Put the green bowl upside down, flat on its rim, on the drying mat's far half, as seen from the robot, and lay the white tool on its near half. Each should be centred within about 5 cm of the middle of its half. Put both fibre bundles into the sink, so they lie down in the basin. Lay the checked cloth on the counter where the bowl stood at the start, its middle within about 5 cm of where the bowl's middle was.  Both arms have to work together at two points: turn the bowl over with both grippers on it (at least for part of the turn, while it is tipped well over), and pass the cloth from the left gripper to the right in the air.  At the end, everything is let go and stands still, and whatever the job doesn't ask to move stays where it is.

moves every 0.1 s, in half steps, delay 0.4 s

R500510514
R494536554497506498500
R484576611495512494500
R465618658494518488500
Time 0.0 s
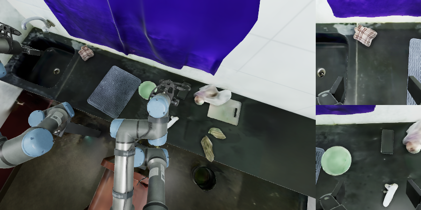C575 R515702317516588544594501465087 L324699386518587547594499465087

R442656681497520483500
R413684683501522481500
R389702666508522479500
R374708639513520478500
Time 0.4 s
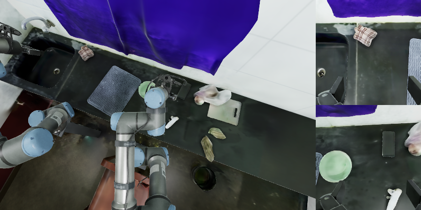C575 R513711330520589542592498460087 L324699386518587547594499465087

R370700602517516475500
R377678568520512478500
R392648539523508482500
R419610519521504488500
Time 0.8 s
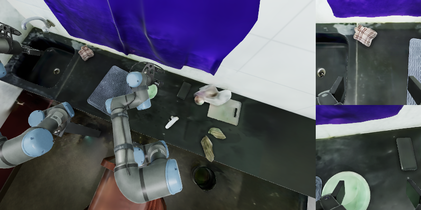C575 R494749364539583540584487447087 L324699386518587547594499465087

R451568507513502492500
R479528502505500496500
R494506501
hold
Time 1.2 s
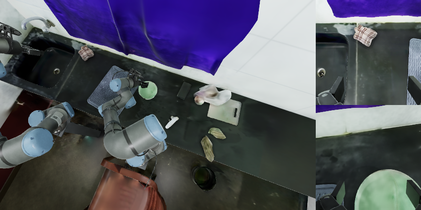C575 R474777374551572548578485440087 L324699386518587547594499465087

hold
hold
R500512500500500500460
R500524500500500500460
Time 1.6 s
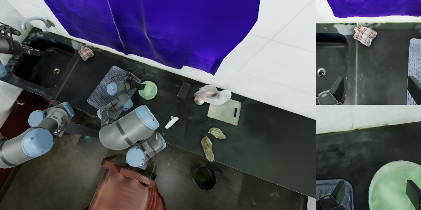C575 R471781374552570549578485440087 L324699386518587547594499465087

R501530498500500500460
R501530498500500500469
R501532498500500500484
R502532501500500500491
R502528501
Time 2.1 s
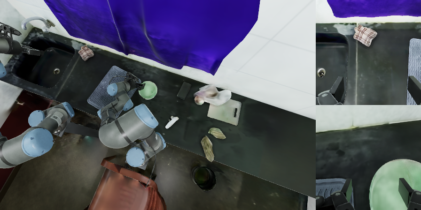C575 R471783374552570550578485440061 L324699386518587547594499465087

R502524501
R501524498
R501522498
R501514498
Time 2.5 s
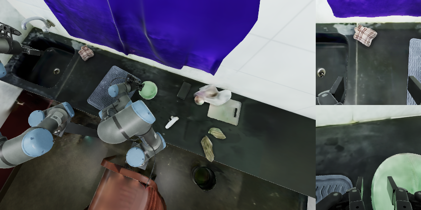C575 R471789374552570550578485440037 L324699386518587547594499465087

R500506500500500500462
R500502500500500500462
R500502500500500500464
R500502500500500500480
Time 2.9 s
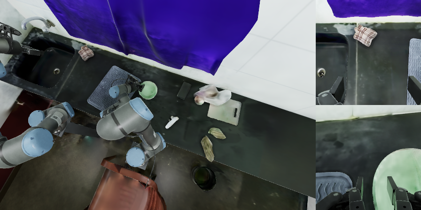C575 R472793374552570550578485440037 L324699386518587547594499465087

R500500500500500500492
R500500500500500500492
R500488500498500499492
R500476500
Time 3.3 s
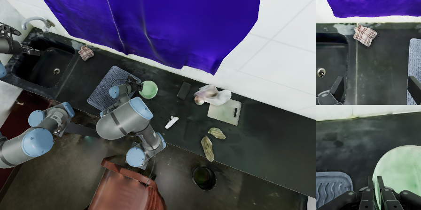C575 R472793374552570550578485440007 L324699386518587547594499465087

R499464502
R499464502
R499466502
R499478502
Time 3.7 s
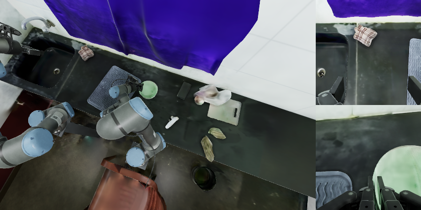C575 R472792374552570549578484440007 L324699386518587547594499465087

R499488502
R499496502
R499496502
hold
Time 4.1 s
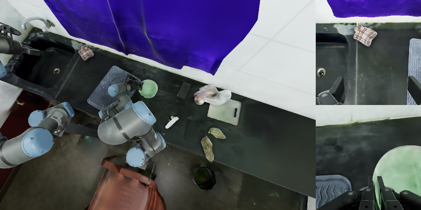C575 R472786374552570549578484440007 L324699386518587547594499465087

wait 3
R483492517504506512492
R440466558511518540492
R390422608522532574492
R363378636525538593492
R371358629522536591492
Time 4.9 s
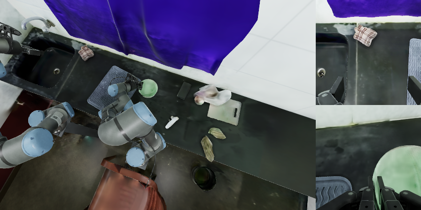C575 R471786374551570549578486439007 L324699386518587547594499465087

R412384587514524564492
R460438540505512531492
R493484510503504507492
hold
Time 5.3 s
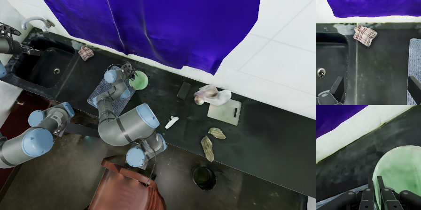C575 R452771393527582551563525427007 L324699386518587547594499465087

hold
hold
hold
hold
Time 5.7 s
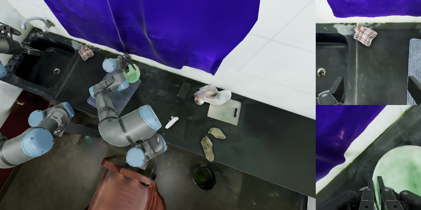C575 R444759401514583553550541424007 L324699386518587547594499465087

hold
R490508503497500505492
R469524510490506518492
R437546520480512535492
R411562526471522548492
R396570527463528557492
R390568525458532561492
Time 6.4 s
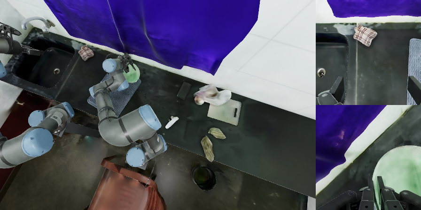C575 R442761401511585552548541422007 L324699386518587547594499465087

R393558523454534558492
R407546518457532551492
R426530514462526540492
R455520508476518524492
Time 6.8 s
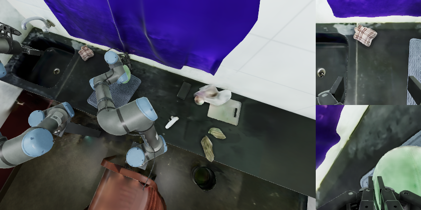C575 R424772406487594533521535409007 L324699386518587547594499465087

R481508506489508512492
R497504500
hold
hold
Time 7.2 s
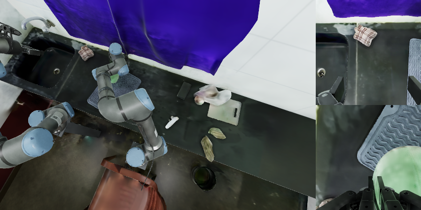C575 R410779408466593514498514401007 L324699386518587547594499465087

hold
hold
L507508507498500496500
L528528527492504490500
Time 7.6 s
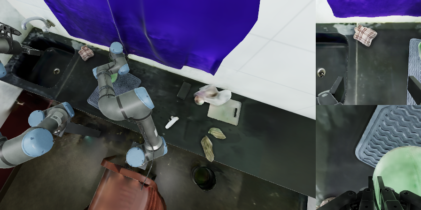C575 R409780408465593514497513401007 L324699386518587547594499465087

L563562554484506477500
L600598570474510467500
L636628571463510459500
L665652557454510461500
L686668535448508463500
L694674506446508469500
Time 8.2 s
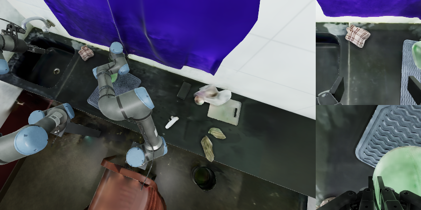C575 R409780408465593514497513401007 L333708394530587539592485463087

L685668480447508475500
L664652461451506483500
L627622455461504490500
L581578464475502494500
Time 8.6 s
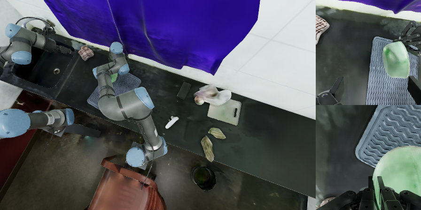C575 R409780408465593514497513401007 L365737402552585509582453468087

L534534482490502498500
L509508494
hold
hold
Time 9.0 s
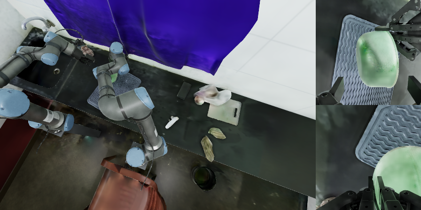C575 R409780408465593514497513401007 L390761395559580486577440479087

hold
L510500502500498503500
L521502505500496507500
L527510504501496506500
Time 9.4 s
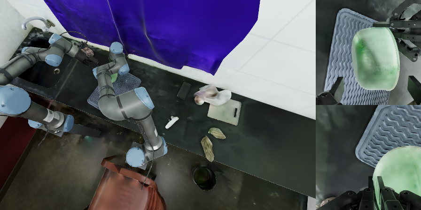C575 R409780408465593514497513401007 L391762394559579485577439480087

L522520500
L518528495
L519528494
L521528495
L521528495
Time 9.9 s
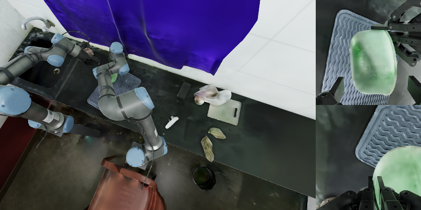C575 R409780408465593514497513401007 L395763395557581486579442481087

L521530495
L513520495
L507510497498500499470
L501500498500500500470
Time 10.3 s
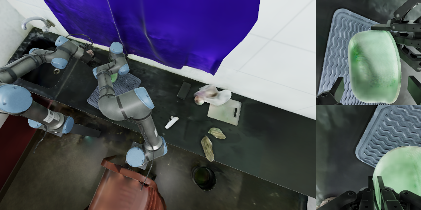C575 R409780408465593514497513401007 L398768394557581486579442481087

L500500500500500500472
L499500502500500500488
R493498500504500515492 L498496499504500515490
R486498500507500529492 L497494498507500529490
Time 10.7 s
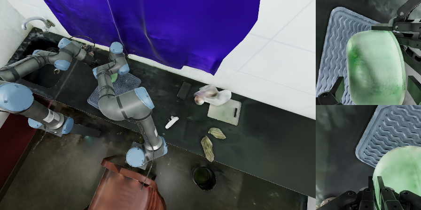C575 R409780408465593514497513401007 L400770393557581486579441481070

R484498499510500541492 L500492497510500541490
R488498499510502541492 L502494497510502541490
R494500498511502544492 L511498495512502542490
R497502498509502543492 L513500495512502542490
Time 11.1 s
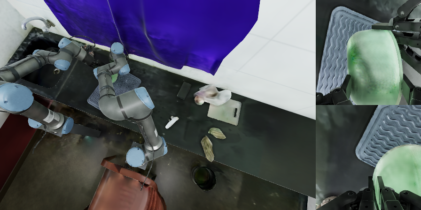C575 R409780409458589516495515401007 L399770393550586488583448480067

R503504495510500541492 L520506492510500541490
R506504495510500541492 L523506492510500541490
R509506494510500539492 L526510491510500539490
R511506495509500536492 L525512493508500537490
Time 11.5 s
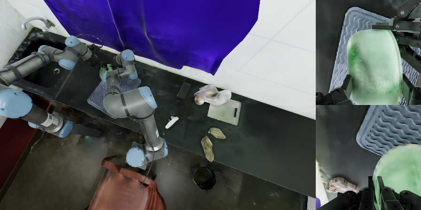C575 R407780408436574521490519402007 L401769392526596494593473476067

R511506495508500527492 L521512495507500529490
R512506496506500526492 L521512495506500526490
R513506495506500526492 L521512495507502525490
R515506496508500527492 L526514494508502527490
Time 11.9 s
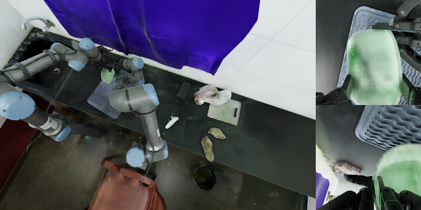C575 R409782408420555526484522404007 L405770391502600500597498475066

R510502497505500518492 L517510497505500518490
R503500500501500508532 L508506499501500508514
R498498499499500502533
R498496499500500500532
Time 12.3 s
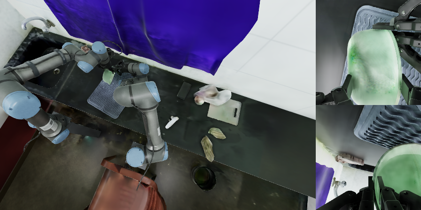C575 R412784407413540528480523405007 L409772390485599504596515475066

R499498502500500500520 L500500500500500500491
R508498499500500500508 L500500500500500500486
R519496497 L500500500500500500487
R526500494
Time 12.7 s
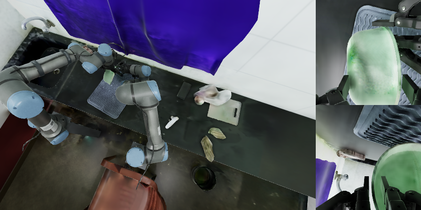C575 R412784406411536528479523405031 L410773389482598505595519475080

R523498494
R521496495
R521496495
R518496495
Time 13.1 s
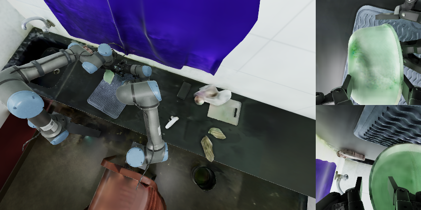C575 R415784406411536528479523405040 L410773389482598505595519475066

R515498496
R508492499500500500540
R506488499500500500540
R500484500500500500540
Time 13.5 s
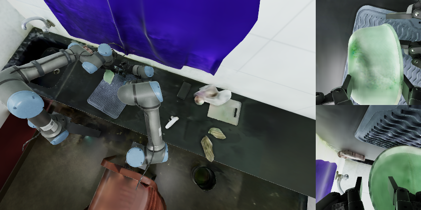C575 R418784405411536528479523405040 L410773389482598505595519475066

R500486500501500498533
R500488500501500498520
R500490500500500500507
R500490500
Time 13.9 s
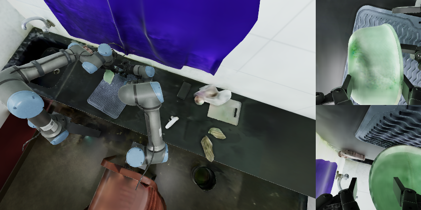C575 R419783405411536528480523405067 L410773389482598505595519475066

R500490500
R502490501
R502490501
R502490501
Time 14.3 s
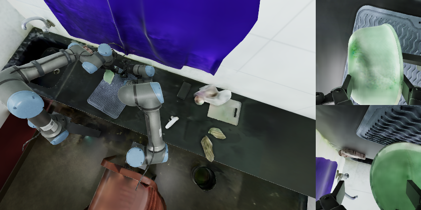C575 R419781405411537528480523405087 L410773389482598505595519475066

R502490501
R500492500
R500492500
R500492500
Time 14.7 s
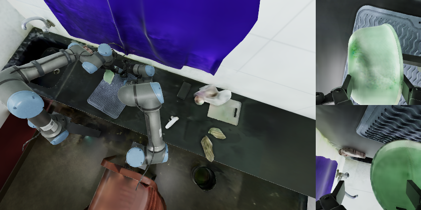C575 R419780405411536528480523405087 L410773389482598505595519475066

R500490500
R501492498
R501492498
R500494500
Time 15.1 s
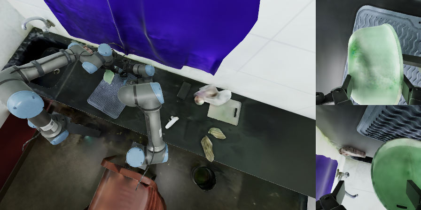C575 R419779405411536528480523405087 L410773389482598505595519475066

R502494501
hold
R502496501
hold
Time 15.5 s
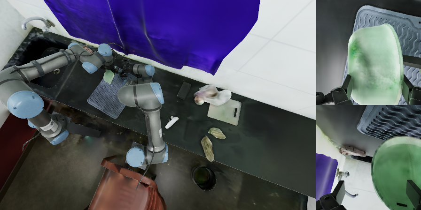C575 R419778405411536528480523405087 L410773389482598505595519475066

hold
hold
hold
hold
hold
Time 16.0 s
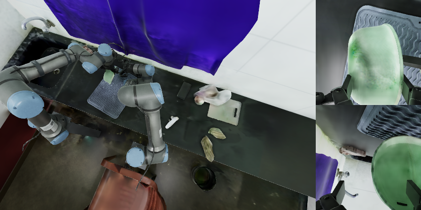C575 R419778405411536528480523405087 L410773389482598505595519475066

R510500502500504497500
R545500512494514491500
R594502519485528482500
R650506519475542473500
R696514503468550465500
R735520471463556459500
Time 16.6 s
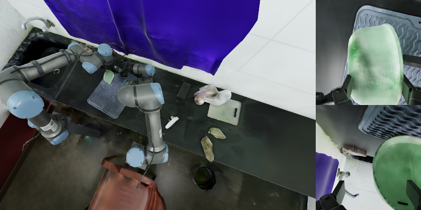C575 R422778405413538530477523405087 L410773389482598505595519475066

R762526429459560454500
R776528381454560451500
R774528335450558450500
R670516380466536469500
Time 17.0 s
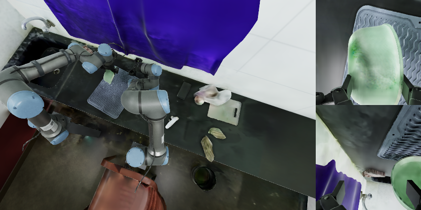C575 R454780407434561544454513412087 L410773389482598505595519475066

R654514361467532470500
R656514333464532468500
R692510275454538461500
R648504296460530467500
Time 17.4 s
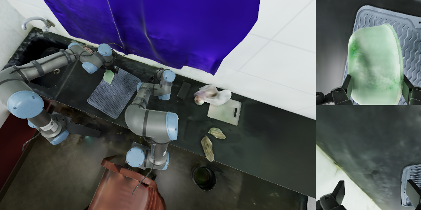C575 R501784382472587539429508430087 L410773389482598505595519475066

R603502335468522475500
R560500393481514485500
R526500452492506494500
R505502489
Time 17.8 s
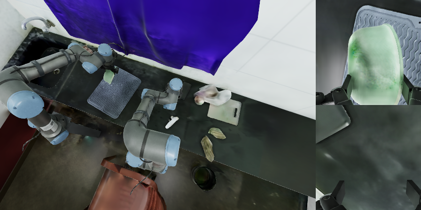C575 R529785350497598520418509443087 L410773389482598505595519475066

hold
R498504499
R498504499
R498504499
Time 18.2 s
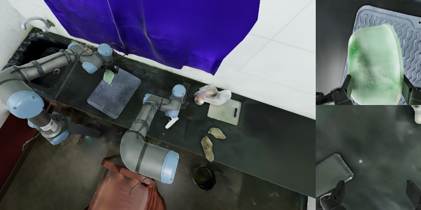C575 R537785337504599512416510447087 L410773389482598505595519475066

hold
R521508483495504497500
R580520441482512490500
R655534376464524482500
R707538308447530475500
R720534256437532475500
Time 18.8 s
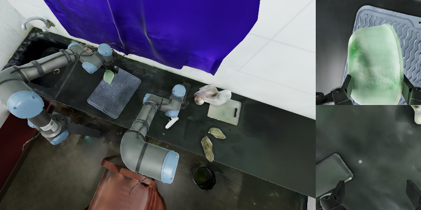C575 R537785336504599512415510448087 L410773389482598505595519475066

R639518329457520485500
R621508321457518492500
R607500306455518495500
R618496268446520497500
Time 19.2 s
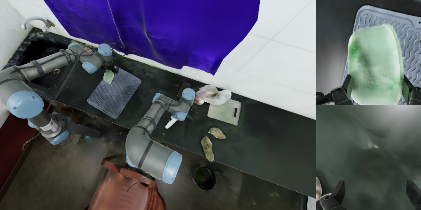C575 R570792306517597481409508460087 L410773389482598505595519475066

R569494346464512499500
R530496433483504500500
R507498483
hold
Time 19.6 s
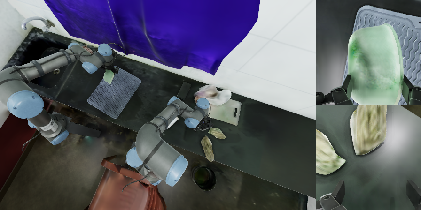C575 R591792270517586451405502470087 L410773389482598505595519475066

hold
hold
L510502497503500510500
L519504494506500519500
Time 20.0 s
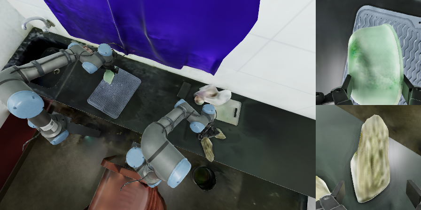C575 R595792261516582445404500471087 L410773389482598505595519475066

L525506493507500525500
L525506493507500525500
L526508491507500525500
L525508493507500522500
L525510493507500522500
L525512493507500525500
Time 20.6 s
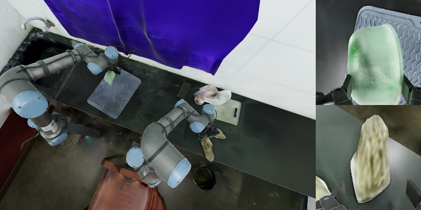C575 R595792261516582445404500471087 L414774388469595508592532476066

L523510492508500523500
L522512493507500522500
L522514493507500525500
L522514493506500523500
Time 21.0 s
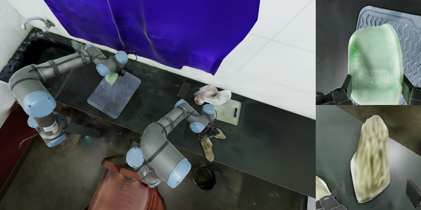C575 R595792261516582445404500471087 L418775387456589513586546478066

L520516492507500525500
L520516492507500525500
L521516495508500523500
L519518494507500522500
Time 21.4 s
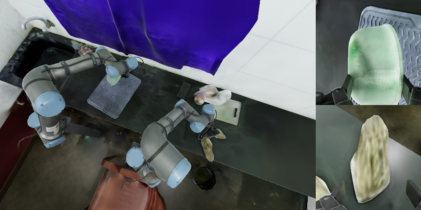C575 R595792261516582445404500471087 L422777386445582516579558480066

L519520494508500523500
L519518494507500522500
L517520497504504522500
L516522501501506520500
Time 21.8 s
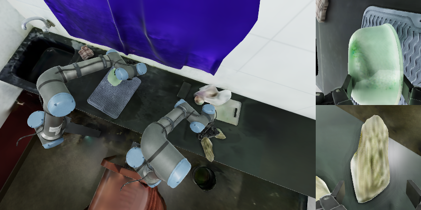C575 R595792261516582445404500471087 L425780385433572519570570483066

L519526504501508523500
L513518502500504514500
L513520499502502514507
L512522496504500515507
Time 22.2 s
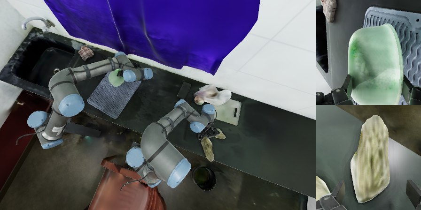C575 R595792261516582445404500471087 L429784384423560523558580484066

L511520498505500513506
L510514497505500511500
L507514497503500510500
L506520499500500500511
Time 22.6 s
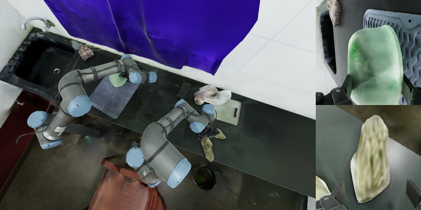C575 R595792261516582445404500471087 L431787384418551525549586484073

L499520502496500488511
L494520501493500478514
L496516502494500481500
L510508497496500488500
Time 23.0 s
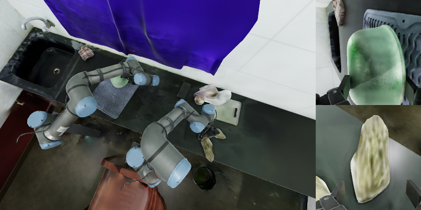C575 R595792261516582445404500471087 L433790384415546526544589486073

L522502493
L531496490
L531500490
L519488494
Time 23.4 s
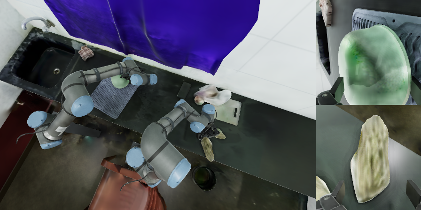C575 R595792261516582445404500471087 L432794384421556524553583483087

L510478497
L501468498
L503462500
L503462500
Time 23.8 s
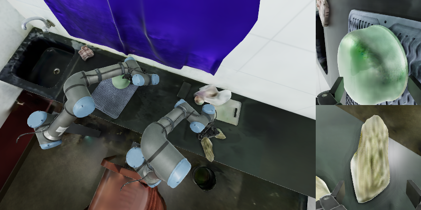C575 R595792261516582445404500471087 L438793382421557524554582483088

L503464500
L502464501
L500462500
L500462500
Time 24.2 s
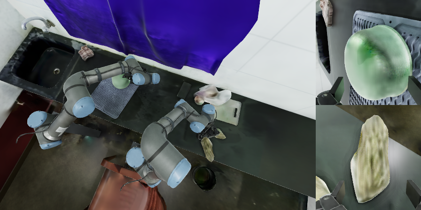C575 R595792261516582445404500471087 L437788382421557524554582483088

L502462501
L502476501
L502486501
L500496500
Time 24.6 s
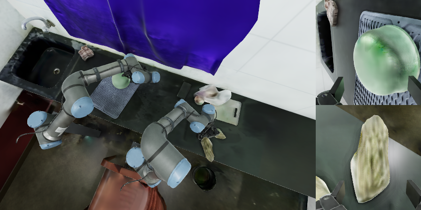C575 R595792261516582445404500471087 L437782382421557524554582483088

L500496500
hold
hold
hold
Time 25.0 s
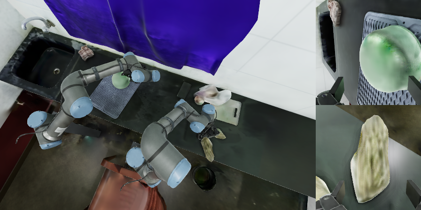C575 R595792261516582445404500471087 L438779382421557524554582483088

hold
L494492505500498500500
L473474520499490494500
L442446540500480490500
L407416559500468483500
L376394569500460478500
L347376571501450471500
L323366564504444466500
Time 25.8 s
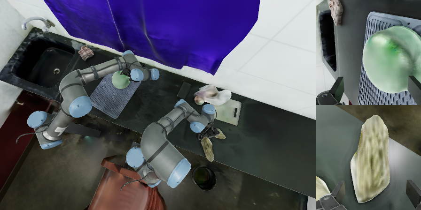C575 R595792261516582445404500471087 L433775385422559520558581486088

L305358549506440463500
L292360528509438462500
L291364505513436460500
L296374481516436460500
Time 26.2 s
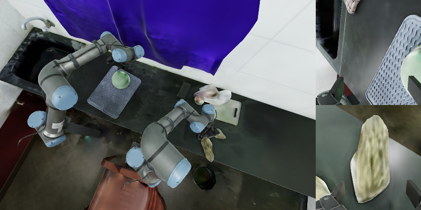C575 R595792261516582445404500471087 L408754398430572498571570506088

L306386460519436459500
L323400442520440461500
L347416429522442464500
L373432423525448468500
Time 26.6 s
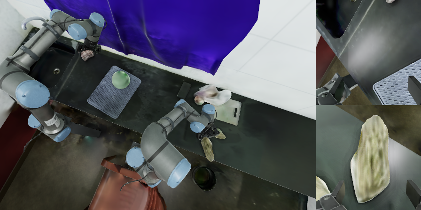C575 R595792261516582445404500471087 L370728400454587481577549541088

L399448424527452472500
L420462429526458477500
L440472439523462482500
L458482449518470485500
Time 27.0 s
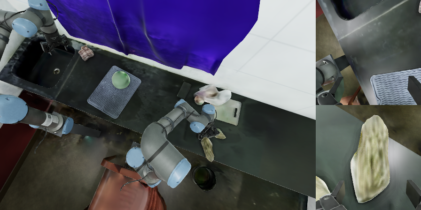C575 R595792261516582445404500471087 L343713390480596481567527569088

L474488464514478488500
L485494480510488492500
L493498493505494496500
hold
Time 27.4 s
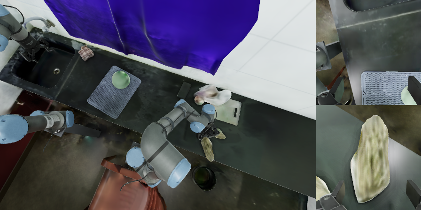C575 R595792261516582445404500471087 L328706376499600495546505589088

hold
hold
hold
R507506493
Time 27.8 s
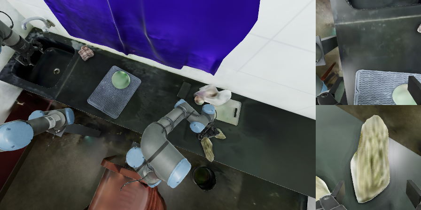C575 R595792261516582445404500471087 L326705373502600500541499591088

R513512485
R520518478
R514514483
R509518484
R506522485
R505530479
R505530479
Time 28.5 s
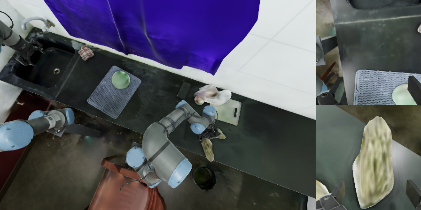C575 R597794259516582445404500471087 L326705374502600500541499591088

R505530479
R505530479
R505530479
R504526483
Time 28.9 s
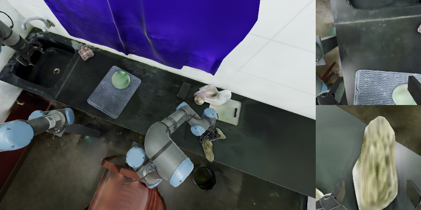C575 R598797256517582445404500471087 L326705374502600500541499591088

R502518490
R500510493
R499506494500500500460
R500504497500500500460
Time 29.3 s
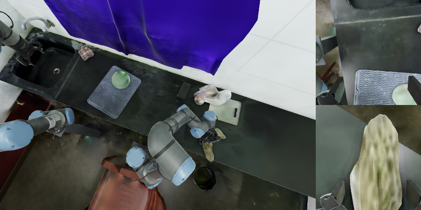C575 R599802253517582445404500471087 L326705374502600500541499591088

R500502497500500500460
R500502497499500502460
R498502499499500502460
R500502500500500500460
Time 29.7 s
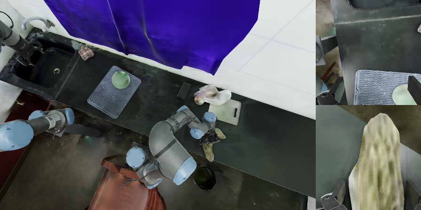C575 R599803252517582445404500471069 L326705374502600500541499591088

R499492509500500500460
R497482515
R493472520
R495470521
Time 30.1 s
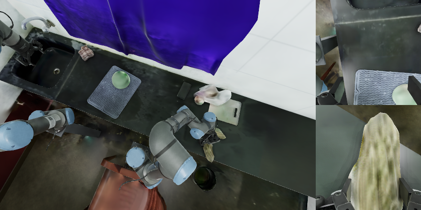C575 R599803252516582445404500471068 L326705374502600500541499591088

R497478515
R499476509
R500472503
R502464504
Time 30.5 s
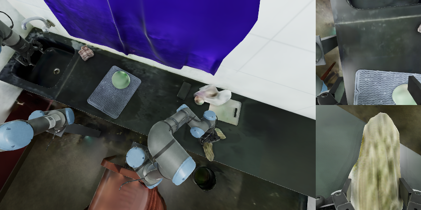C575 R598800254516582445404499471068 L326705374502600500541499591088

R503468502
R502478501
R502490501
R502496501
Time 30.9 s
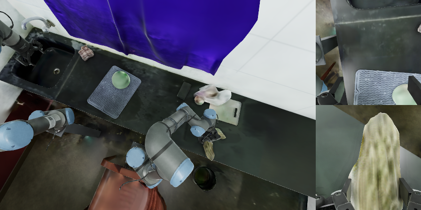C575 R598796255516582445404499471068 L326705374502600500541499591088

hold
hold
R498496510502496501490
R482494539503486507490
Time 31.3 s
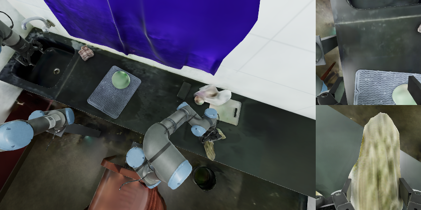C575 R598793256516582445404499471068 L326705374502600500541499591088

R463490581502470514490
R438486620504452522490
R412482651505438528490
R382478669504426532490
R353476678502416536490
R327472677502406538490
R303470667500398542490
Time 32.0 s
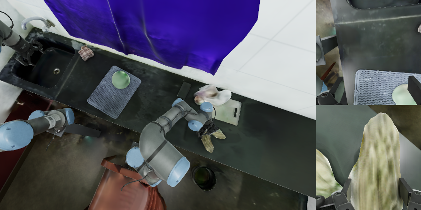C575 R589791275520585452416490447068 L326705374502600500541499591088

R282470648500394542490
R268470623497392539490
R265470595497394539490
R268468567494396537490
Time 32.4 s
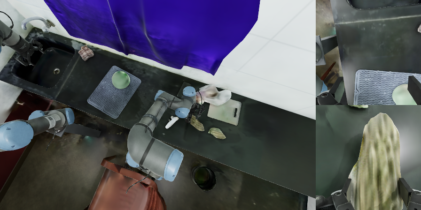C575 R559786307522591466462476411068 L326705374502600500541499591088

R282470540495402535490
R299472518494410530490
R328476502494422525490
R360480490495436521490
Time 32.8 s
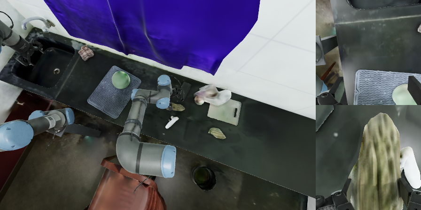C575 R517781327517596478533473410068 L326705373502600500541499591088

R397486487497452515490
R438492488499470509490
R473498493499486504490
R495500497
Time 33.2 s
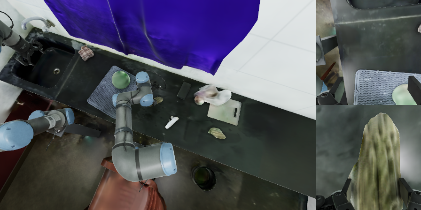C575 R484776329511598482577480440068 L326705373502600500541499591088

hold
hold
hold
R490498510502496501490
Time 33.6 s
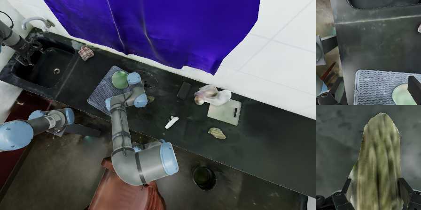C575 R476775327509598482585483450068 L326705373502600500541499591088

R464490538508486506490
R419478580517468514490
R370462616527450521490
R325446639535434527490
R283430646540424530490
R249414642546414532490
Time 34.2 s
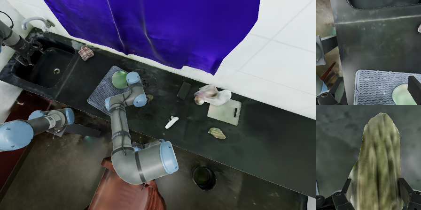C575 R472774331508599486588487455068 L326705373502600500541499591088

R219398626550408533490
R315432573535440520490
R306424554537440521490
R280410539544432521490
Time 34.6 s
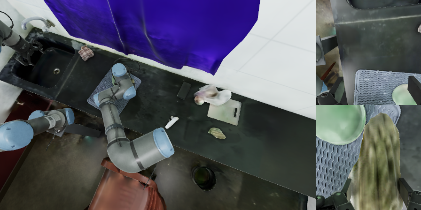C575 R433762359488599511599512501068 L326705373502600500541499591088

R305418532538440519490
R315420510537444516490
R307412497541444519490
R253384483553428525490
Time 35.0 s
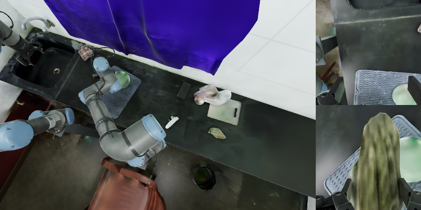C575 R393746372465590527585519549068 L326705373502600500541499591088

R301402471546442522490
R352424467535456517490
R408454475522474510490
R458480487509488504490
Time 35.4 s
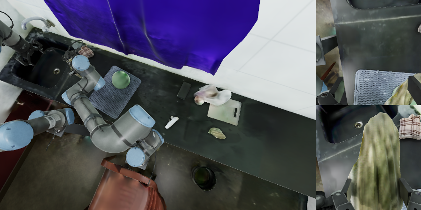C575 R356729372443576532558510581068 L326705373502600500541499591088

R490496498
hold
hold
hold
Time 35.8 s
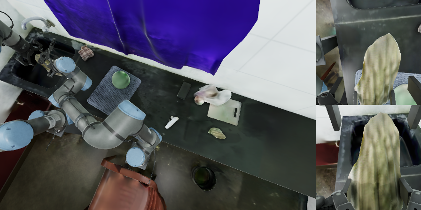C575 R336718367431566531540500592068 L326705373502600500541499591088

hold
L503512502499502502500
L504524505
L505528506
L502528504
L502530501
L501534498
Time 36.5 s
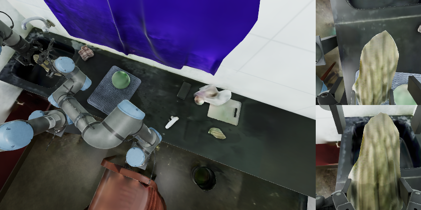C575 R336718368431566530540500592068 L327707374502600499542500591088

L501532498
L501532498
L501532498
L501520498500502500460
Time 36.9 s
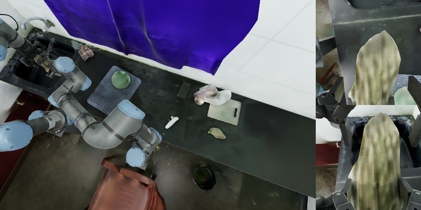C575 R336718368431566530540500592068 L327713374502600499542500591088

L502508501500502500460
L502498501500502500460
L502498501500500500460
L500498500500500500460
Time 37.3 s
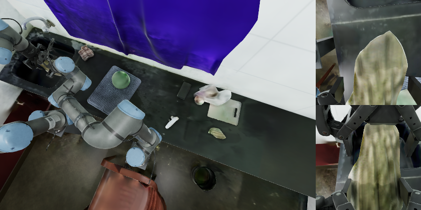C575 R336718368431566530540500592068 L327718374502600499542500591086

L500498500500500500460
R498498499500500500519 L500498500500500500460
R498498499500500500519
R500500497500500500519
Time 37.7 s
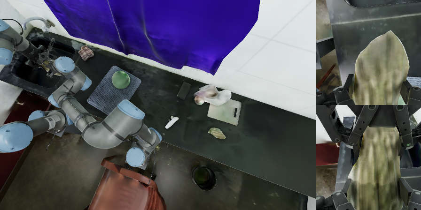C575 R336719368431566530540500592068 L327718374502600499543500590062

R501500498500500500513
R510492497
R517484493
R523480492
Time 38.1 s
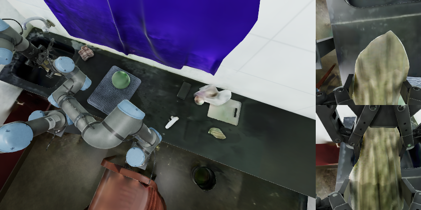C575 R335718368431566530540500592086 L327718374502600499543500590062

R523484492
R515490496
R507484497 L500494500
R503476500 L500488500
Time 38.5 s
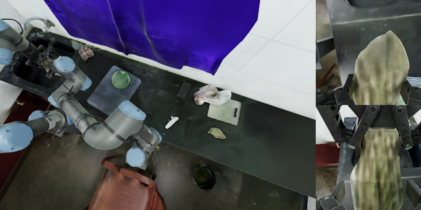C575 R338716366431566530540500592087 L327718374502600499543500590062

R502466501 L500484500
R502464501 L500484500
R500464500 L500482500
R503464500 L500482500
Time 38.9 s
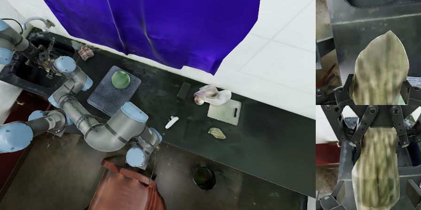C575 R339713366431566530540500592087 L327717374502600499543500590062

R502466501 L500482500
R500478500 L500490500
R500490500 L500496500
hold
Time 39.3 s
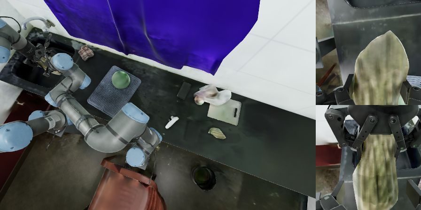C575 R339708366431566530540500592087 L327714374502600499543500590062

hold
hold
L496506509
L482524539498498499490
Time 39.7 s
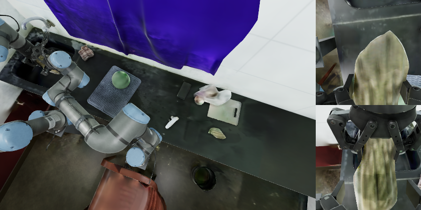C575 R339705366431566530540500592087 L327712374502600499543500590062

L459554579498496496490
L433588617495496494490
L408620638495494494490
L381652649493494493490
L357686644494490491490
L338716631492490490490
L326740605494490488490
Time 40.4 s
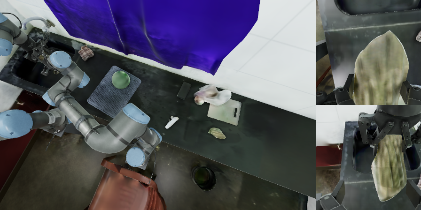C575 R339705366431566530540500592087 L317726393505600497541501591062

L387660557496494492490
L385668535497494490490
L375694518497492490490
L390672511497494490490
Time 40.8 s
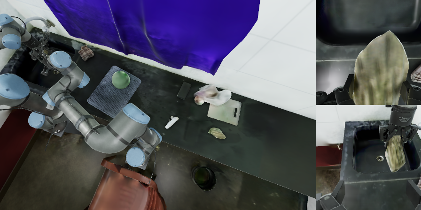C575 R339705366431566530540500592087 L289763418511599493535503594062

L405666492499494492490
L407678476500494490490
L384736456498490489490
L411702445500492490490
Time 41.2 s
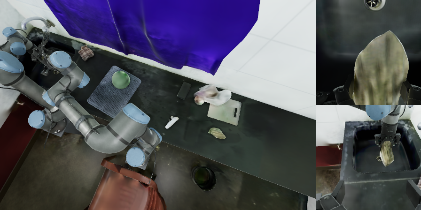C575 R339705366431566530540500592087 L270792422516598492531503595062

L437666444501492491490
L458624451500494493490
L479576468501496496490
L490534486
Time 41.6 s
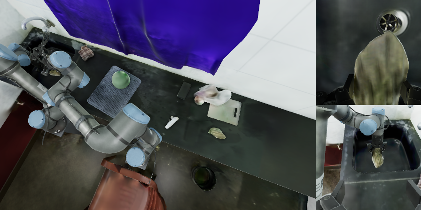C575 R339705366431566530540500592087 L250830416523597493527501596062

L496508495
hold
hold
hold
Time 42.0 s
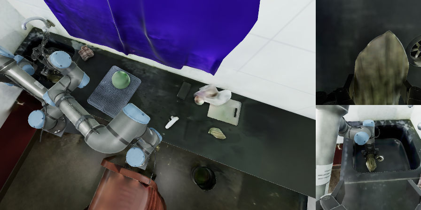C575 R339705366431566530540500592087 L245847410526596494524500597062

L500512500
L500524500
L500532500
L499530502
L499520502
L499510502500500500526
L499502502500500500526
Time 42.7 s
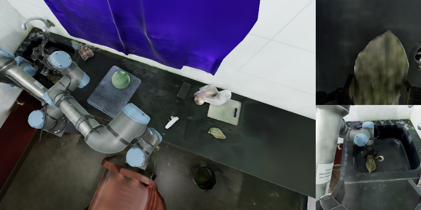C575 R339705366431566530540500592087 L245849410527596494524500597062

L499500502500500500526
L500500500500500500519
L500488500500500500506
L500476500
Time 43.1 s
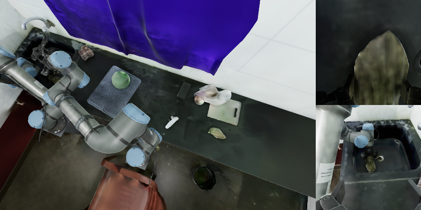C575 R339705366431566530540500592087 L245852410527596494524500597065

L500466500
L500466500
L500466500
L500466500
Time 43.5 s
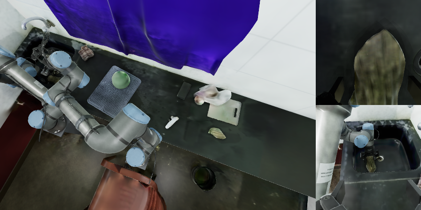C575 R339705366431566530540500592087 L245851410527596494524500597087

L500466500
L500478500
L501490498
hold
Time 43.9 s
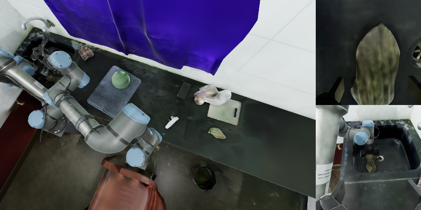C575 R339705366431566530540500592087 L245845410527596494524500597087

hold
hold
hold
R510502510501502498500
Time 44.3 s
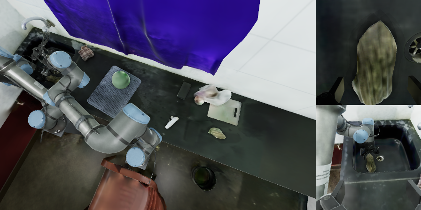C575 R339705366431566530540500592087 L245842410527596494524500597087

R542510534503504495500
R593520570508508489500
R649532604511512481500
R703542625514516473500
R751550634513520468500
R798556628512520462500
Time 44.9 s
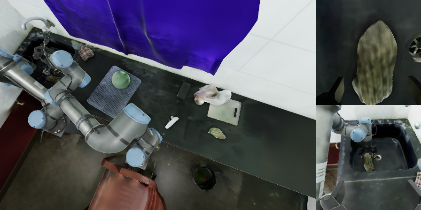C575 R346706371433567533542497591087 L245842410527596494524500597087

R703538579508514474500
R727540563505514472500
R779548551502516465500
R750542543502514470500
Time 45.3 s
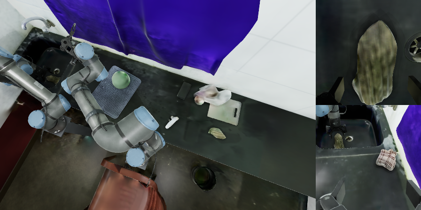C575 R389714395452575546549480585087 L245842410527596494524500597087

R758544515497512469500
R799550487492514465500
R768542487493512471500
R758540456491510471500
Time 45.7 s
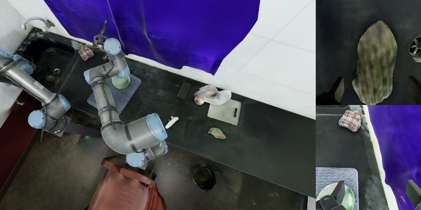C575 R435722405472581551552468579087 L245842410527596494524500597087

R784546423485510470500
R753542428485510472500
R730538405483508476500
R735540374479508478500
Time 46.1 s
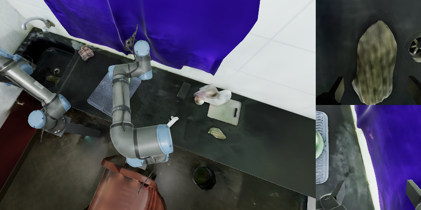C575 R477729403489586550550462578087 L245842410527596494524500597087

R708534384482508480500
R676530377481506485500
R674532356479506485500
R654528371481506489500
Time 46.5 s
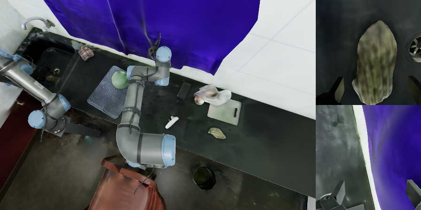C575 R528738384509592539548462579087 L245842410527596494524500597087

R622522378481504492500
R610522374482504495500
R630526342479504492500
R587520380483504496500
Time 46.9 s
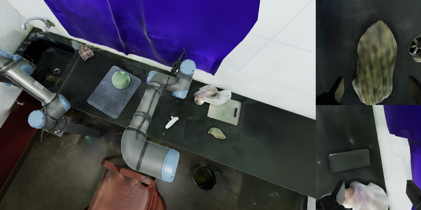C575 R560743360519595527548467581087 L245842410527596494524500597087

R550512425490502498500
R522504469
R506502492
hold
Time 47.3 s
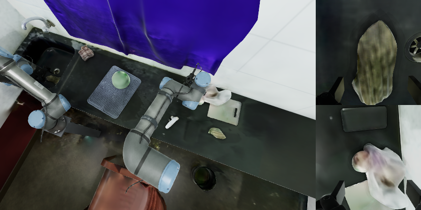C575 R579747337523596516549475584087 L245842410527596494524500597087

hold
hold
R524518483496500502500
R583566431486500510500
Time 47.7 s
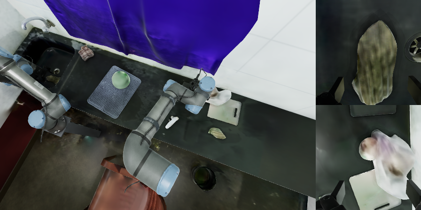C575 R581747333523596514549476584087 L245842410527596494524500597087

R649630357475502519500
R685680285469502530500
R621628345480502522500
R602628330484500526500
R580624329489500526500
R581628318489502526500
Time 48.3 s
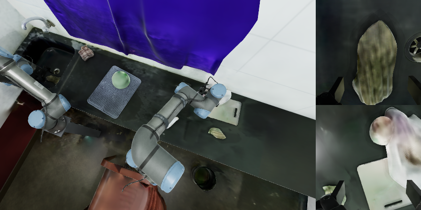C575 R603766312513599501551492585087 L245842410527596494524500597087

R530562416496502512500
R508518479
hold
hold
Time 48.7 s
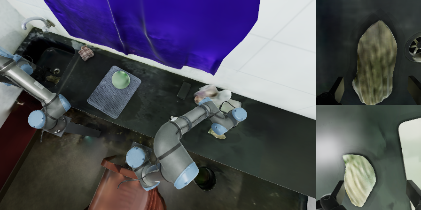C575 R620789280497600493552508585087 L245842410527596494524500597087

hold
R502512497
R503524495500502500500
R503534492
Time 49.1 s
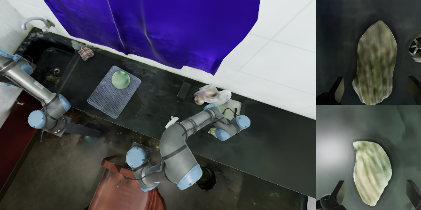C575 R621791277496600493552508585087 L245842410527596494524500597087

R503536492499504502500
R503526492
R501526496
R500528497
R498536496
R498534496
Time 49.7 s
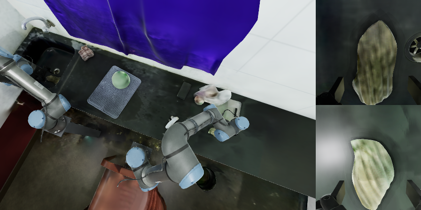C575 R622797276495600492553509584087 L245842410527596494524500597087

R498530496
R497526498
R497524498
R497516498
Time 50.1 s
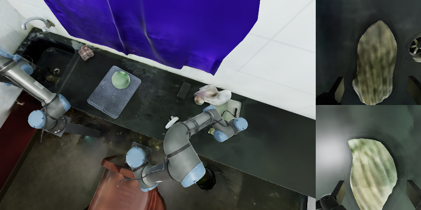C575 R622802276495600493554509584087 L245842410527596494524500597087

R497512498
R497508498
R498506499500500500493
R498504499500500500493
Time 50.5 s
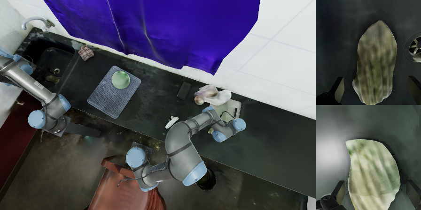C575 R622805275495600493554509584087 L245842410527596494524500597087

R498502499500500500487
R498502499500500500493
R498500499500500500487
R498502496499500502493
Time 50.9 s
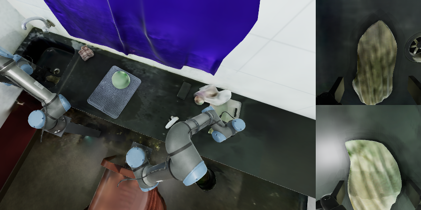C575 R621806275496600493554508584080 L245842410527596494524500597087

R498502496499500502460
R498498499499500502460
R500498500499500502460
R500498500499500502460
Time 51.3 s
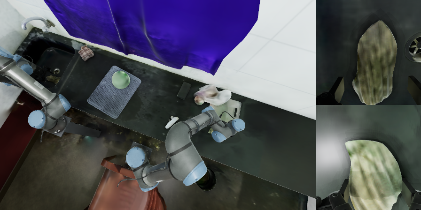C575 R622805276496600493554508584067 L245842410527596494524500597087

R500486500500500500460
R500476500
R500466500
R503464500
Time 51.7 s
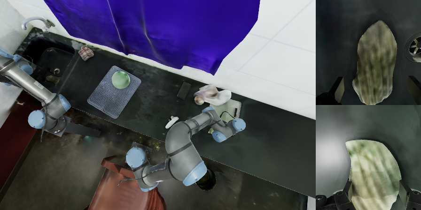C575 R621805275495600493554509584065 L245842410527596494524500597087

R503466500
R503478500
R502488501
R502496501
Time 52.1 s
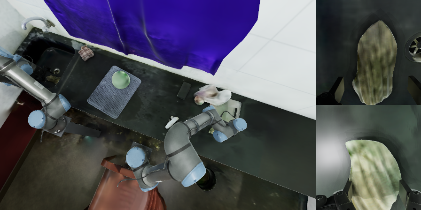C575 R621802275495600493554509584065 L245842410527596494524500597087

R502496501
hold
R502496501
hold
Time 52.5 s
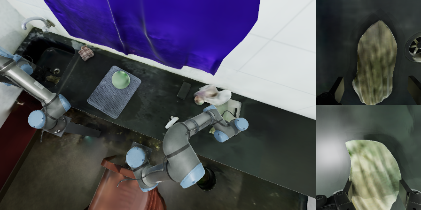C575 R622798275495600493554509584065 L245842410527596494524500597087

R495448563509502494490
R466336691532504486490
R467348680531504487490
R430296719541502490490
R423332673533502494490
R432356645528500495490
R478462536508500499490
hold
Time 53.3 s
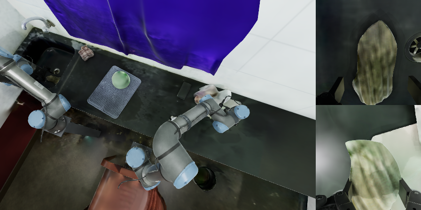C575 R616775303502600509556491583065 L245842410527596494524500597087

hold
hold
R493502510
R471502538501500506490
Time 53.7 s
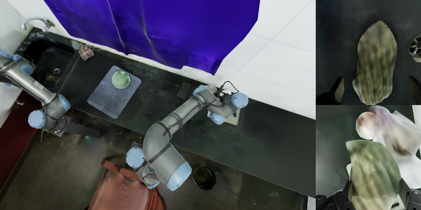C575 R608756321504598522555480581065 L245842410527596494524500597087

R437504580504500512490
R396506620505500518490
R358510650506500523490
R319512668505500528490
R280512675501500533490
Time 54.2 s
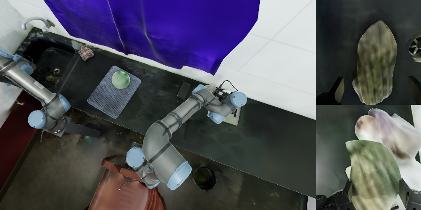C575 R605756325503597522555480581065 L245842410527596494524500597087

R241510675496500537490
R324508609496500524490
R305506598493500527490
R261504594488500531490
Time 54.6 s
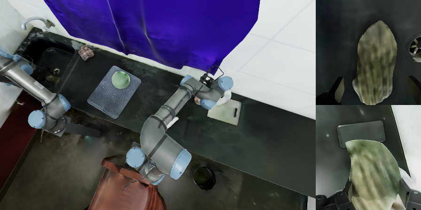C575 R573757356486595526558487580065 L245842410527596494524500597087

R286502582490498528490
R278502559484498526490
R241500546478498528490
R268500538480498525490
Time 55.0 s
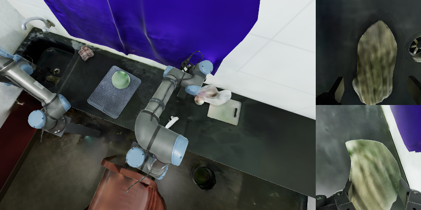C575 R533757378468592523559501580065 L245842410527596494524500597087

R274498515477498523490
R250496494471496524490
R278496493473496520490
R293494475474496516490
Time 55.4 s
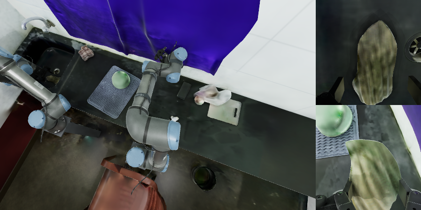C575 R488757388452587512556520580065 L245842410527596494524500597087

R284494456468496514490
R218486429459494517490
R257488418459494513490
R296488415464494509490
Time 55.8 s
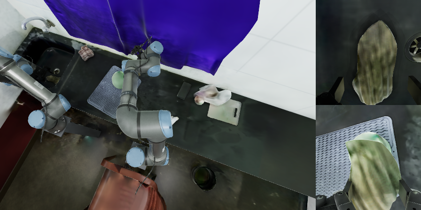C575 R454755387443582499552537577065 L245842410527596494524500597087

R338492421469494505490
R383494437477496501490
R430498461486498500490
R471502482493500500490
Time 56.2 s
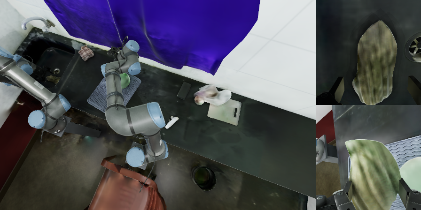C575 R407752373436573477544560567065 L245842410527596494524500597087

R493504495
R498506499
R498504499
R498504499
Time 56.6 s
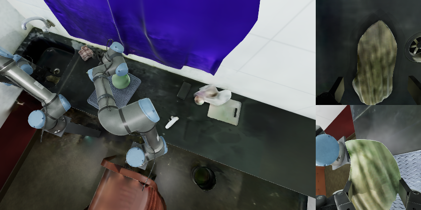C575 R391751365435570469543567561065 L245842410527596494524500597087

R500504500
hold
hold
hold
L510488507501502498500
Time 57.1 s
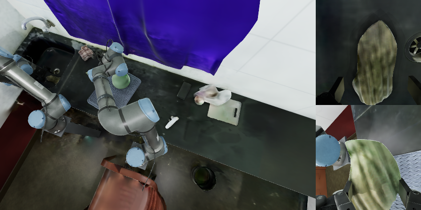C575 R391751365435570469543567561065 L245842410527596494524500597087

L544460521505510493500
L593416541511522488500
L649370553515532481500
L700334549519540477500
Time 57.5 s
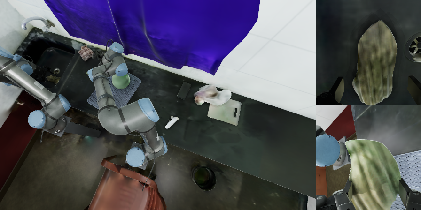C575 R391751365435570469543567561065 L245842410527596494524500597087

L743306533522546472500
L666372514515530481500
L683362494517532480500
L720340468518538474500
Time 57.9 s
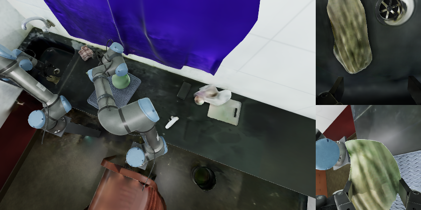C575 R391751365435570469543567561065 L268821418536593496540489591087

L695356468516536477500
L691362443514534476500
L710352410514538473500
L685366420514532476500
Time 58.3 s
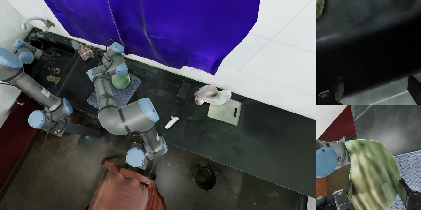C575 R391751365435570469543567561065 L306792418549587497557471577087

L664380402513530478500
L663382379513530475500
L643394393512528479500
L614414397509522480500
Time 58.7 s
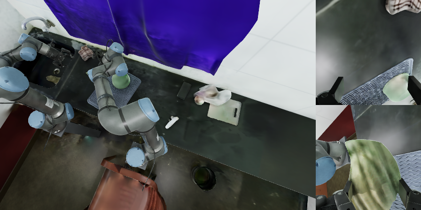C575 R391751365435570469543567561065 L343765404561579492566454559087

L599424396508520481500
L612414375509524480500
L565450421506516487500
L528480463502508494500
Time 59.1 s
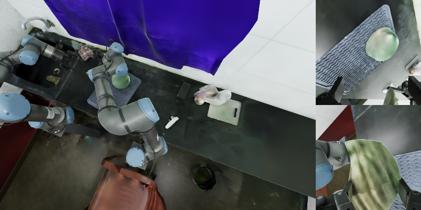C575 R391751365435570469543567561065 L365749388568572488568443547087

L507496493
hold
hold
hold
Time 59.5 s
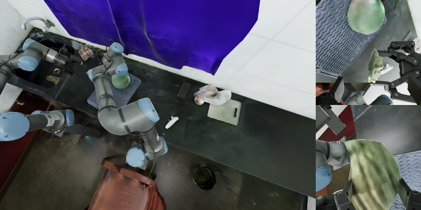C575 R391751365435570469543567561065 L379737371574565483567434536087

hold
L510508497500500500466
L518516495500498500466
L525522493500498500468
L525522493500498500484
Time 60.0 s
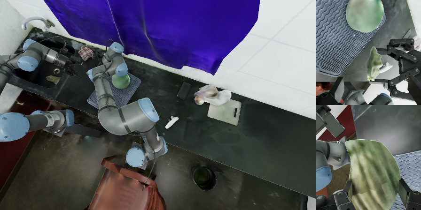C575 R391751365435570469543567561065 L380737371574565482566435536087

L525524493
L525524493
L523524494
L523522492
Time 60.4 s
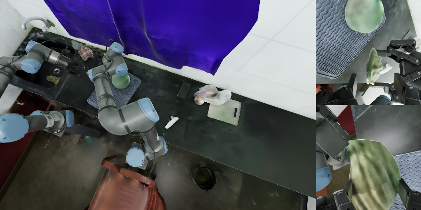C575 R391751365435570469543567561065 L383740370574565483566434536054

L523524492
L525524493
L525524493
L525524493
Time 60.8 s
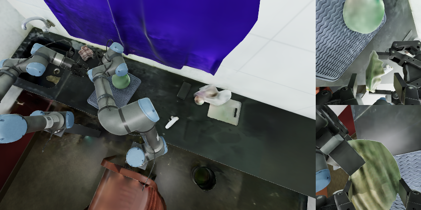C575 R391751365435570469543567561065 L387744369574565484566434536054

L513516495500500500460
L507508497500500500460
L498500499500500500460
L498500499500498500464
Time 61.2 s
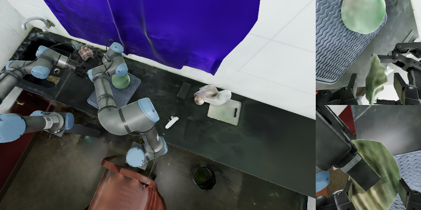C575 R391751365435570469543567561065 L391748368574565484566434536054

L497502498499500502478
L498504499499500502478
R500500500500500500522 L500504497499500502478
R500500500500500500522 L498504499
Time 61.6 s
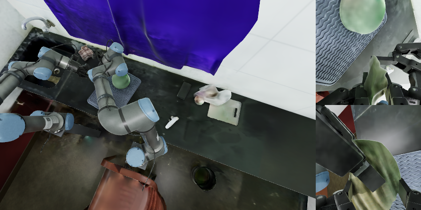C575 R391751365435569468543567560065 L393749368574565484566434536022

R500500500500500500522 L498504499
R500500500500500500516
R508492503
R515484506
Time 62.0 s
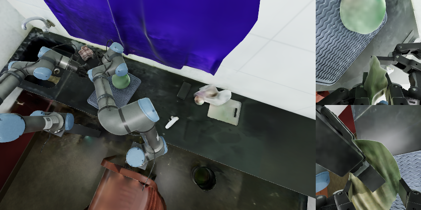C575 R391751365435569468543567561071 L393749368574566484566434537022

R520478509
R519476508
R513484506
R506478502 L500494500
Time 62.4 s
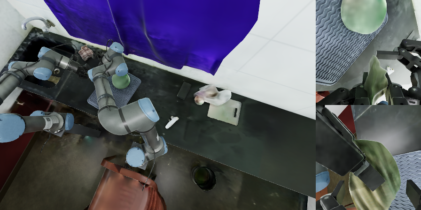C575 R392751365435569468543567560087 L393749368574566484566435537022

R500472500 L500486500
R498464499 L500480500
R500464500 L500478500
R500464500 L500480500
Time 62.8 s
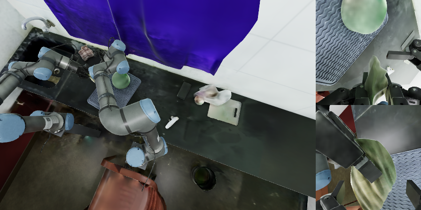C575 R395748366435569468543567560087 L393749368574566484566435537022

R500462500 L500480500
R500464497 L500480503
R500476497 L500486503
R500488497 L500494503
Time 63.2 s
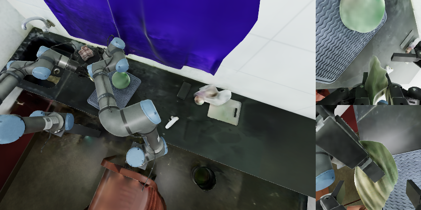C575 R394742367435569468543567560087 L393746368574566484566435537022

R500496500
R500496500
hold
hold
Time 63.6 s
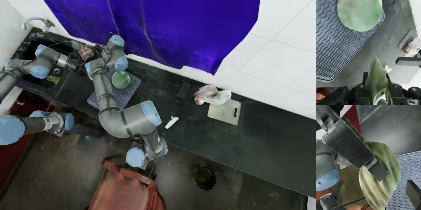C575 R395738366435569468543567560087 L393744368574566484566435537022

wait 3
L490502515500498500490
L457516555495492504490
L405538612489482509490
L347562659481472513490
L292582679475466514490
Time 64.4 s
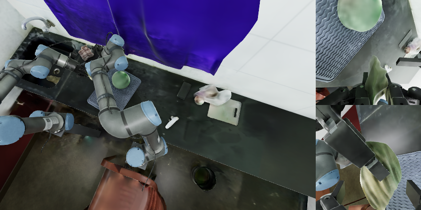C575 R395737366435569468543567560087 L393744368574566484566435537022

L241598675472464512490
L319568605481478506490
L299576584478476504490
L264592565474474502490
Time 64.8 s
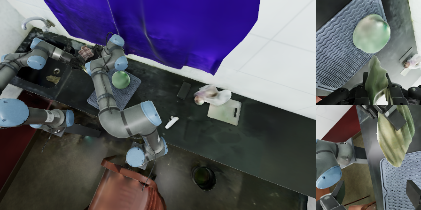C575 R395737366435569468543567560087 L369753393571569488564444553022

L289582557477476501490
L300580524481480499490
L294586502479480495490
L241608490476474493490
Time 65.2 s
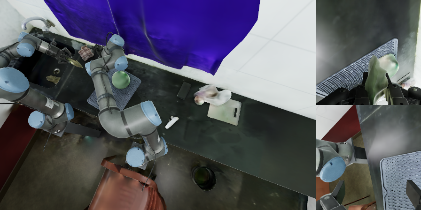C575 R395737366435569468543567560087 L327769413570570490555456571022

L308586471481480492490
L381554475489488495490
L449524486495496497490
L488506496
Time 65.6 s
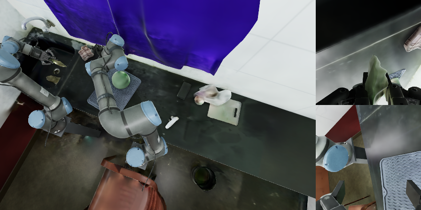C575 R395737366435569468543567560087 L288785415573567490543465583022

hold
hold
hold
L494520513504502501490
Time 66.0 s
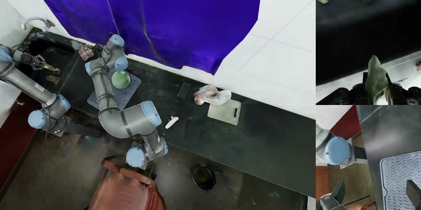C575 R395737366435569468543567560087 L273792412575565491538468587022

L479570551518510503490
L467638599534520504490
L467694628545530505490
L478718629550532506490
L491700606544530507490
L502642570529520503490
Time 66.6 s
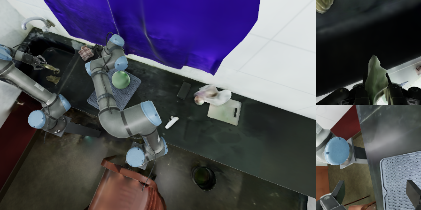C575 R395737366435569468543567560087 L270799417574566492542463583022

L504566532513510502490
L503516510
L502498501
hold
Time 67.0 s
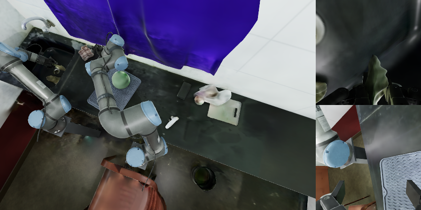C575 R395737366435569468543567560087 L266838440571571499558443559022

hold
L503510500
L502524501
L500534500
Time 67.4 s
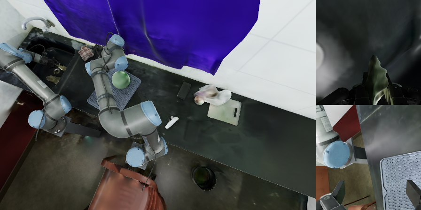C575 R395737366435569468543567560087 L267841441571571499559442557022

L500534500
L500522500
L500512500500500500532
L500504500500500500532
L500502500500500500532
L500502500500500500523
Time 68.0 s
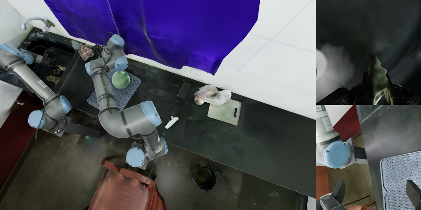C575 R395737366435569468543567560087 L267846441571571499559442557022

L491494499500500500510
L483484500
L476476500
L474472502
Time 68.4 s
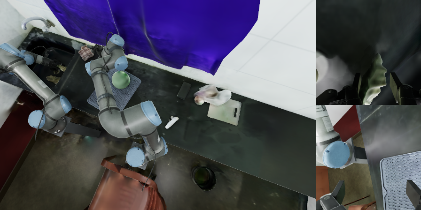C575 R395737366435569468543567560087 L267846441571571499559442557054

L483470500500500500534
L490466500500500500534
L496464502500500500533
L496466502500500500520
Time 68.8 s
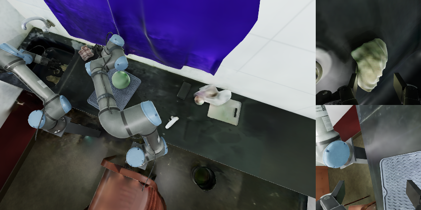C575 R395737366435569468543567560087 L264843441571571499559442557054

L497478500500500500507
L497488500
L497496500
L497496500
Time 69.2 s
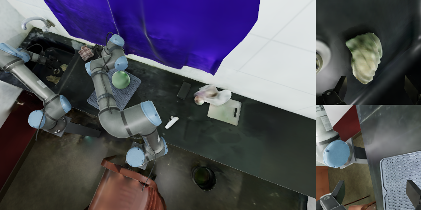C575 R395737366435569468543567560087 L263838441571570499558442557088

L497496500
hold
hold
hold
hold
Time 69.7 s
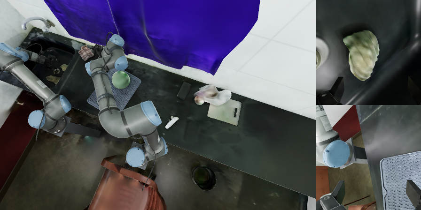C575 R395737366435569468543567560087 L263837441571570499558442557087

R514504500500504497500
R556518500498514489500
R619540498495528479500
R682560491493544468500
R730576475490558461500
R766588452489570456500
R790598420486580454500
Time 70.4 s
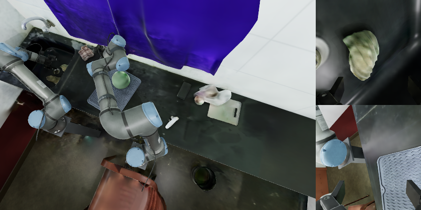C575 R403740366437573472551565556087 L263836441571570499558442557087

R690566438492554470500
R691568416490558469500
R708578384489568463500
R684568394490560469500
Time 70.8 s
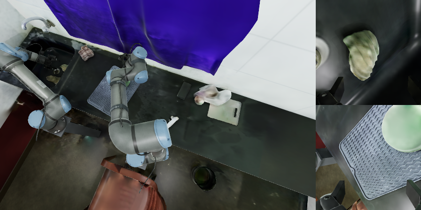C575 R449755359451587491583550524087 L263836441571570499558442557087

R666562382492560470500
R667568356492566470500
R646562368492558473500
R618554373493554475500
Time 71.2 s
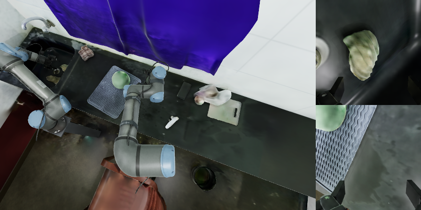C575 R486768340470595501594530485087 L263836441571570499558442557087

R608552363493554475500
R626564324492568470500
R585546364494550477500
R550530415498532486500
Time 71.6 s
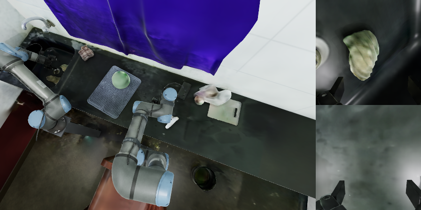C575 R509778320485599505588515455087 L263836441571570499558442557087

R521514463499514494500
R505506489
hold
hold
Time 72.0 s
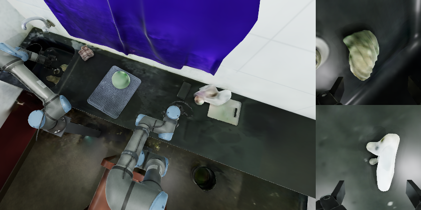C575 R527787294503600503568500426087 L263836441571570499558442557087

hold
R500514497500500500469
R502524497500500500469
R502534497500500500470
R502534497499500502487
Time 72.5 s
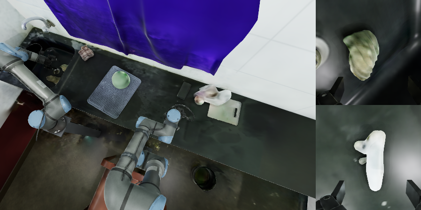C575 R528787293503600503567500425087 L263836441571570499558442557087

R500534497
R501534498
R501532498
R501530498
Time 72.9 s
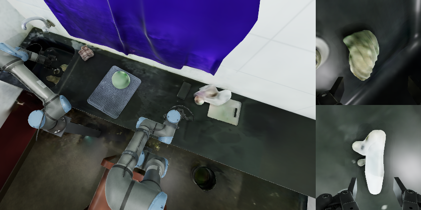C575 R528792292503600503567500425055 L263836441571570499558442557087

R500528500
R500526500
R500524500
R500518500
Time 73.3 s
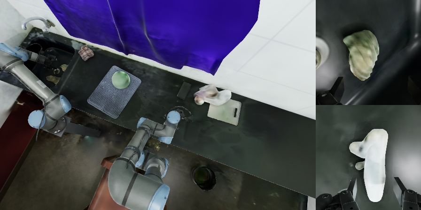C575 R528798292503600503567500425055 L263836441571570499558442557087

R500510500498500499460
R500502497498500499460
R500500497500500500460
R500500497500500500462
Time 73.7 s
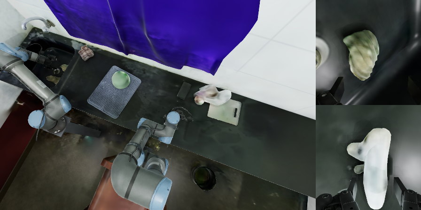C575 R528802292503600503567500425055 L263836441571570499558442557087

R500502500500500500471
R500502500500500500471
R498490499500500500471
R498476499
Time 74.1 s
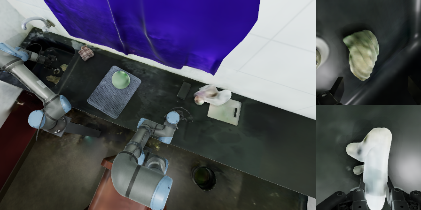C575 R528802292503600503567500425029 L263836441571570499558442557087

R500466500
R502464504
R500468503
R502480501
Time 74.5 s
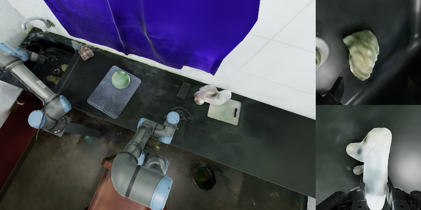C575 R528800292503600502567499425029 L263836441571570499558442557087

R502492501
hold
hold
hold
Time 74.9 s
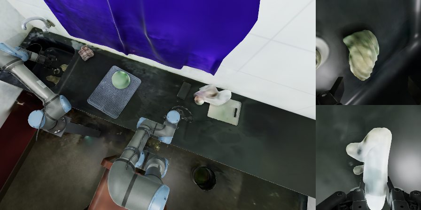C575 R528795292503600502567499425029 L263836441571570499558442557087

R496498509500496500490
R484494533500482500490
R464490565500462500490
R441486598499442502490
R414484623499426502490
R385482639499412502490
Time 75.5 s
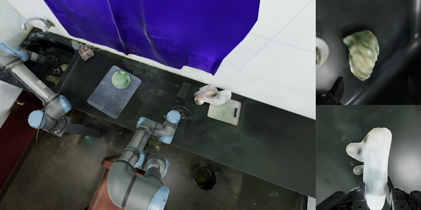C575 R528795293503600502568500426029 L263836441571570499558442557087

R354482646500400500490
R320482645500392500490
R290482636500386500490
R268484616498384499490
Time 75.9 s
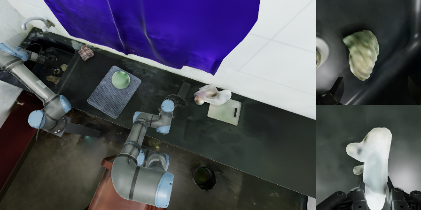C575 R514792315501600503593500463029 L263836441571570499558442557087

R250486591498384499490
R244488562500386500490
R248490536499392502490
R263494510500402500490
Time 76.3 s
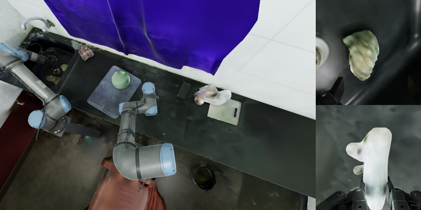C575 R478788340499600504595500533029 L263836441571570499558442557087

R286496492500414500490
R321498477500430500490
R365498476500446500490
R418500481500468500490
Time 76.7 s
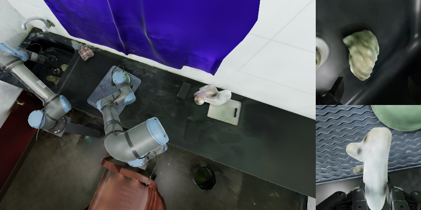C575 R432786349497600502552500585029 L263836441571570499558442557087

R465500490500486500490
R492502497
hold
hold
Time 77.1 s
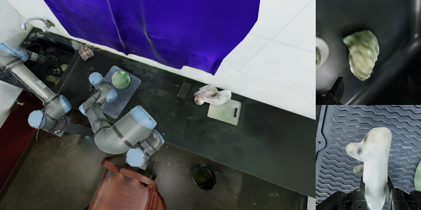C575 R405786345496600501517500599029 L263836441571570499558442557087

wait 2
R500512500
R500524500
R501534498
R501534498
R501534498
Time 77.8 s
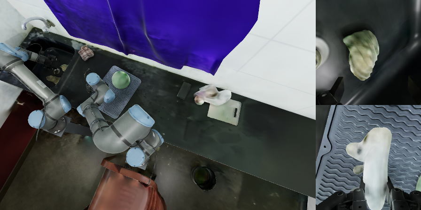C575 R404786345496600501516500599029 L263836441571570499558442557087

R501522498
R501524498
R501526498
R501536498
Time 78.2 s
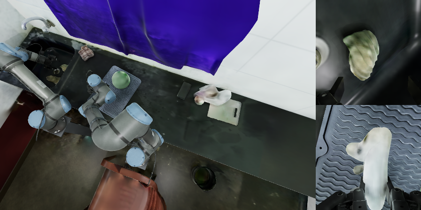C575 R404792345496600501516500599029 L263836441571570499558442557087

R502534497
R501534498
R501522498
R501512498500500500531
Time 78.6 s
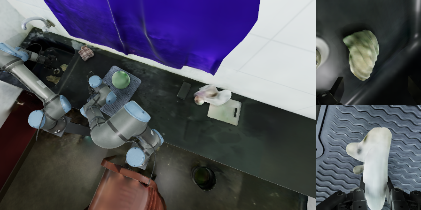C575 R404796345496600501516500599029 L263836441571570499558442557087

R502502497500500500531
R501502498500500500531
R501500498500500500523
R501488498500500500537
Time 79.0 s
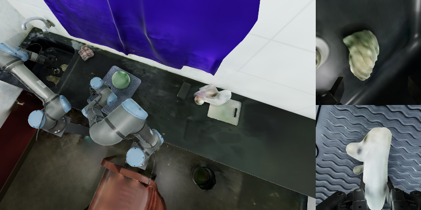C575 R404801345496600501516500599029 L263836441571570499558442557087

R501476498500500500527
R500466500500500500527
R499464502500500500515
R499464502
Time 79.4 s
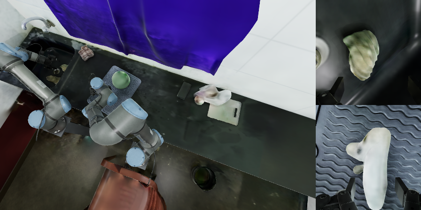C575 R404801345496600501516500599059 L263836441571570499558442557087

R500464500
R499464502
R499466502
R499478502
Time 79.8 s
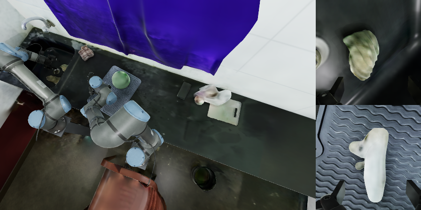C575 R404795344496600500516500599086 L263836441571570499558442557087

R500488500
hold
hold
hold
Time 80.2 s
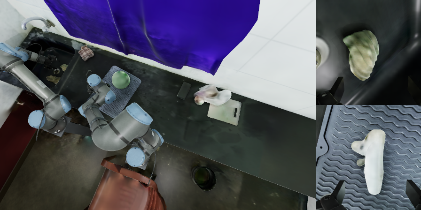C575 R404789345496600501516500599086 L263836441571570499558442557087

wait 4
L506490495497498500500
L524460480490494500500
L550418460477488501500
L577382435466484503500
L601360412458478505500
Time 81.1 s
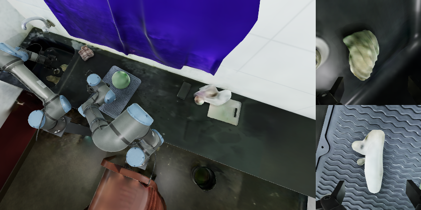C575 R404789345496600501516500599086 L263836441571570499558442557087

L616352391454476507500
L626356373451474507500
L625372363452474510500
L618392363453476511500
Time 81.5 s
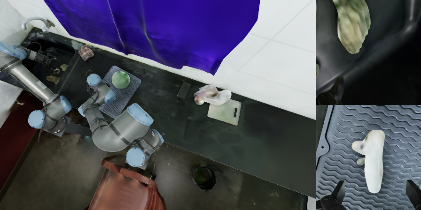C575 R404789345496600501516500599086 L275818431570571493553455572087

L606416374460480511500
L582440396470484508500
L551466433481490506500
L523486470490496503500
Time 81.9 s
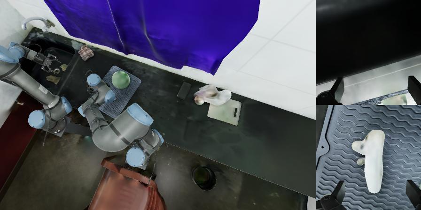C575 R404789345496600501516500599086 L297794407568571482541483590087

L507498493
hold
hold
hold
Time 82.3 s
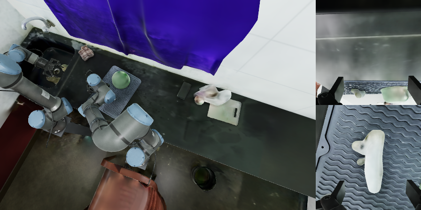C575 R404789345496600501516500599086 L308785393567571477534498594087

L502506521505506503500
L509514577519522515500
L531520658538544529500
L569518722555558536500
L612508742564562535500
L633496715558554529500
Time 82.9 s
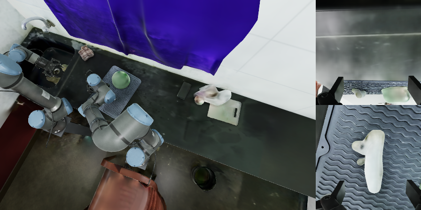C575 R404789345496600501516500599086 L308786397564574477538496592087

L610492646541536519500
L558494567519516508500
L515500518
hold
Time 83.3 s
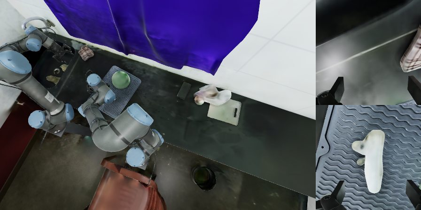C575 R404789345496600501516500599086 L325788437538592489571478567087

hold
hold
hold
L499512502500500500460
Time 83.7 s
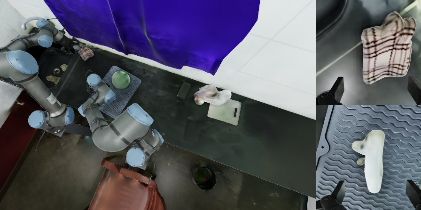C575 R404789345496600501516500599086 L333788446535594494576476560087

L499524502500500500460
L500532500500500500460
L500534497500500500471
L500532497498502499486
L500532497498502499493
L500532500
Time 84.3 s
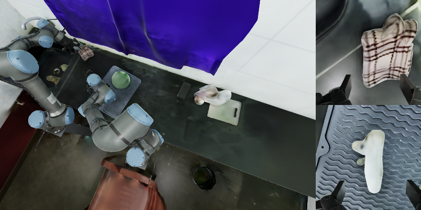C575 R404789345496600501516500599086 L333791446535594494576476560054

L500532500
L501534498
L501530498
L500522500
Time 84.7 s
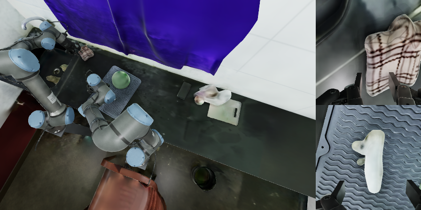C575 R404789345496600501516500599086 L332796446535594493577476559040

L501514498
L501508498500500500460
L501504498500500500460
L501502498500500500462
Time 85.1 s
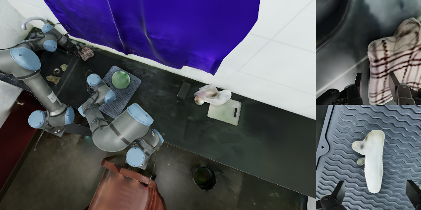C575 R404789345496600501516500599086 L332801446535594493577476559040

L501502496500500500478
L501502496500500500491
L501502496498500499491
L501488498498500499491
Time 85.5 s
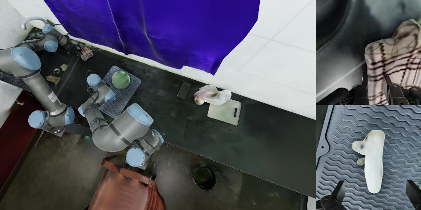C575 R404789345496600501516500599086 L332802447535594494577475559016

L501476498
L499466502
L499462502
L498462503
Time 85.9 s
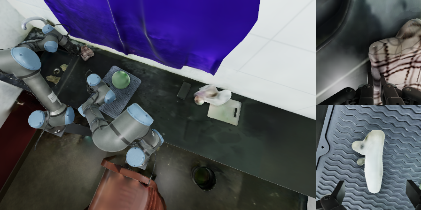C575 R404789345496600501516500599086 L333802446535593493577476559009

L499462502
L499464504
L500466503
L500466500499500504491
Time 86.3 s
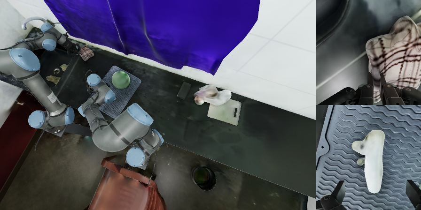C575 R404789345496600501516500599086 L333796446535593493577476559009

L501464498497500505491
L502462497494500508491
L502464497495498507491
L502464494494500508491
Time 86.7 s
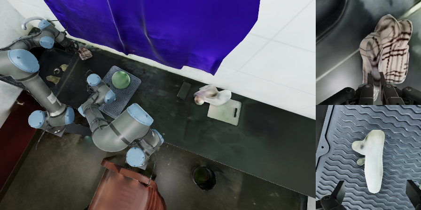C575 R404789345496600501516500599086 L333791446535593493577476559009

L501464496495500507491
L502464497494500508491
L502464497494498508491
L503464495494500508491
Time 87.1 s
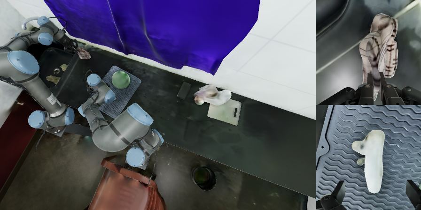C575 R404789345496600501516500599086 L333786445531595490578481560009

L503464495495500507491
L503464495495500507491
L502464497495500507491
L502464497494500508491
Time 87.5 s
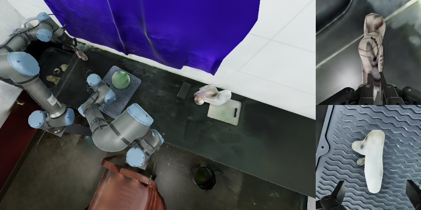C575 R404789345496600501516500599086 L333780444526595486578488561009

L503464495494500508491
L503464495494500508491
L502466494495500507491
L501476498
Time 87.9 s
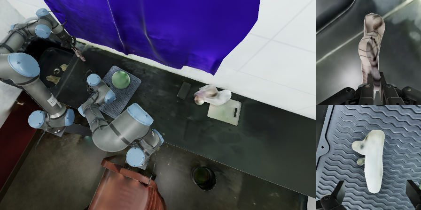C575 R404789345496600501516500599086 L333773442522596481579494561009

L500486500
L502496501
hold
hold
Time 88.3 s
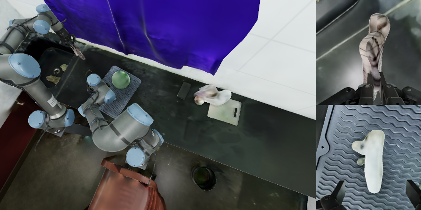C575 R404789345496600501516500599086 L334768441517596478579500561009

hold
hold
hold
hold
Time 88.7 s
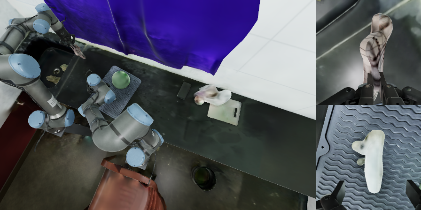C575 R404789345496600501516500599086 L334768441517596478579500561009

hold
hold
hold
hold
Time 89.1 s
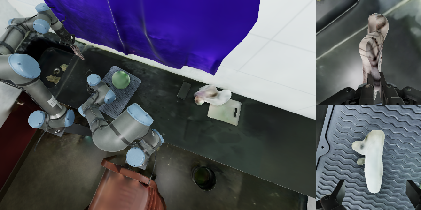C575 R404789345496600501516500599086 L334767442517596478579500561009

hold
hold
hold
hold
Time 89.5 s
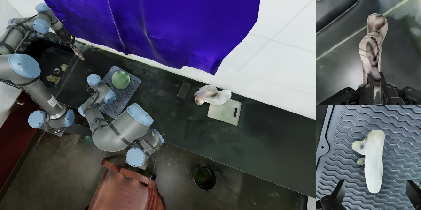C575 R404789345496600501516500599086 L334767442517596478579500561009

hold
hold
hold
hold
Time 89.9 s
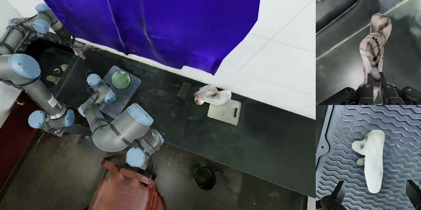C575 R404789345496600501516500599086 L334767442517596478579500561009

hold
hold
hold
hold
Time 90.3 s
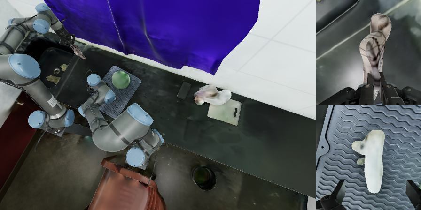C575 R404789345496600501516500599086 L334767442517596478579500561009

hold
hold
hold
hold
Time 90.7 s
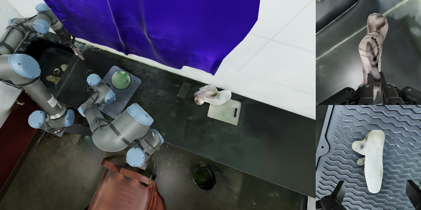C575 R404789345496600501516500599086 L334767442517596478579499561009

hold
hold
hold
hold
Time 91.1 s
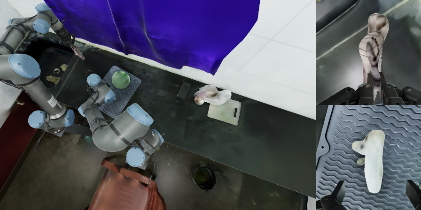C575 R404789345496600501516500599086 L334767442517596478579499561009

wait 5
R487498515503502502500
R452490559510512510500
R405478619522526520500
R363464675530538533500
R339454709536546542500
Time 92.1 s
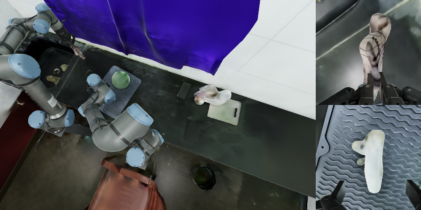C575 R404789345496600501516500599086 L334767442517596478579499561009

R328444731538552551500
R335440732536554557500
R352438719534552560500
R376442691529546559500
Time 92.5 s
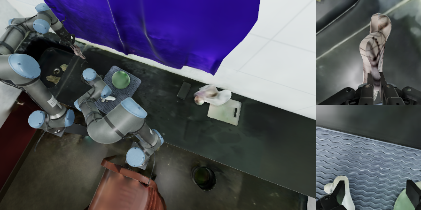C575 R386784367483597517533489594086 L334767442517596478579499561009

R403450656524538556500
R434462615518528544500
R461480570509516529500
R484494530504508512500
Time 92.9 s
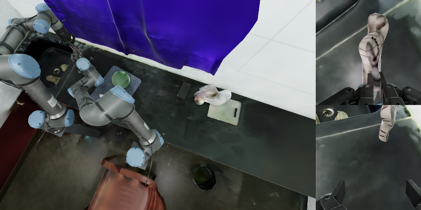C575 R353770413459576551569490571086 L334767442517596478579499561009

R497504508
R502504501
R500506500
R500506500
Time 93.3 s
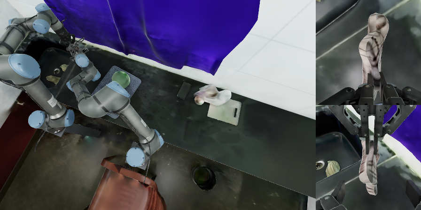C575 R344765428451562562579500561086 L334767442517596478579499561009

R500506500
hold
hold
hold
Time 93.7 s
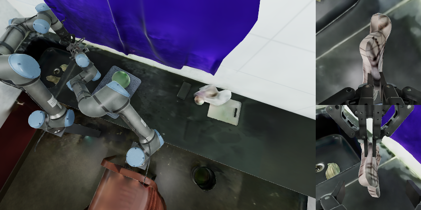C575 R344765428452561562579500561086 L334767442517596478579499561009

hold
R483518520
R457552555
R447566568
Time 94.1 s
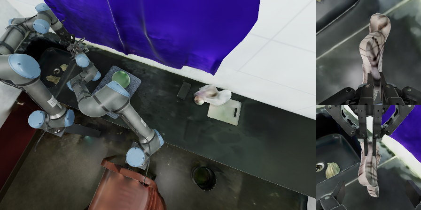C575 R344765428452562562579500561086 L334767442517596478579499561009

R466546545
R491514513
hold
hold
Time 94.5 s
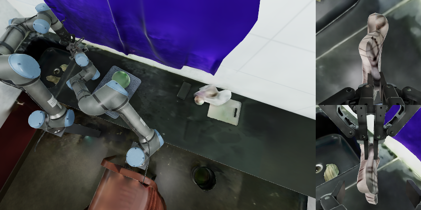C575 R340771434452561562579500561086 L334767442517596478579499561009

hold
hold
R502498501501500498460
R502498501500500500460
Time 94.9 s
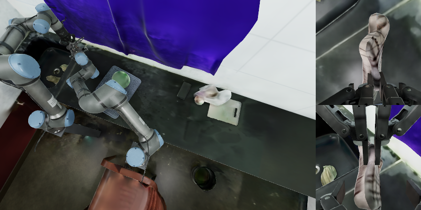C575 R337775437452562562579501561086 L334767442517596478579499561009

R500496500500500500460
R498496499500500500460
R500496500500500500460
R500496500500500500460
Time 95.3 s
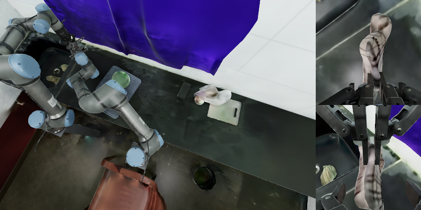C575 R337775438452562562579500561068 L334767442517596478579499561009

R500498500500500500468
R502498501500500500468
R502498501500500500468
hold
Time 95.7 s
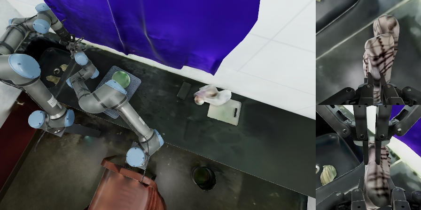C575 R337775437452562562579500561032 L334767442517596479579499561009

hold
hold
hold
hold
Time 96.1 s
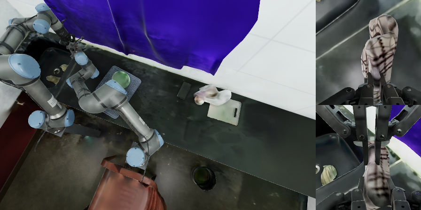C575 R337774437452562562579500561032 L334767442517596478579499561009

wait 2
R500500500500500500534
R500500500500500500534
R500500500500500500534
R498500499500500500525
R498504496500500500512
R498508496
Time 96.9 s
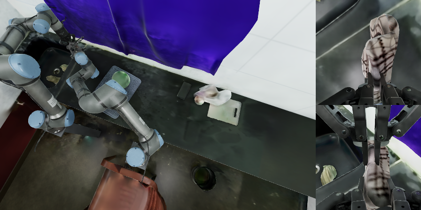C575 R337774438452562562579500561040 L334767441517596478579500561009

R499512494
R499512494
R500516493
R499514494
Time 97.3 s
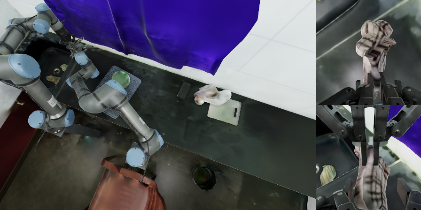C575 R337774437452562562579500561065 L334767441517596478579500561009

R499514494
R499514494
R499516494
R499516494
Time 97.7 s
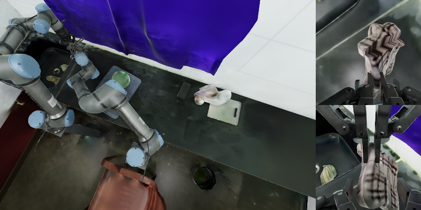C575 R338775437452562562579500561065 L334767442517596478579500561009

R499516494
R499518494
R501516496
R501516496
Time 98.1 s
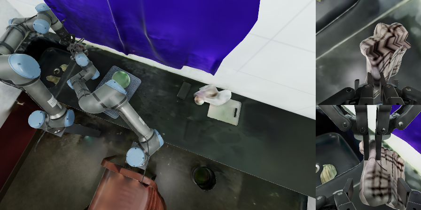C575 R338776436452561563579500561065 L334767442517596478579500561009

R501518496
R498516496
R499516494
R499516494
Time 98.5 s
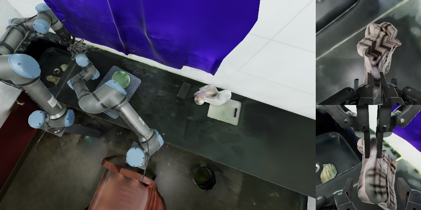C575 R338777436452562562579500561065 L334767442517596478579500561009

R501514496
R498510499
R500512497
R500512497
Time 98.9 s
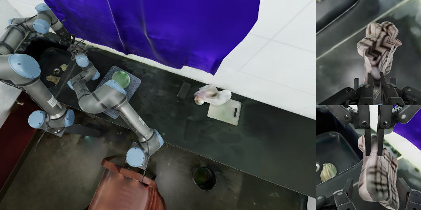C575 R338778435452562562579500561065 L334767442517596478579500561009

R500508497
R498504499
hold
hold
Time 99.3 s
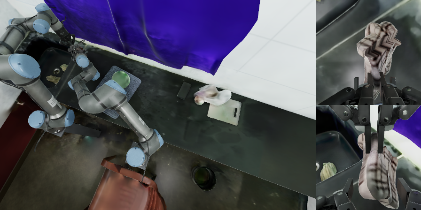C575 R338779435452562562579500561065 L334767442517596478579500561009

hold
hold
hold
hold
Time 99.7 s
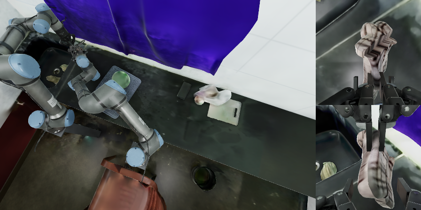C575 R338779435452562562579500561065 L334767442517596478579499561009

hold
R500500500500500500460
R500500500500500500460
R500500500500500500460
R500500500500500500460
R500500500500500500468
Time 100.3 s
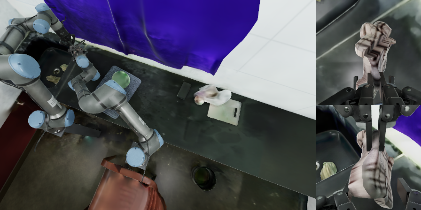C575 R338779435452562562579500561064 L334767442517596478579499561009

R502500501500500500474
R502500501500500500474
R502500501500500500474
hold
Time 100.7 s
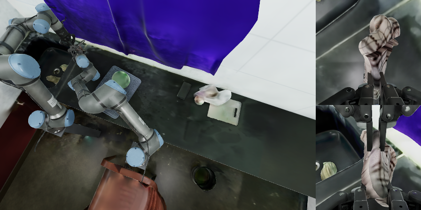C575 R337779435452562562579500561025 L334767442517596478579499561009

hold
hold
hold
hold
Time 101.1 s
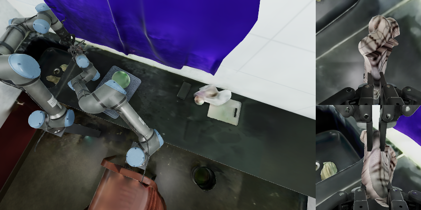C575 R337779435452562562579500561025 L334767442517596478579499561009

hold
hold
hold
hold
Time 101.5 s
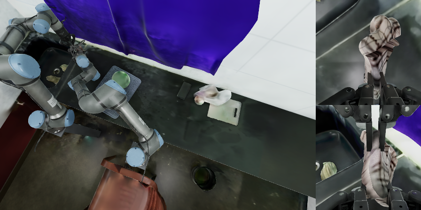C575 R338779435452562562579500561025 L334767442517596478579499561009

hold
hold
hold
hold
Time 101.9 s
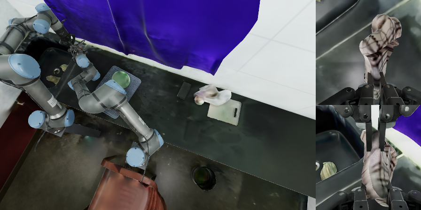C575 R338779435452562562579500561025 L334767442517596478579499561009

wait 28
R498500499500500500535
R498500499500500500535
R500502500503500495535
R500504500507498493526
R500506500509498491513
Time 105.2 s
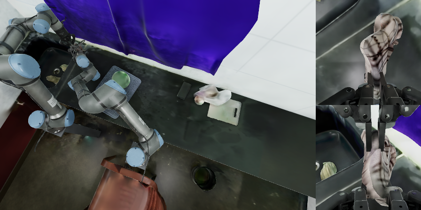C575 R338779435452562562579500561025 L334767442517596478579499561009

R500506500507498493500
R498504499506500492500
R498504499506500492500
R498504499505500493500
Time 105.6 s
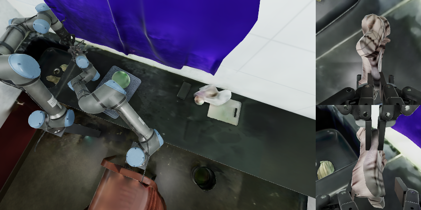C575 R338780436454562564579495561060 L334767442517596478579500561009

R498504499506500495500
R498504499506500495500
R498504499506498495500
R500504500505498493500
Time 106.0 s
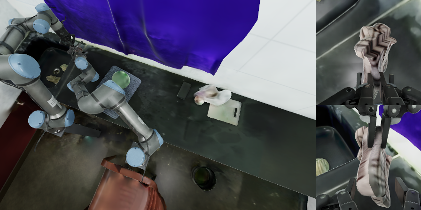C575 R338781436457562566579489561060 L334767442517596478579500561009

R498504499505498493500
R498504499506500492500
R498504499505500493500
R498504499506500495500
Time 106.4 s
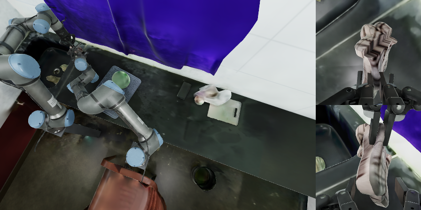C575 R339782436459561568578484561060 L334767442517596478579500561009

hold
hold
hold
hold
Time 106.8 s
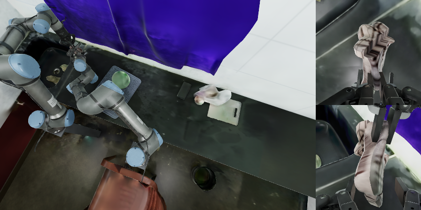C575 R339783436462561570577479560060 L334767442517596478579500561009

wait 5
R500498500501500498460
R500498500501500498460
R500498500500500500460
R502498501500500500460
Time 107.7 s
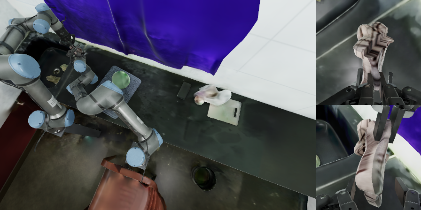C575 R339783436462560570577478560060 L334767442517596478579499561009

R502498501500500500473
R502498501500500500482
R502498501500500500490
R500498500500500500490
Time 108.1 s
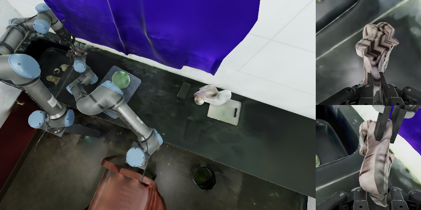C575 R338783436462560570577478560017 L334767442517596478579499561009

R502498501500500500490
hold
hold
hold
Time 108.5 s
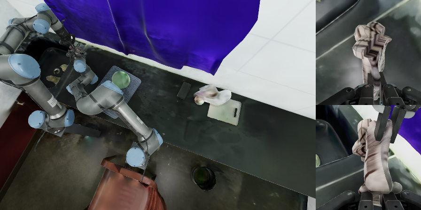C575 R339783436462560571577478560010 L334767442517596478579499561009

hold
L499498502500500500540
L499498502500500500540
L500498500500500500540
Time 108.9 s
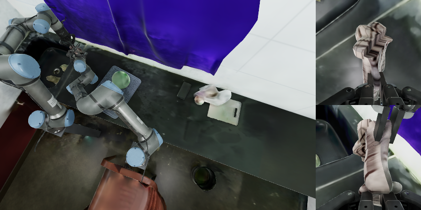C575 R339783436462560570577478560009 L334767442517596478579499561009

L498502499500500500528
R498488499 L497490500500500500516
R498476499 L495478504
R498466499 L494466508
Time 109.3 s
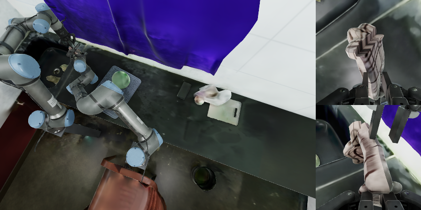C575 R339783436462560570577478560009 L334767442517596479579499561028

R498470499 L494470508
R498472499 L497470505500500500537
R497474500 L499468502500500500537
R497472500 L499464502500500500536
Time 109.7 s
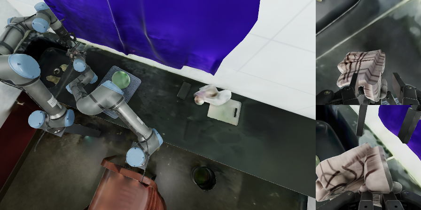C575 R339780436462560570577478560009 L333764442517596478579500561050

R497470500 L499464502500500500523
R498470499 L500464500500500500510
R498470499 L500464500
R497470500 L500464500
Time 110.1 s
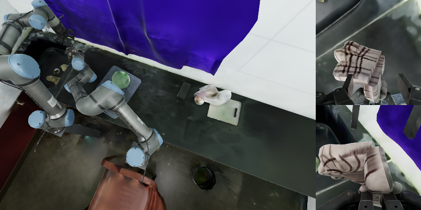C575 R339775436462560570577478560009 L333759443517596478579500561077

R497480500 L500478500
R497490500 L500488500
hold
hold
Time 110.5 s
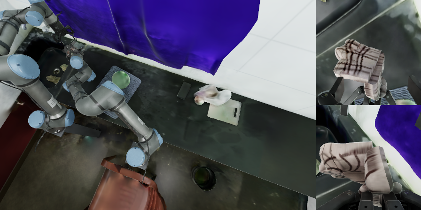C575 R339770436462560570577478560009 L333753443517596478579500561087

hold
hold
hold
hold
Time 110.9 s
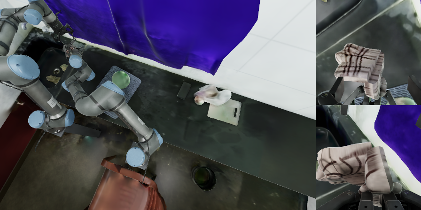C575 R339769436462560570577478560009 L333752443517596478579500561087

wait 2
R514496498499500494490
R550488488498502482490
R604476473496502463490
R661464452495500445490
R710456427490498430490
R746452399486494419490
R774454374480492413490
R681470412486492444490
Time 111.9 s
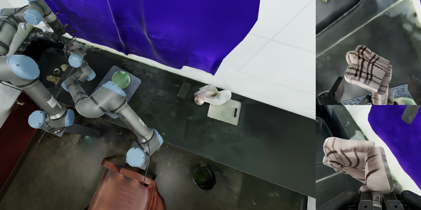C575 R354765432475567569572465560009 L333752443517596478579500561087

R684474402485490445490
R702478383481488440490
R678482395482490446490
R656484402482490453490
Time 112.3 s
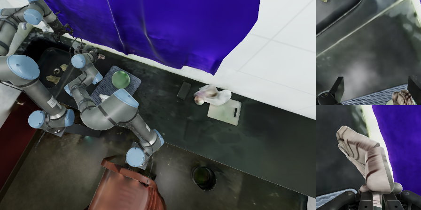C575 R398756412508578562545442567009 L333752443517596478579500561087

R649490402481488455490
R674488385477486450490
R608494429486492468490
R549500468493496485490
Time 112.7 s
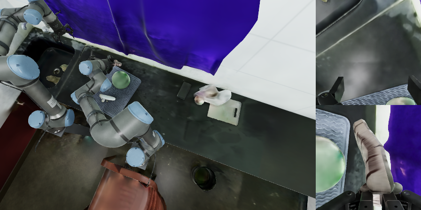C575 R425753396528578556523439575009 L333752443517596478579500561087

R514502490
R501502498
hold
hold
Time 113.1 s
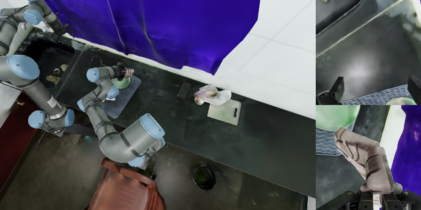C575 R449750380543575550504443582009 L333752443517596478579500561087

hold
hold
hold
hold
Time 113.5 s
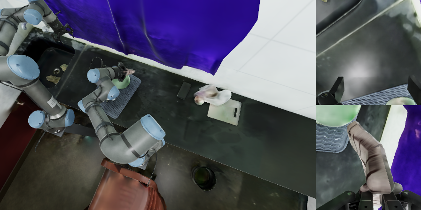C575 R449750380543575550503443582009 L333752443517596478579500561087

R552534502493508495490
R662600499481522489490
R761656483469534485490
R695616480477524491490
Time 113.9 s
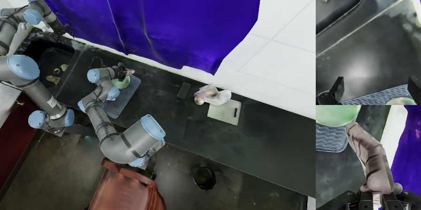C575 R449750380543575550503443582009 L333752443517596478579500561087

R632578475483516496490
R550530488494506498490
R539522490496506499490
R500500500
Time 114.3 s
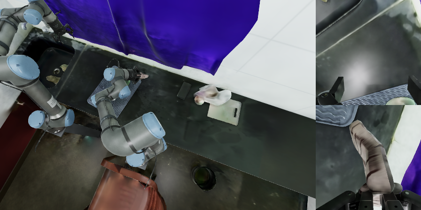C575 R483771378555578531513455588009 L333752443517596478579500561087

hold
hold
hold
hold
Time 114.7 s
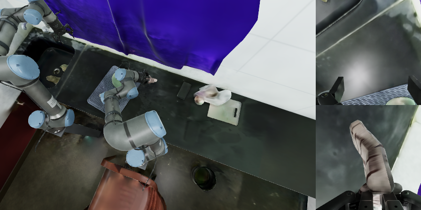C575 R489775377556578528516458589009 L333752443517596478579500561087

hold
hold
hold
hold
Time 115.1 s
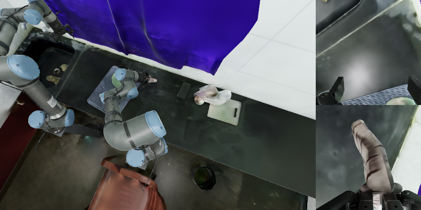C575 R489774377556578528516457589009 L333752443517596478579500561087

hold
hold
hold
hold
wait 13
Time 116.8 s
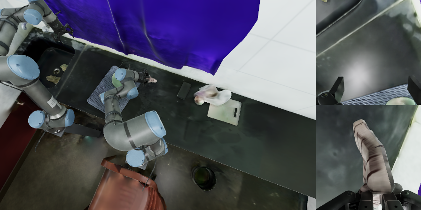C575 R489774377556578528516457589009 L333752443517596478579500561087

hold
hold
hold
hold
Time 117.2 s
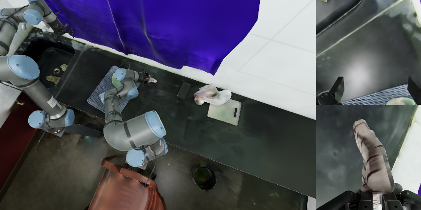C575 R489774377556578528516457589009 L333752443517596478579500561087

hold
hold
hold
hold
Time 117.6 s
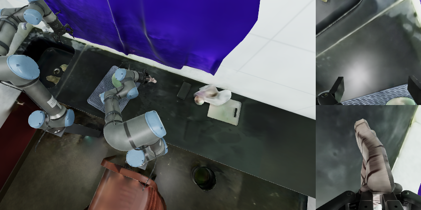C575 R489774377556578528516457589009 L333752443517596478579500561087

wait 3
R497510493
R498520486
R497528481
R497528481
R496524485
R495522482
R494520477
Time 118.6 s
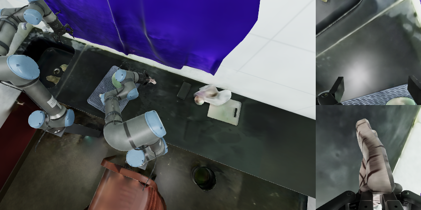C575 R489777375555578528516457589009 L333752443517596478579500561087

R493520471
R494516474
R496516475
R494518474
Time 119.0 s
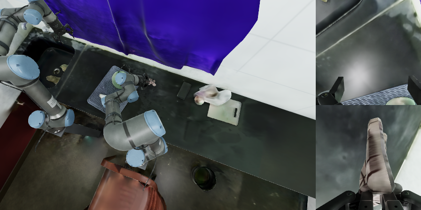C575 R488781371555578528516458589009 L333752443517596478579500561087

R494518474
R494516474
R494518477
R494522477
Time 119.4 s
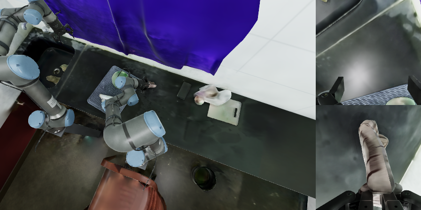C575 R488784366556578528516458589009 L333752443517596478579500561087

R495526479
R496526478
R496526478
R497520483
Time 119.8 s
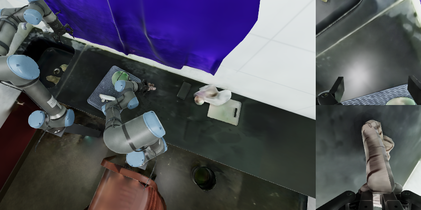C575 R487787362555578528516457589009 L333752443517596478579500561087

R496520485
R497522483
R496528478
R496528478
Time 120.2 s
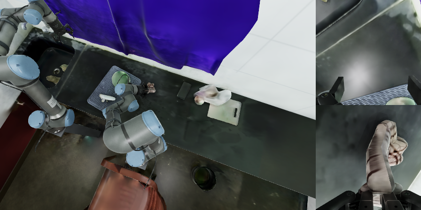C575 R486791358555578528516457589009 L333752443517596478579500561087

R493528478
R496520485
R496510488486500502540
R500498490473500503540
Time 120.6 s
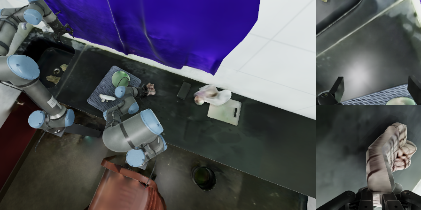C575 R486795354555578528516457589009 L333752443517596478579500561087

R498494489465500505540
R497492490467500506540
R497492490467500506540
R499492492467500506540
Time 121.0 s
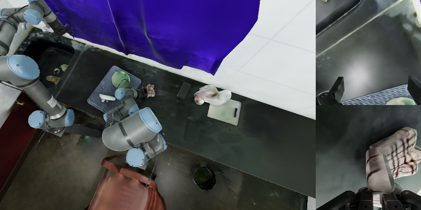C575 R485798352555580524516461591015 L333752443517596478579500561087

R498494489467498506527
R497494490467500506515
R499484492478500504500
R499476494490500500500
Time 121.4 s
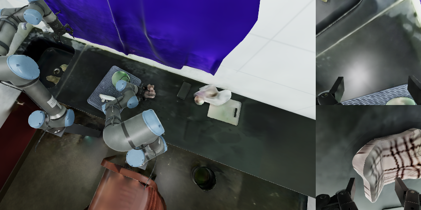C575 R485796350552586504517485597072 L333752443517596478579500561087

R499470494
R498466496
R498466496
R498466496
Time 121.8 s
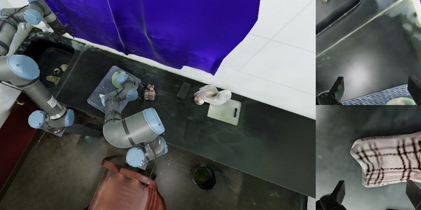C575 R485793348549587491517500598087 L333752443517596478579500561087

R498466496
R498468496
R497480498
R497492500
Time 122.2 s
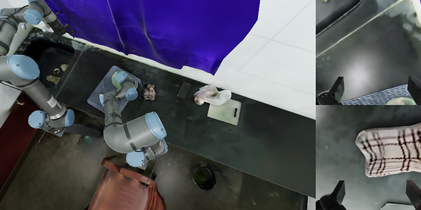C575 R484788347550586491517500599087 L333752443517596478579500561087

hold
hold
hold
hold
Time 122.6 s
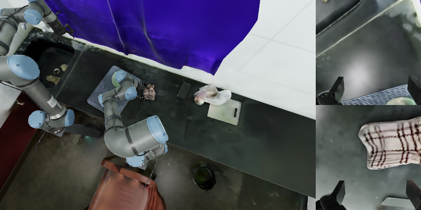C575 R484784346550586492517500599087 L333752443517596478579500561087

hold
hold
hold
hold
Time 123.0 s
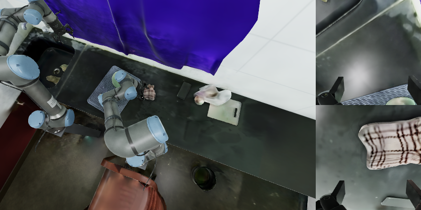C575 R484784347550586492517500599087 L333752443517596478579500561087

hold
hold
hold
hold
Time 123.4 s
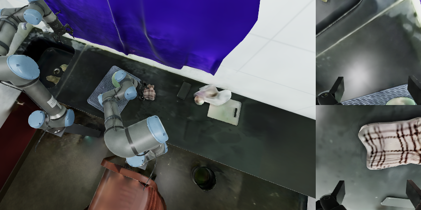C575 R484783347550586492517500599087 L333752443517596478579500561087

hold
hold
hold
hold
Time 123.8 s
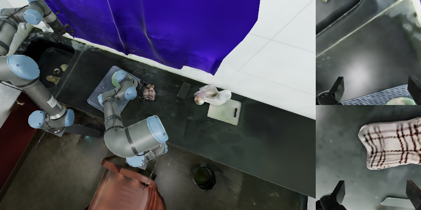C575 R484784347550586492517500599087 L333752443517596478579500561087

done
